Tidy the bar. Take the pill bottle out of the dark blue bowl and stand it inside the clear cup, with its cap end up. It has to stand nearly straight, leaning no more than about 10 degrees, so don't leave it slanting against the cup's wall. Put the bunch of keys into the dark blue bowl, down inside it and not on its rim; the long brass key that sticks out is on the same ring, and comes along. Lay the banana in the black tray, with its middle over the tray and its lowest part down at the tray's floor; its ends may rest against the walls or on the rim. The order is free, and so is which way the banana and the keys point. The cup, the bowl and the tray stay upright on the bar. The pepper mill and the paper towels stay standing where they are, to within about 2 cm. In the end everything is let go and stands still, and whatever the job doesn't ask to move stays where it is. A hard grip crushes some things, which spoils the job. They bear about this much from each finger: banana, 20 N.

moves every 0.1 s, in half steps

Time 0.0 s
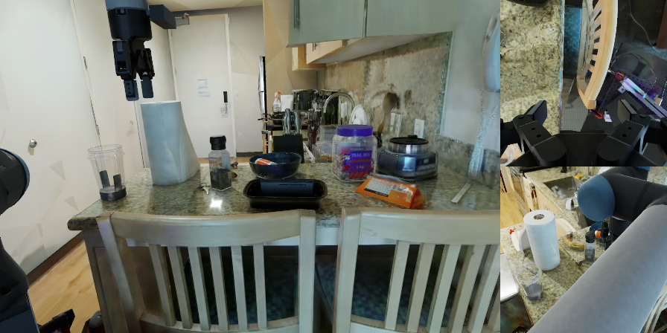C515 R444504405500600501500501400085

R523512528501508503478
R546524552499516506478
R571538584499524509481
R580542596498528511500
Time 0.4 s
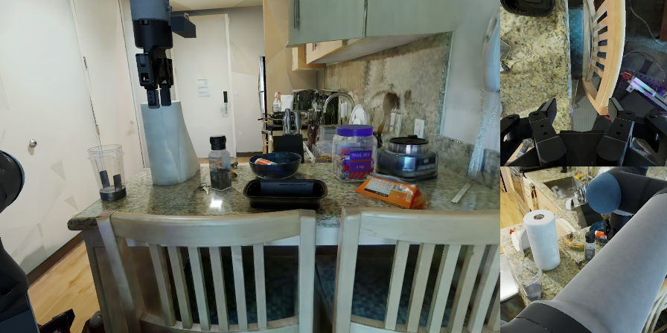C515 R453508415496600500489500401063

R587546605498530511500
R587548605497530512500
R587548605498530511500
R587548605498530511500
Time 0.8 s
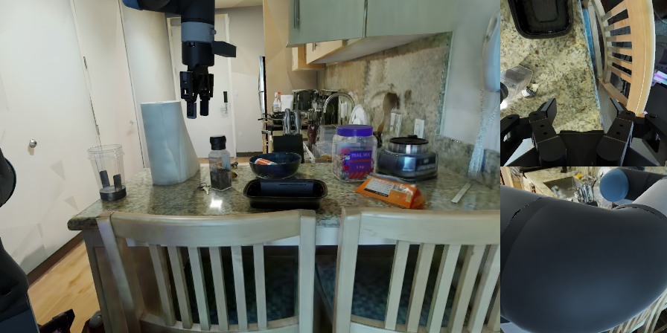C515 R470516434490599501470498404063

R587548605498530511500
R587548605497530512500
R586548606497530512500
R584550605497530512500
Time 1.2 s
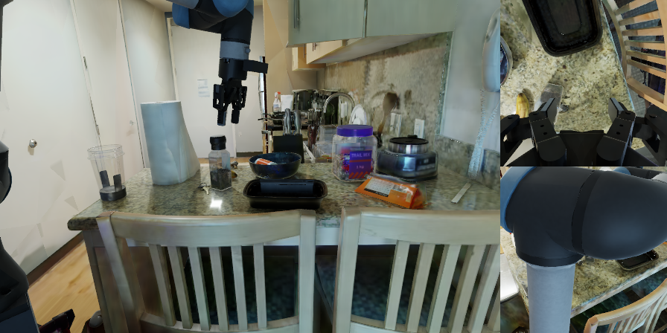C515 R486524454484599502453494412063

R584550605500530512500
R585550604500530512500
R585550604497530512500
R585552604497530512500
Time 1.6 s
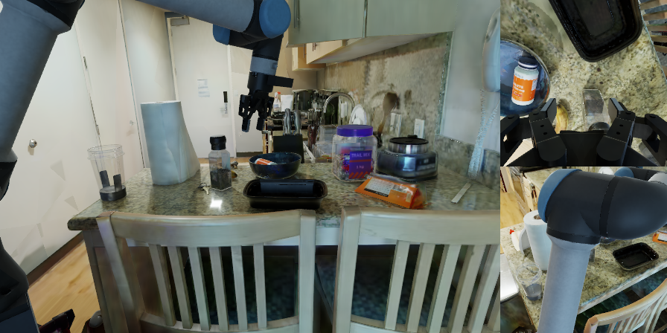C515 R503533473478597505437490423063

R584552605497530512500
R584552605497530512500
R572546591498526511500
R560542575499522509500
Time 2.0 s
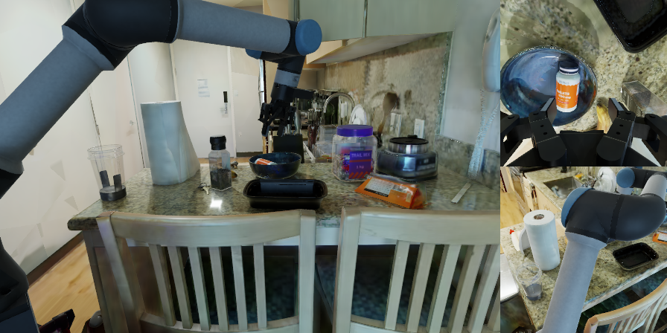C515 R518540491473596509425485435063

R531526542499512506500
R510516518498504503500
R495508501
R496506500
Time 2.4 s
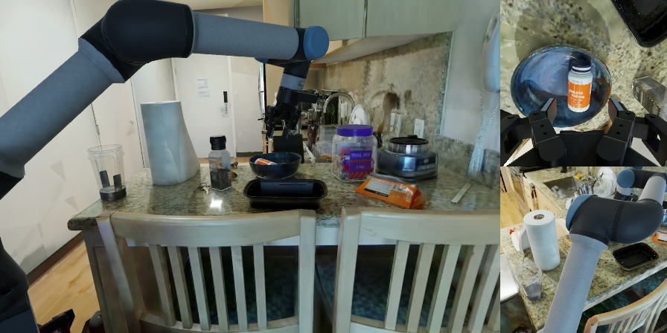C515 R521542494472595510423484438063

R497504501
R496504500
R497504501
hold
hold
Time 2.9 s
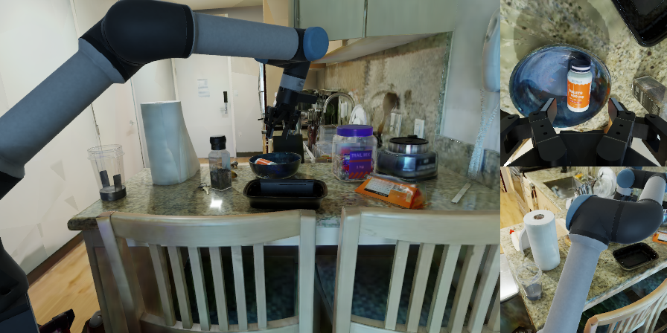C515 R521543494472595510423483438063

hold
R500534500505508512500
R500568500509514524500
R492602505511518532500
R484610507511516529500
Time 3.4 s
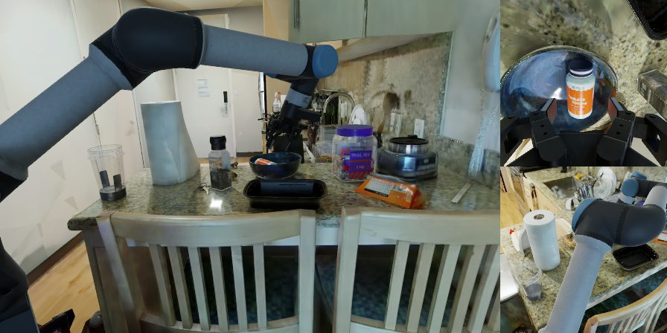C515 R520555495460590517421476443063

R475600511506510517500
R471582511502504508500
R471562511
R473554510
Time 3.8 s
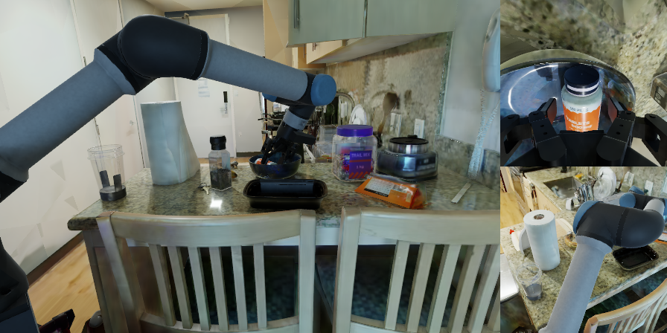C515 R515569497455587520421472445063

R484534507
R494518503
R497506501
R498504499
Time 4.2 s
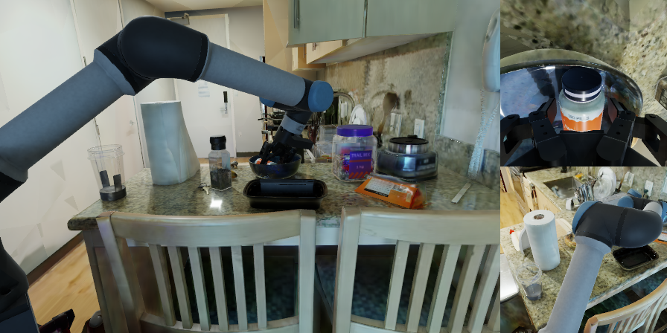C515 R513571498455587520421472445063

hold
hold
hold
R500502500500500500462
R500500500500500500462
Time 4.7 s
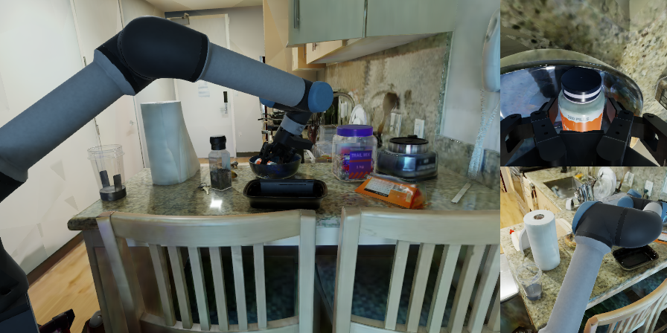C515 R513572498455587520421472445054

R500500500500500500465
R500500500500500500478
R500466500496504502477
R500434500492508505477
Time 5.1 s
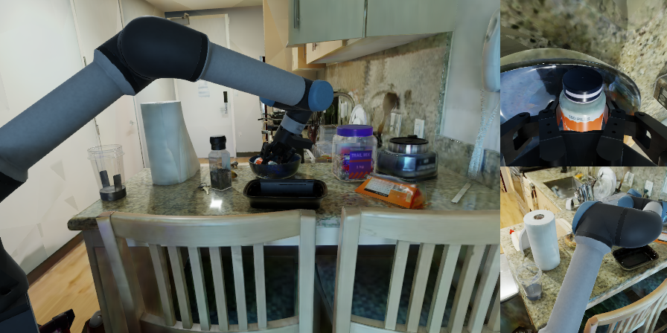C515 R513569498454587519421470446048

R500390500482520510490
R502364501474528513490
R494348499464538518490
R485354494458542520490
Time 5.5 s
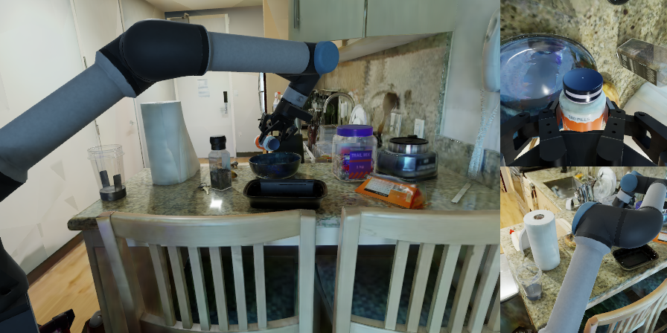C515 R512546497449585513417454469048

R455368483454546524490
R430380473454548524490
R401402463456544523490
R390410458460540521490
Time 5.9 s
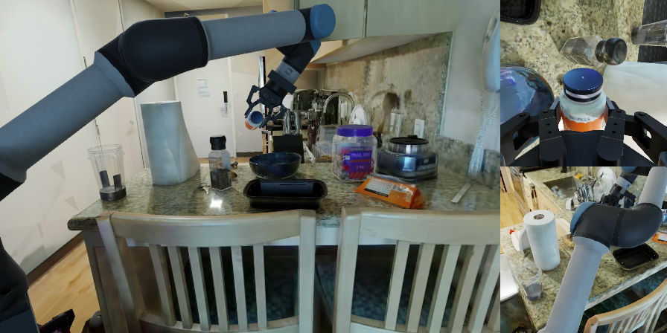C515 R499526492438578505422438509048

R377424453463538520490
R373432451464538518490
R367446450461540519490
R367456450461540519490
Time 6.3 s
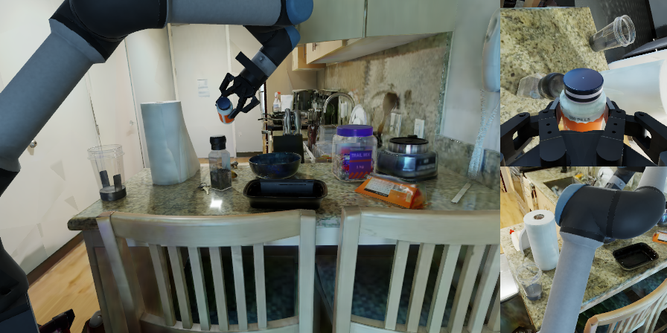C515 R476517483429570503437435543048

R365472449460542521490
R364482448460542521490
R363496449460542521490
R364506450460542521490
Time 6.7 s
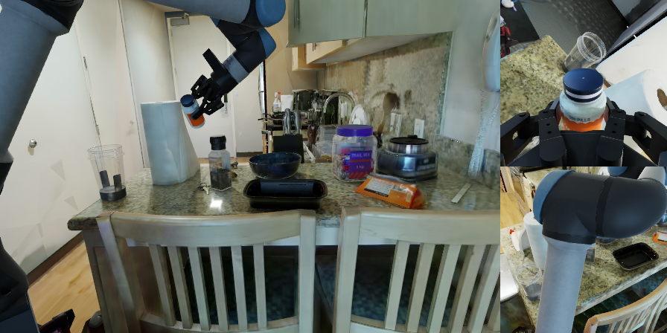C515 R451516473421561506462443573048

R367522450464538518490
R369532451464536518490
R379552454464538518490
R385564458460544521490
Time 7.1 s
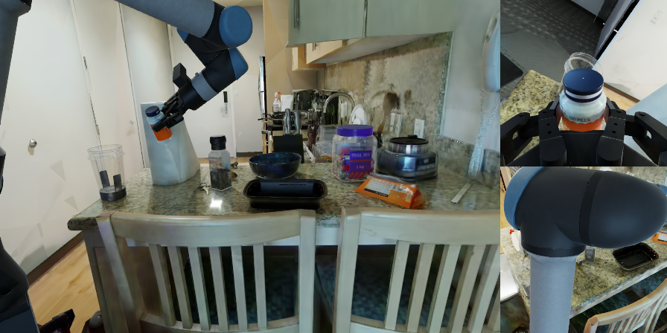C515 R428524464416552512489461591048

R414588468456548523490
R439602478453550525490
R475620492456542523490
R489626498464536518490
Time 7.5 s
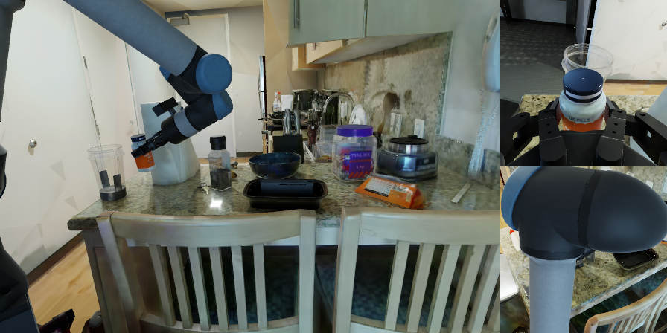C515 R417544461414544524521489597048

R502610501477524512490
R502590501483520509490
R502546501492510505490
R502520501496504502490
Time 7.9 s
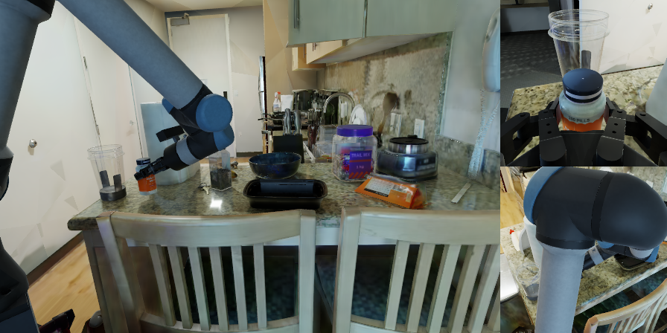C515 R417559461414542529532500595048

hold
hold
hold
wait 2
R500508500
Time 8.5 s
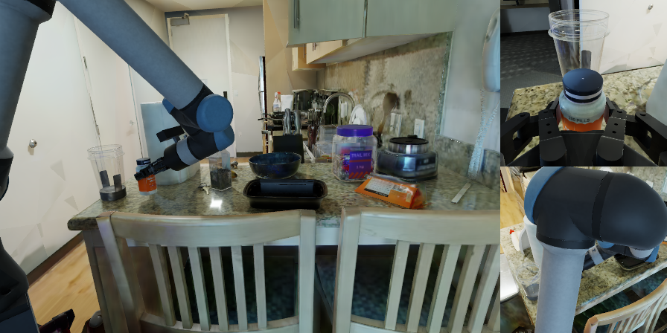C515 R417559461414542529532500595048

R500520500
R500532500
R500534500
R498522499
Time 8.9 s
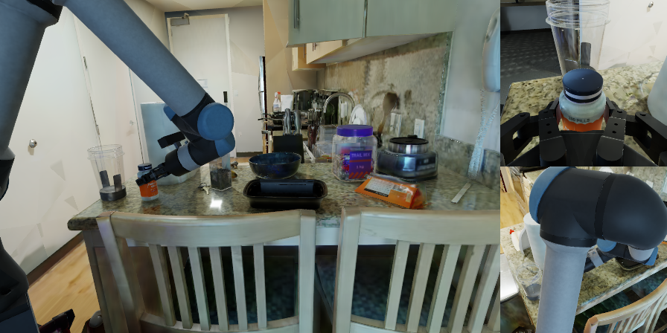C515 R418564461414542529532500595048

R498510499
R497502498499500502515
R497502498499500502515
R498502499500500500515
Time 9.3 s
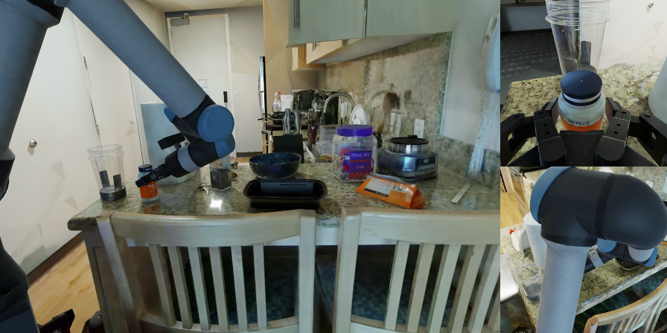C515 R418564461414542529532500595059

R498502499500500500507
hold
hold
hold
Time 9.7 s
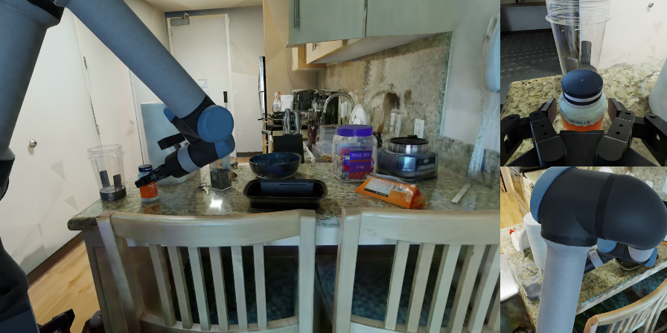C515 R417564461414542529532500595063

R500494500493500480500
R503488499487500460500
R503478499479500437500
R505474499477500428500
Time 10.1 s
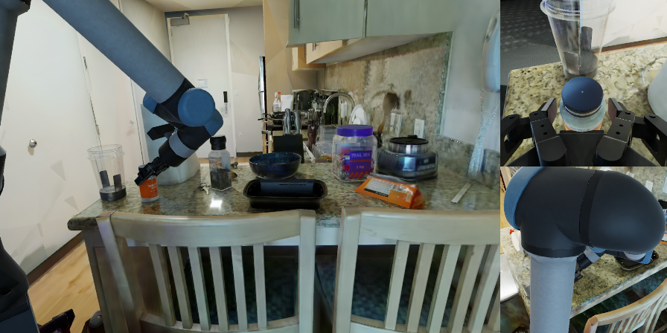C515 R418562461429566524532500595063

R505470499474500422500
R505468499474500422500
R505468499474500422500
R505466499476500423500
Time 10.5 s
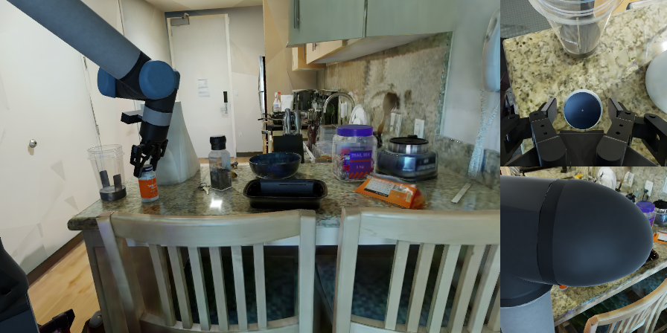C515 R419558460464593511531501595063

R505470499479500434500
R504474498482500443500
R503484499490500469500
R502490501496500486500
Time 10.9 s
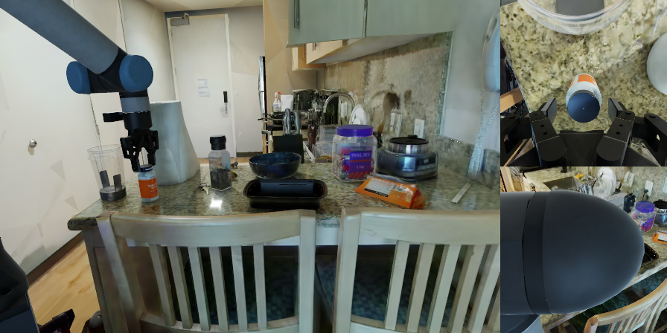C515 R420554460500600499531501595063

R501494503
R501494503
R501494503
R501496503
R501496503
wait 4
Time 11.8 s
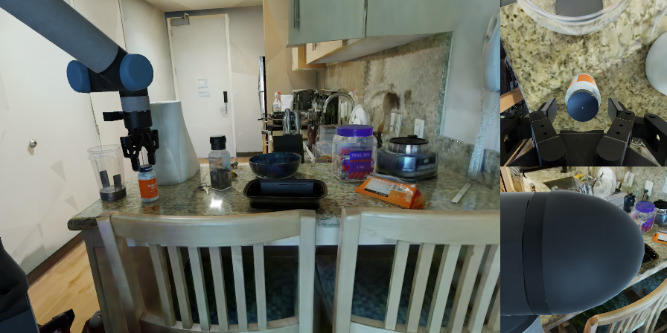C515 R420554460500600499532501595063

R500498500503500499462
R500496500501500498462
R500498500500500500466
R500500500499500502482
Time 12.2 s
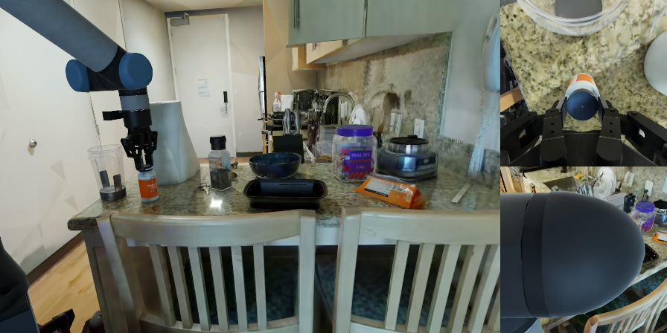C515 R420553460500600500531500595037

R501500498500500500488
R499500497500500500488
R499466497500500500488
R498434499
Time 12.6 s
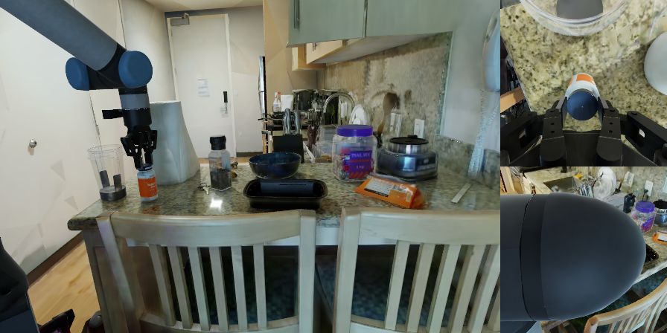C515 R420552460500600500531500595037

R500386500500496500490
R502366501500492500490
R498348503501490498490
R494348503501492498490
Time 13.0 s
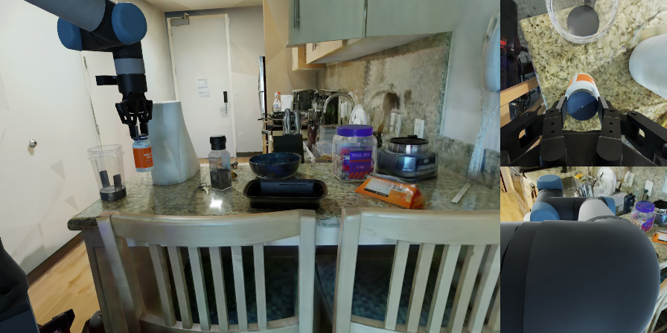C515 R419526460500600500527500596037

R470352508501492498490
R451360513500490500490
R414386524500490500490
R394408530500490500490
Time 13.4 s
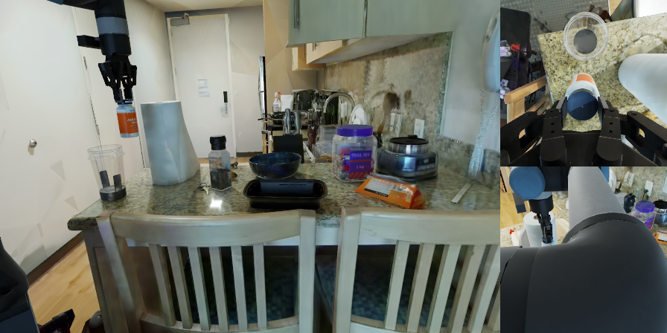C515 R409503463500600499522501598037

R375458535503490499490
R372494536503490499490
R411542524500492500490
R453564512500492500490
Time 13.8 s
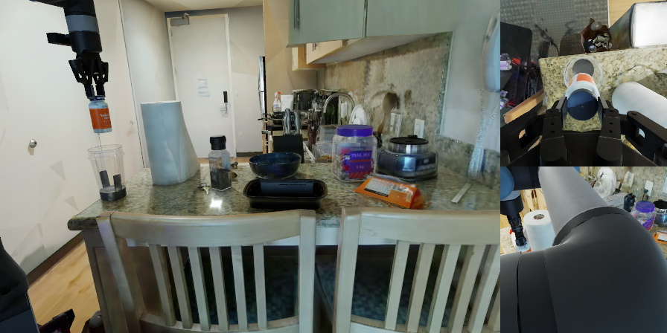C515 R389503468500600500516500599037

R491552504
R495522501
hold
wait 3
R499534502
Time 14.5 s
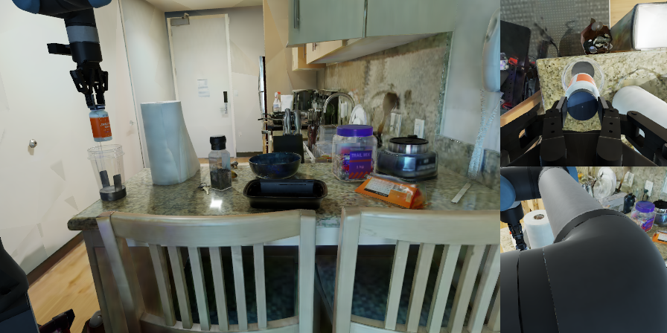C515 R388508469500600501514499599037

R501566503
R501602503
R501610503
R500608500
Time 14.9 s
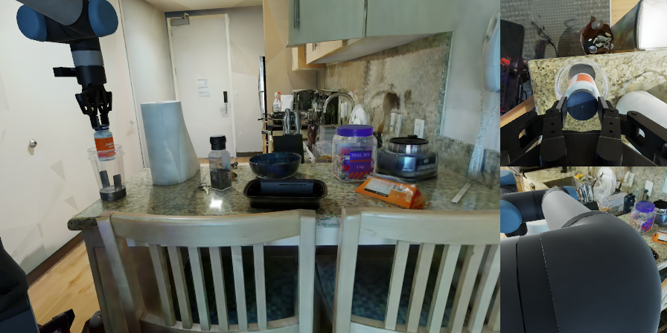C515 R388525469500600501514499599037

R500598500
R499576497
R499562497
R499550497
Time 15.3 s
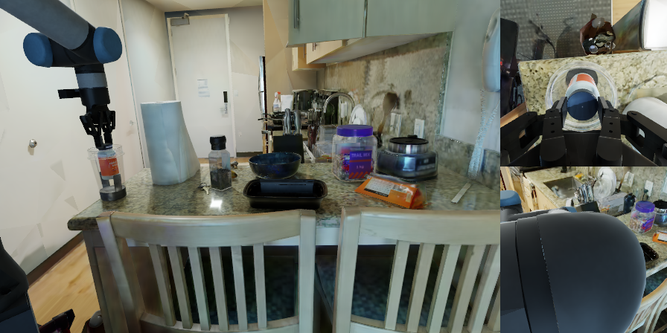C515 R388538469500600501514499599037

R500552500
R500534500
R499516497
R499502497497502501514
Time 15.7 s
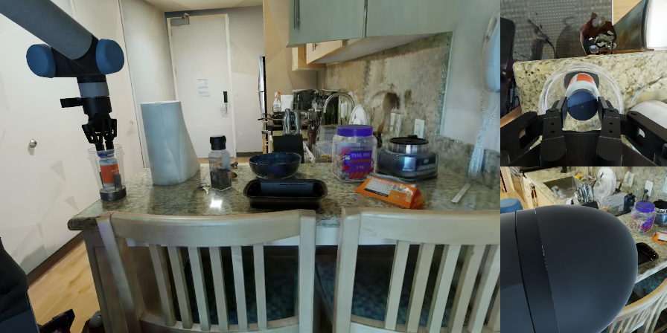C515 R388543469500600501514499599037

R499502497497502501509
R500502500500500500509
R500500500
hold
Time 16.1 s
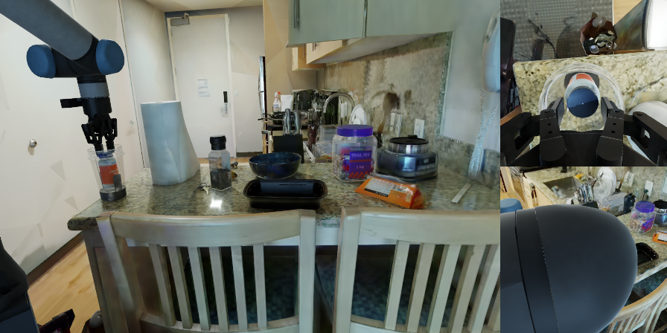C515 R388543469500600500514499599046

hold
hold
hold
R500466500
R500434500
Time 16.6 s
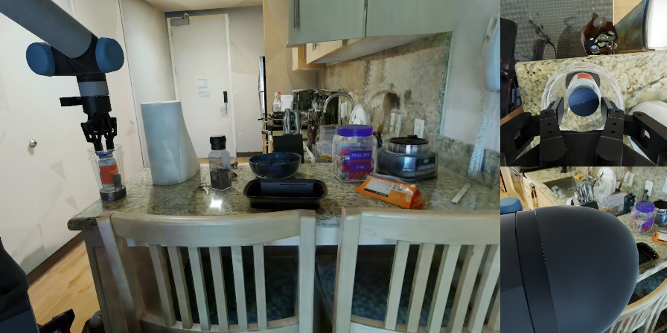C515 R388540469500600500514500599046

R508396498498498499511
R518382497499496497511
R566406486500496496509
R609442476502496497500
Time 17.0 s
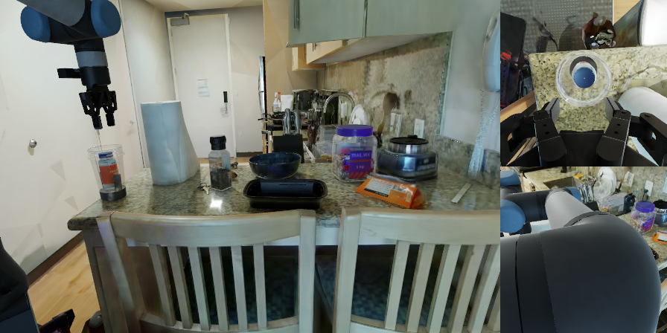C515 R395522468502600500512500599056

R641480469500496496500
R644492473
R644500492500496496500
R644502508499496497500
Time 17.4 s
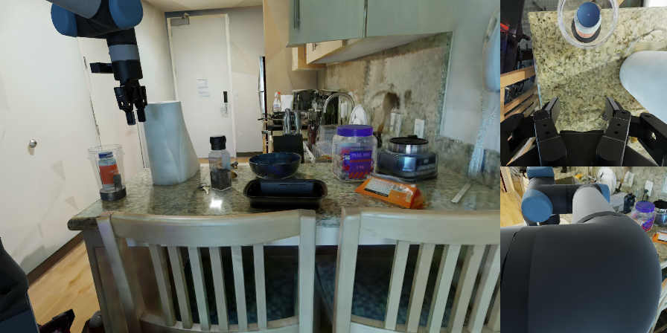C515 R421521464504600500510499600056

R639504536500494496500
R637506551498496496500
R625528564499494495500
R614550567499494495500
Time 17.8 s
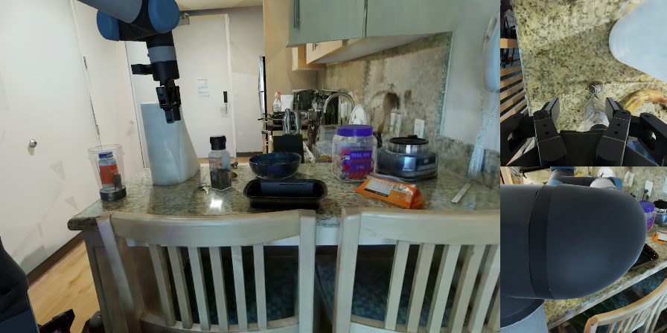C515 R445523474507600500506500600056

R586590555500494496500
R566616541500494496500
R538636522
R525640512498496496500
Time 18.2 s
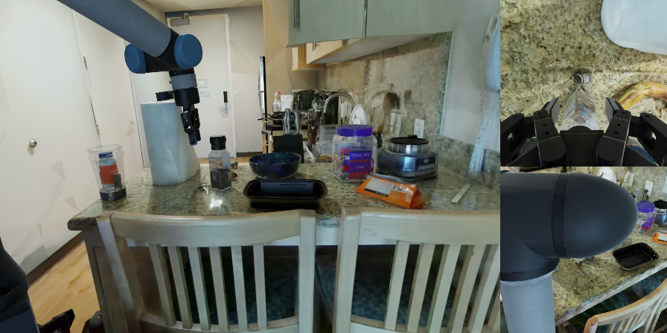C515 R456543481510600501503499600056

R511622502
R505604499498498499500
R499558497
R499528497
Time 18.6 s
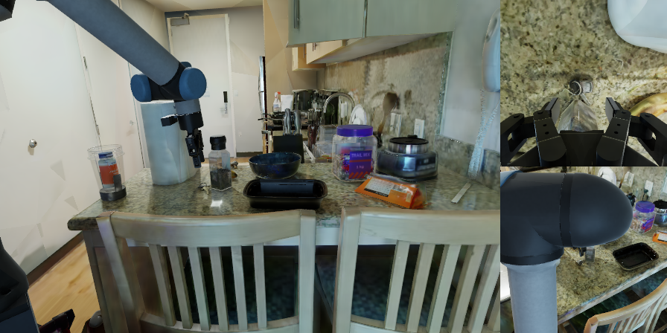C515 R457559481510599500502499600056

R499506497
R499506497
R501504498
hold
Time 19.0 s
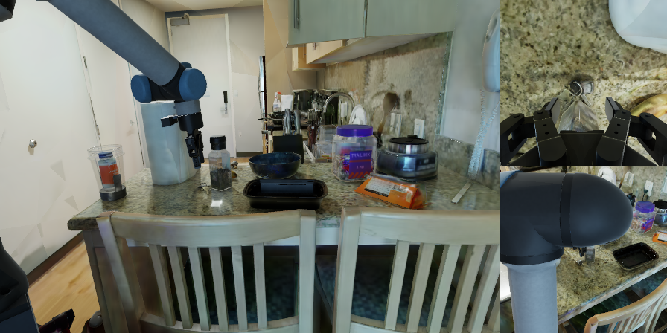C515 R457559481510599500502500600056

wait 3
R497526498500506504494
R492552498500512512494
R494568499500512512495
R498564499500506507500
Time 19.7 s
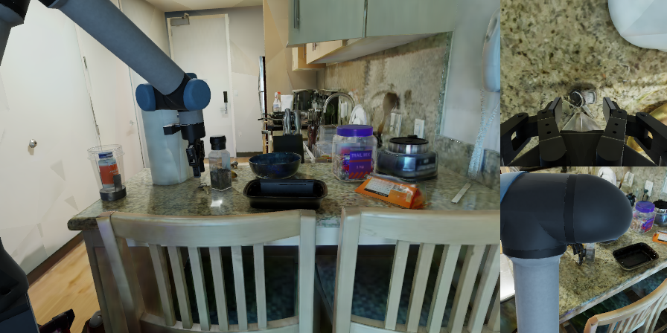C515 R456568481505600500507500600050

R501550498
R499540497
R500532500
R500534500
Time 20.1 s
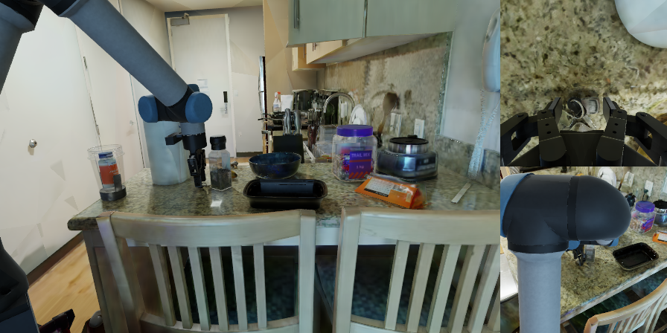C515 R456575481504600500508500600050

R500522500
R498510499
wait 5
R500498500
R500496500
R499494502
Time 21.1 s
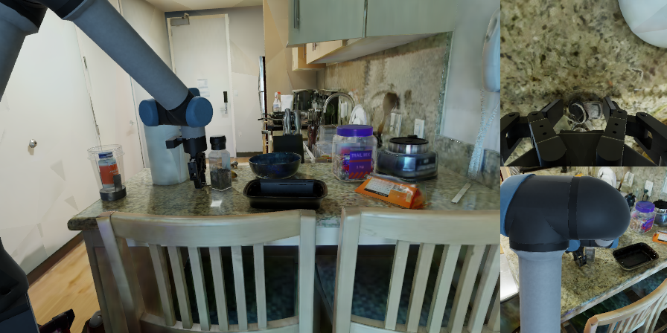C515 R456577481504600499508500600050

R501492503
R500492504502508501500
R500492507502518501500
R500492507502516501500
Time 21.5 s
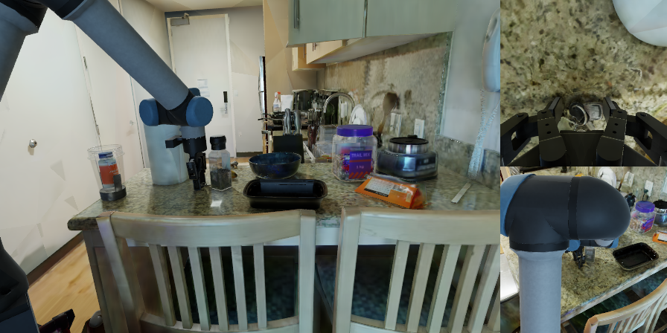C515 R455577481503600499514500599050

R503494506500508500500
R502498504
R504498505
R502498504
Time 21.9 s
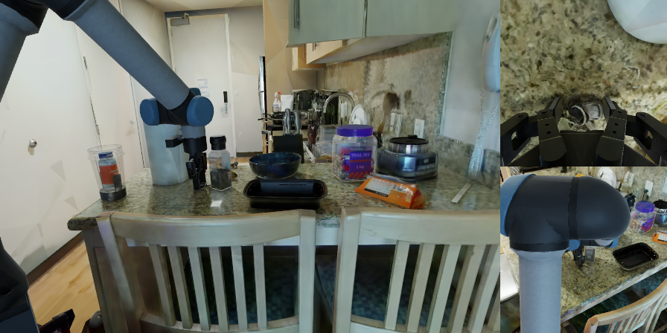C515 R455578481503600499516501599050

R502500504
R503500502
R503502502
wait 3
R502500501
R502502501
hold
hold
R500502500
R500500500
hold
R498498499
R498496499
R498494499
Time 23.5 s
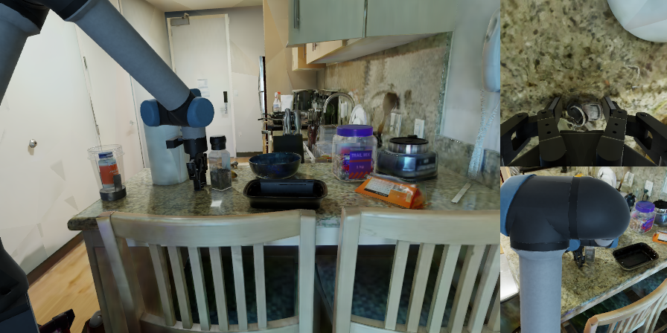C515 R456578481503600499516500599050

R498494499
R500494500
R499494502
R499494502
R500496500
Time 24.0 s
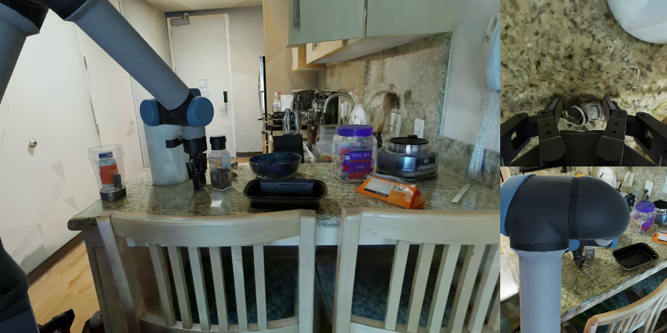C515 R455578481503600499516501599050

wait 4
R500498500
hold
R500498500500500500487
R500500500500500500487
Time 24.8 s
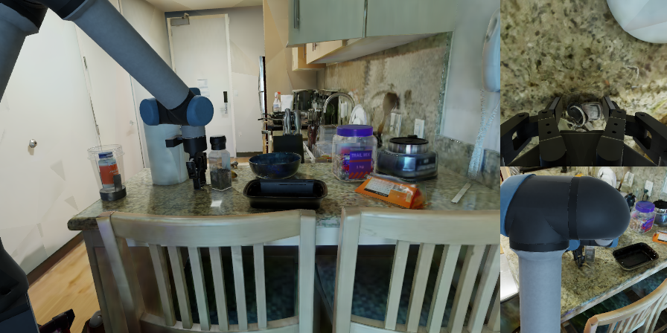C515 R455577481503600499516500599049

R500500500500500500488
R500500500500500500489
R500500500500500500489
hold
R498484499
R496470495
R494460494
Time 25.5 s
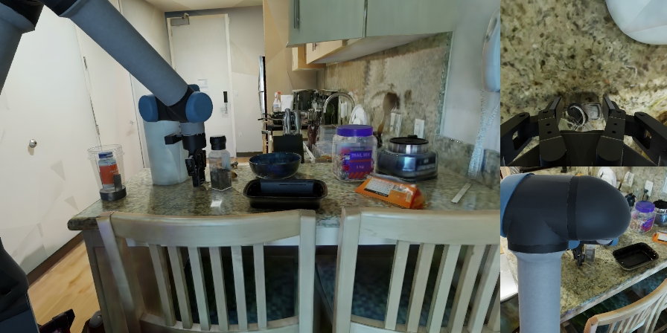C515 R455574481503600499516500599048

R494460494
R496476495
R498488499
hold
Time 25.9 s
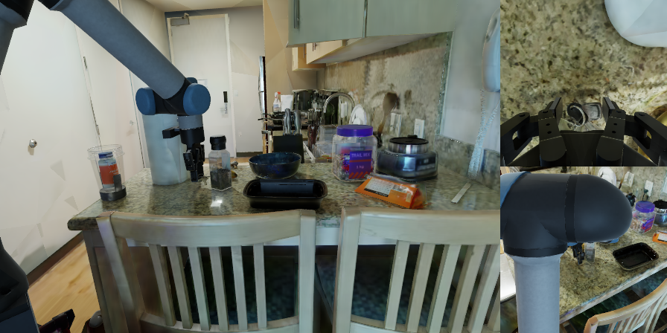C515 R454570480503600499516500599048

hold
R495464497
R490430494
R486392492
R487380495
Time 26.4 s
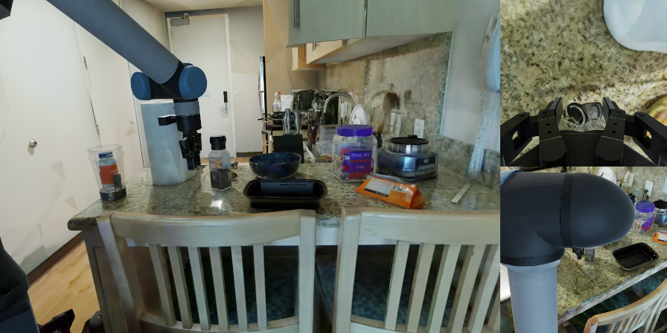C515 R452557478503600499516501599048

R491370495
R495370497
R508370502500506500490
R518370508500512500490
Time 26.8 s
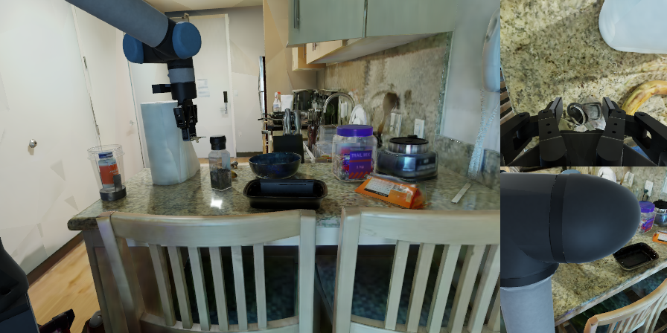C515 R452533478502600499518501598048

R558398527500528500490
R591426542501540498490
R619474554500540500490
R624502557500532500490
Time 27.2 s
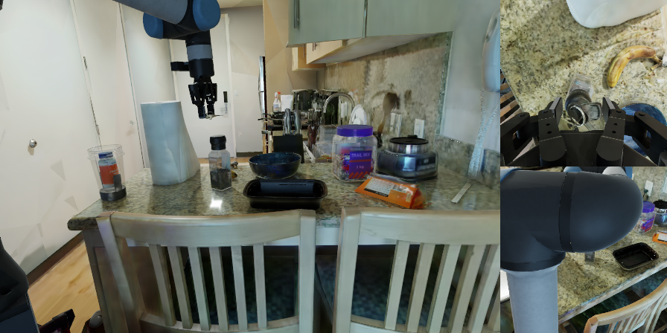C515 R468521486503600499539500592048

R626530558499524502490
R624536557500524500490
R623546556500522500490
R621552555500522500490
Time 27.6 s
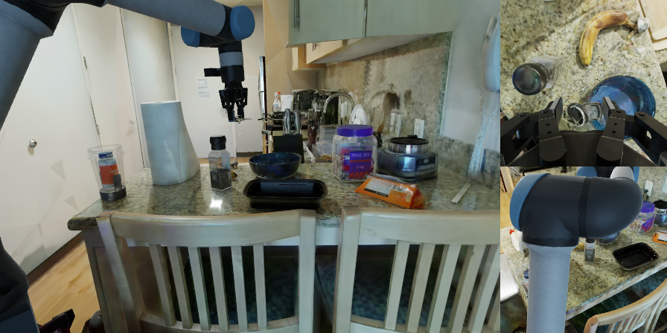C515 R491527496503600499552500585048

R617562553499524502490
R616568552499526502490
R606584549499530502490
R596596545499532502490
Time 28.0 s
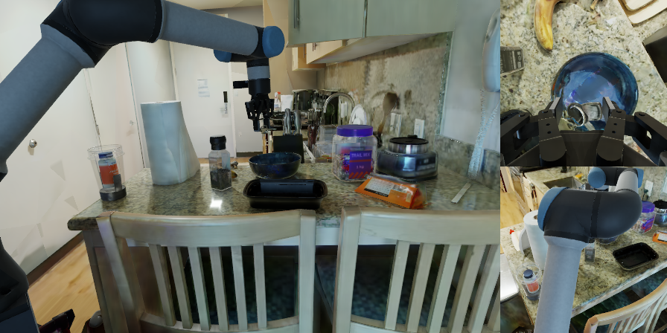C515 R511538506502600498566500575048

R568596531499530502490
R548590521499526502490
R521556508500514500490
R510530503500506500490
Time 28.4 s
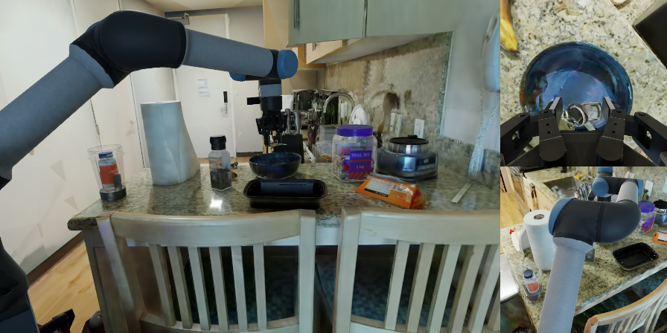C515 R519551509502600498575500566048

R501508498
R500506500
R500506500
R500506500
R500504500
R500504500
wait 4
R502526501
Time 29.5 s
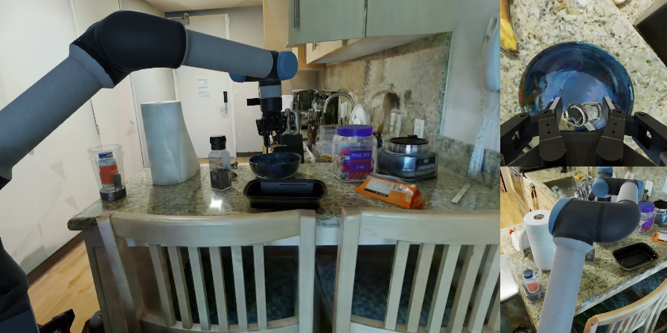C515 R519552509502600498575500566048

R502550501
R500572500
R498576499
R499568497
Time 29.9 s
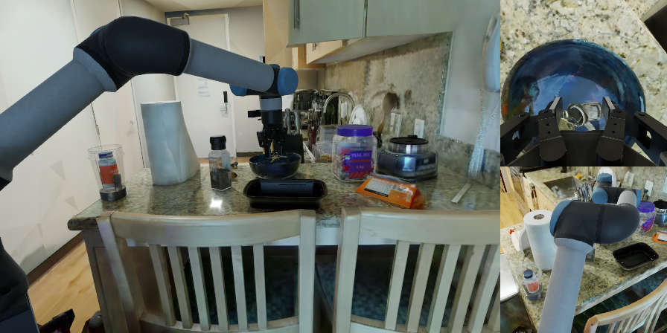C515 R519563509502600498575500566048

R498556499
R498548499
R498546499
R498530499
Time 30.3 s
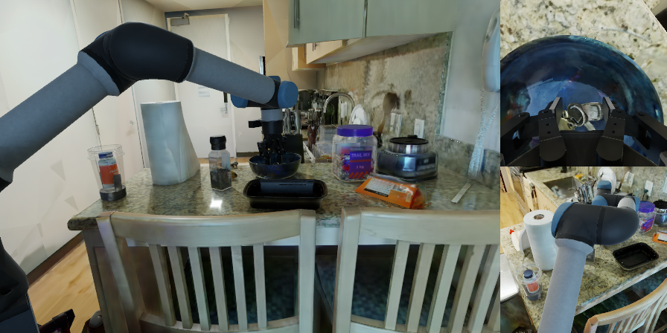C515 R520572509502600498576500566048

R498514499
R498504499499500502514
R498504499499500502508
R498502499500500500508
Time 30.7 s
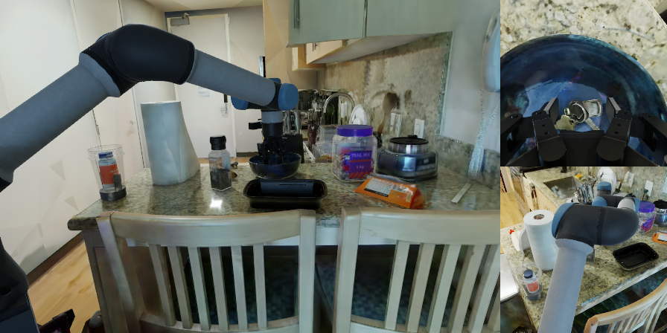C515 R519573509502600497576501565057

hold
hold
R500496500
hold
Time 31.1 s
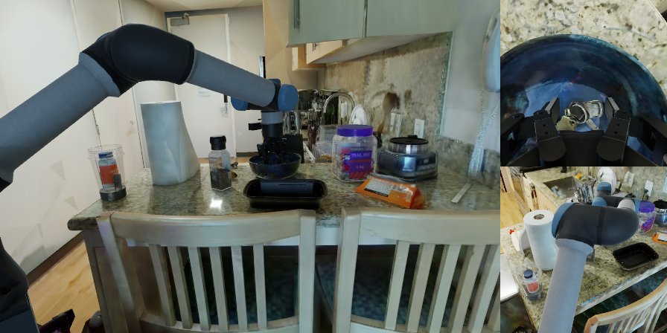C515 R519573509502600497576500565056

R500496500
R500496500
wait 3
R500470500
R500442500
R499406502503506502494
R499388502505512503494
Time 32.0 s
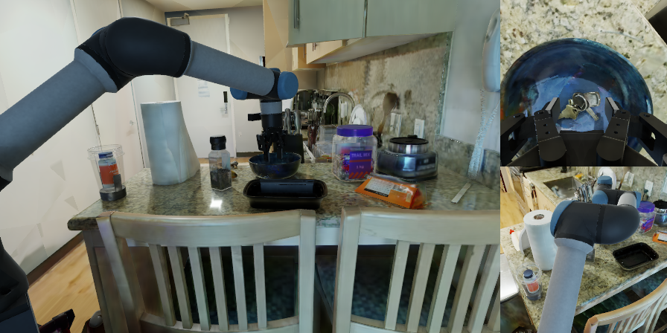C515 R519562509501600498577500564053

R458402505509522505495
R417428507509526505500
R380466511511528504500
R373484511511526504500
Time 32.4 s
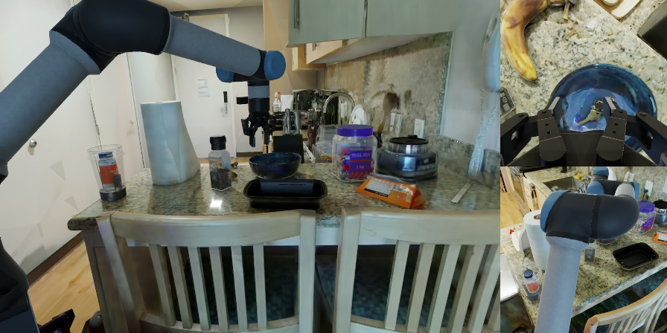C515 R504551510498600504586499551050

R368502511511524504500
R370504512510524506500
R373508511509522505500
R375510512507520504500
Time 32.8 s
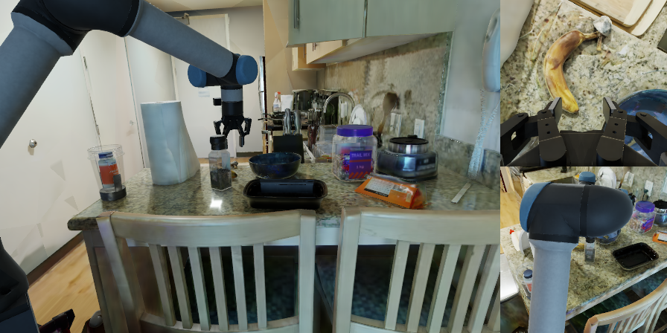C515 R480552512496599510593500537050

R397510509505514503500
R416508509505512503500
R456504504503506502500
R479500504
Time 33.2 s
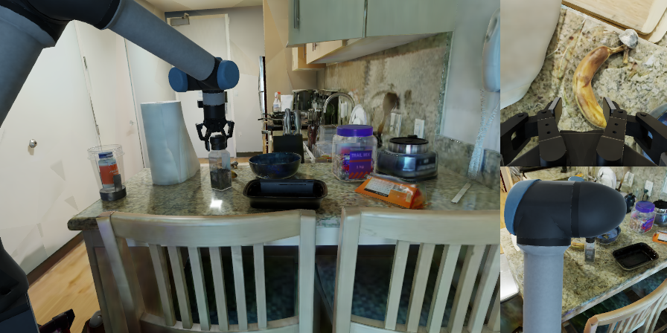C515 R467553513496599513595500531050

hold
hold
R497524510500506500500
R493550519500512500500
R491576523500514500500
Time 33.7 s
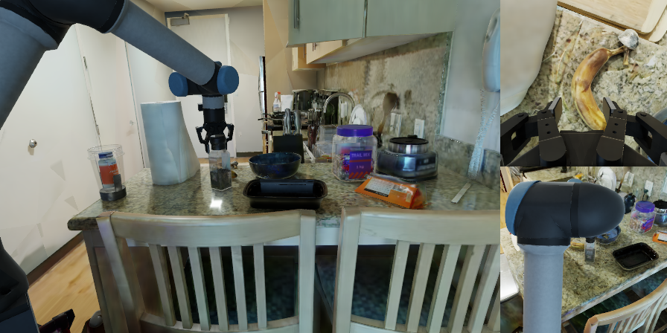C515 R467558515497599514596499527050

R492586521499512502500
R495580513499506502500
R495568509
R495556504
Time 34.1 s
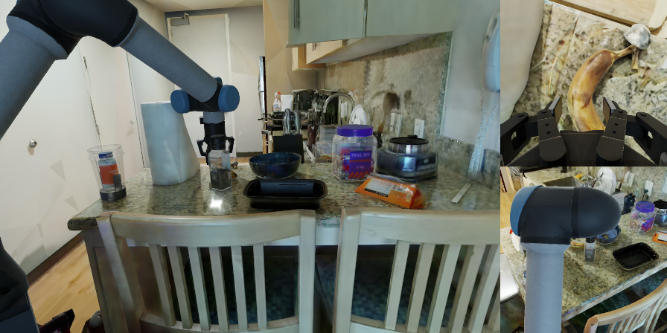C515 R466569517497599514597499523050

R495554504
R496538502
R497524501
R497512498
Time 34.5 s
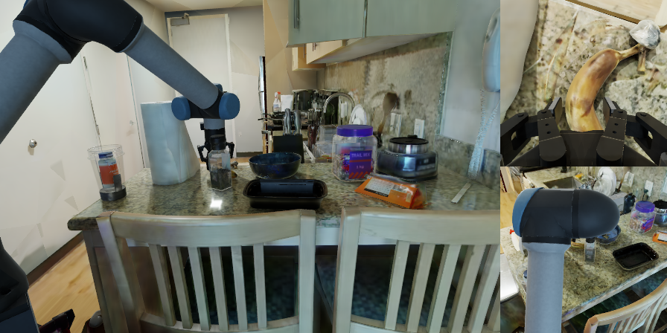C515 R466574518497599514597500523050

R497512498
R497510498
R498508499
R498504499
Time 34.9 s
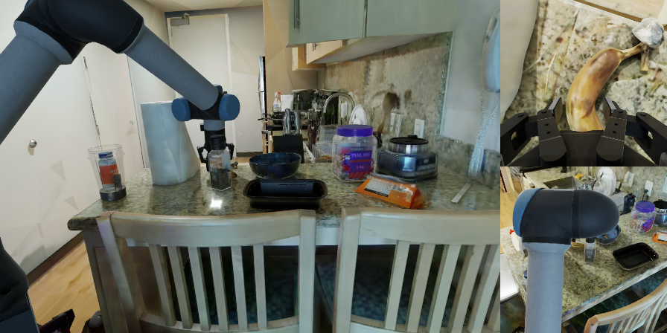C515 R466575518497599514597500523050

hold
hold
hold
R500502500500500500482
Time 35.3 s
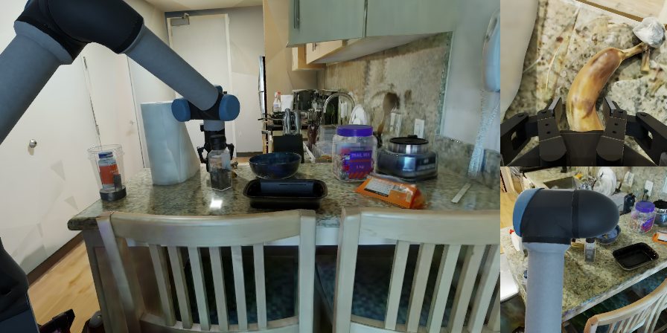C515 R466575518497599514597500523049

R500502500500500500482
R500502500500500500485
hold
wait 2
R500466500500496500500
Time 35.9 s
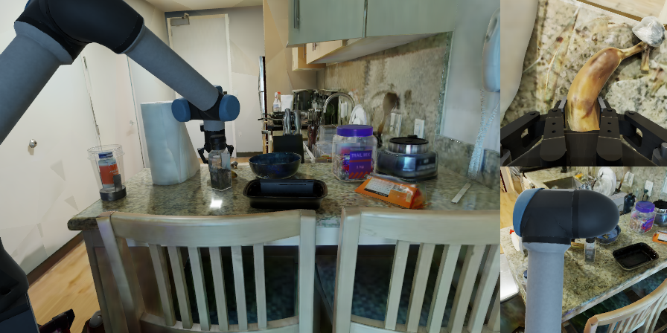C515 R466575518497599514597500524033

R500432500500494500500
R500384500500482500500
R501360503501472498500
R512342495503460499500
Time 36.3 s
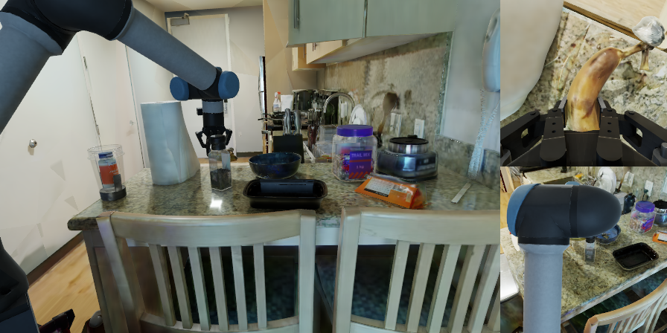C515 R465557517494599512593501536033

R523342488504454498500
R557368462503450499500
R584394440504450498500
R611434419503454499500
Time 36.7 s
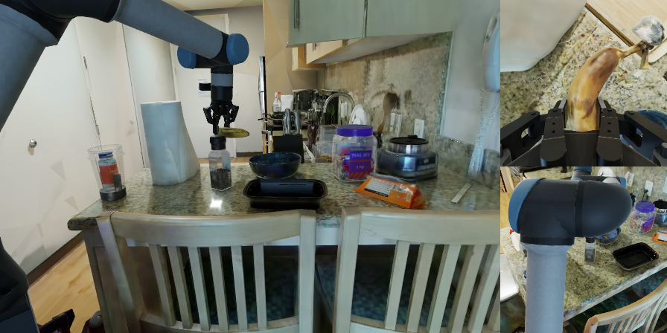C515 R475538509490599510578501563033

R616456413504456498500
R613482402501454498500
R608494396501450498500
R597506387501450498500
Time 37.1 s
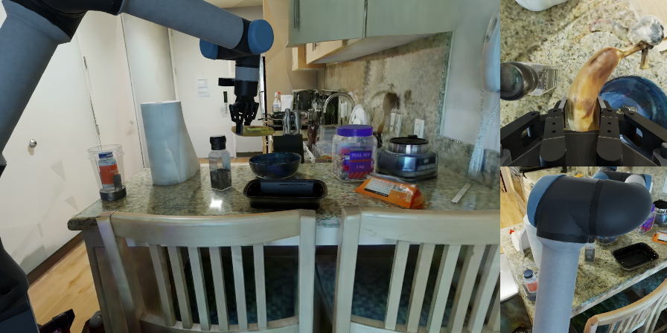C515 R495536491487599507556501583033

R590514383504454498500
R578524376501458498500
R572526373501460498500
R565532371501462498500
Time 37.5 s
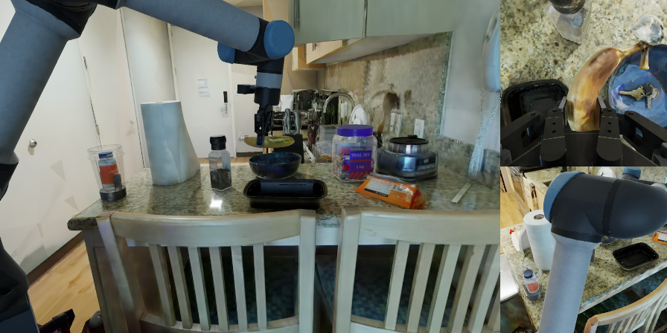C515 R509543469486599504531501595033

R561534369502464497500
R554538369502466497500
R551538370501468498500
R542532390501472498500
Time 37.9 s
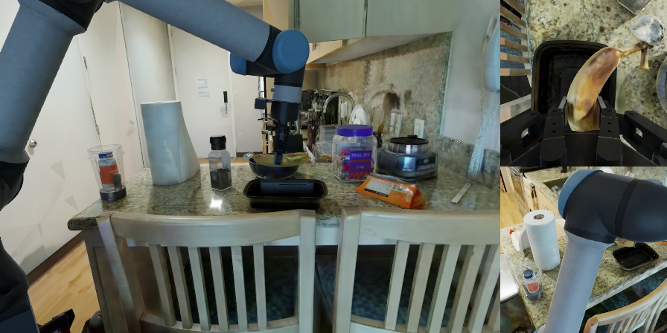C515 R518552445485599501510500600033

R535524409501476498500
R518508450501486498500
R510498478
R504490498
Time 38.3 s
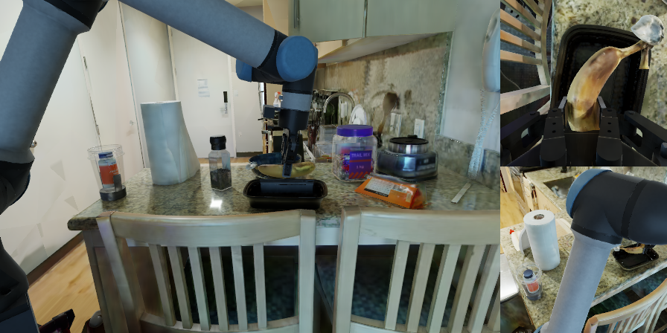C515 R521555437485599500501500600033

R504490498
R503490499
R503490499
R503492499
R503494499
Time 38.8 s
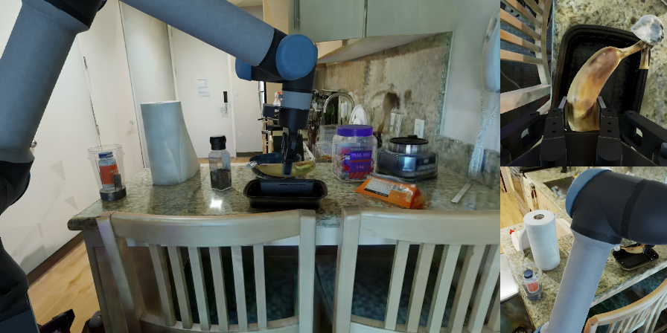C515 R521555436485599500501500600033

R503496499
R503496499
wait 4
R503524502500504500500
R505550503500508500500
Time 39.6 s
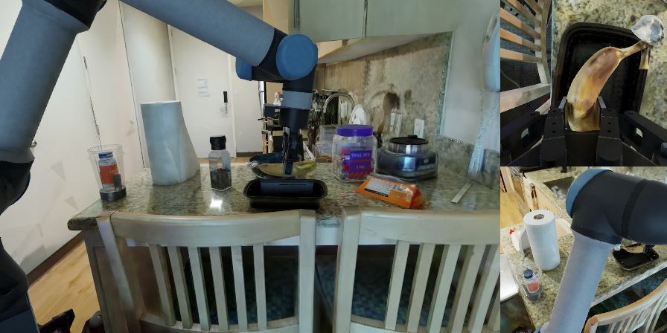C515 R522556437486599501503500600033

R505572503500506500500
R501576503
R497568501
R496558500
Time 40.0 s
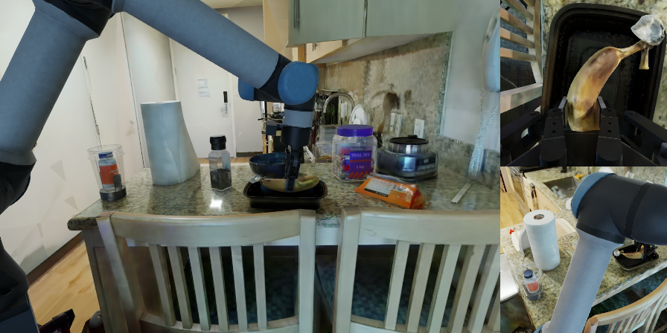C515 R523567437487599501504499600033

R494552499
R493552500
R493538500
R494524499
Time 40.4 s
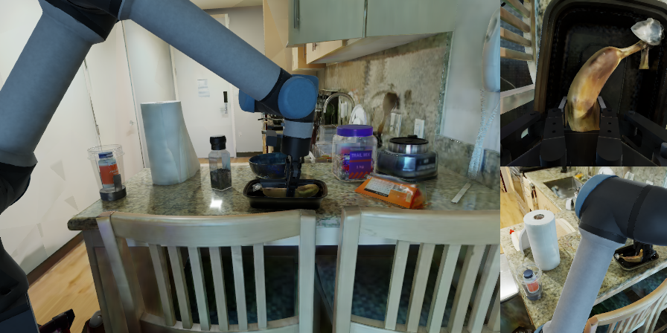C515 R523572437487599501505499600033

R494514499499500502510
R493512500499500502510
R493512500499500502508
R493512500
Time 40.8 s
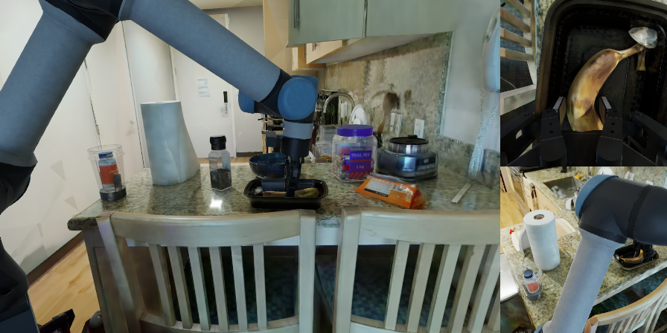C515 R523573437487599501505500600042

R496508500
R497504501
hold
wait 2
R500470500
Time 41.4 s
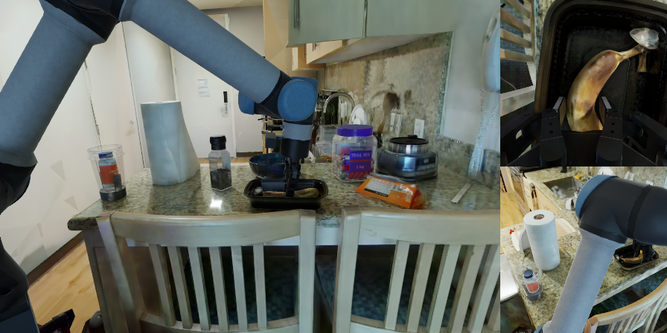C515 R522573437486599501505500600042

R500438500
R500398500
R502380501
R503368502
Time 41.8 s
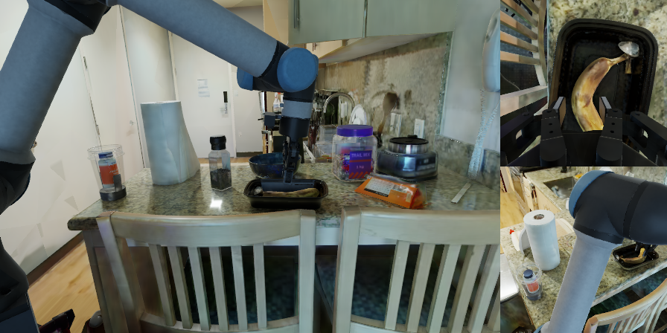C515 R522557437485599500505500600042

R503368502
R504384500
R504398500
R504438500
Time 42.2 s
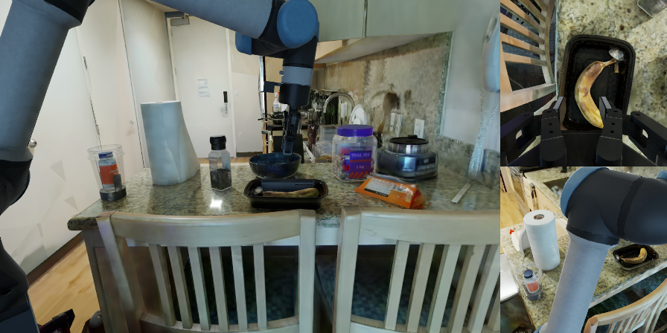C515 R522539437485599500504500600042

R503466502
R503488502
R504488500
R503490499
R503490499
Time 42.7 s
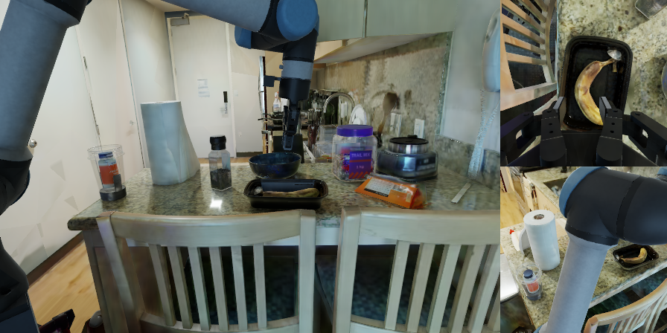C515 R522537437486599501504500600042

R502492501
R502494501
hold
hold
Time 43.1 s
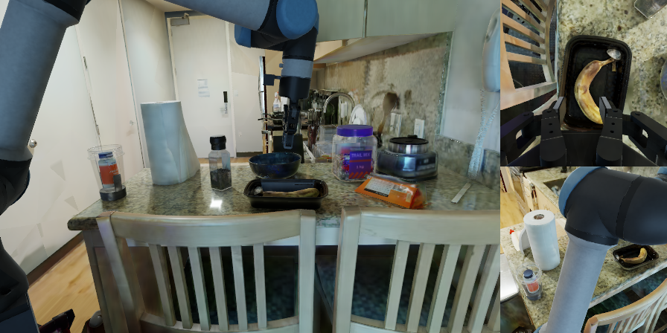C515 R522537437486599501504500600042

hold
hold
hold
hold
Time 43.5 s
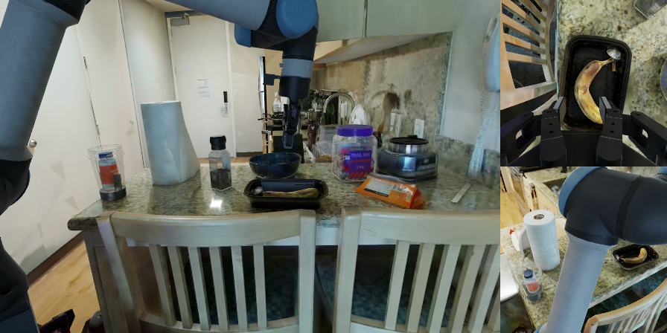C515 R522536437486599501504500600042

hold
hold
hold
hold
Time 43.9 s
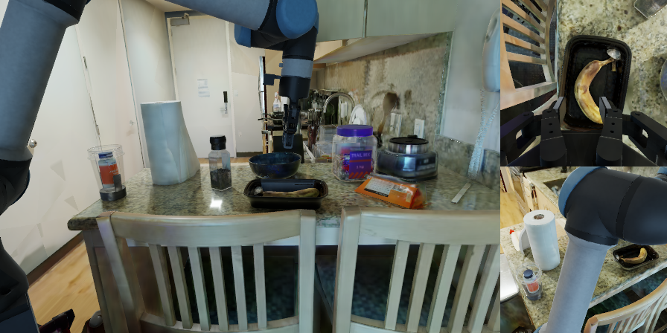C515 R522536437486599501504500600042

hold
hold
hold
hold
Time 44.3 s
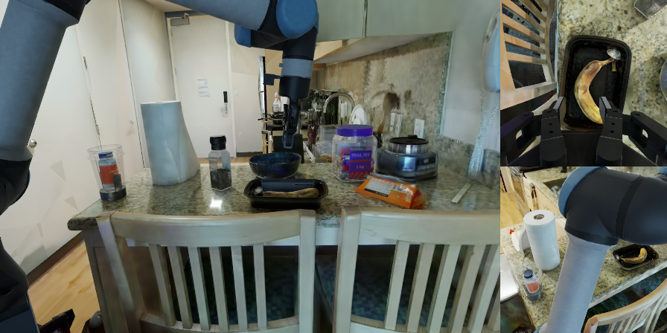C515 R522536437486599501504500600042

done
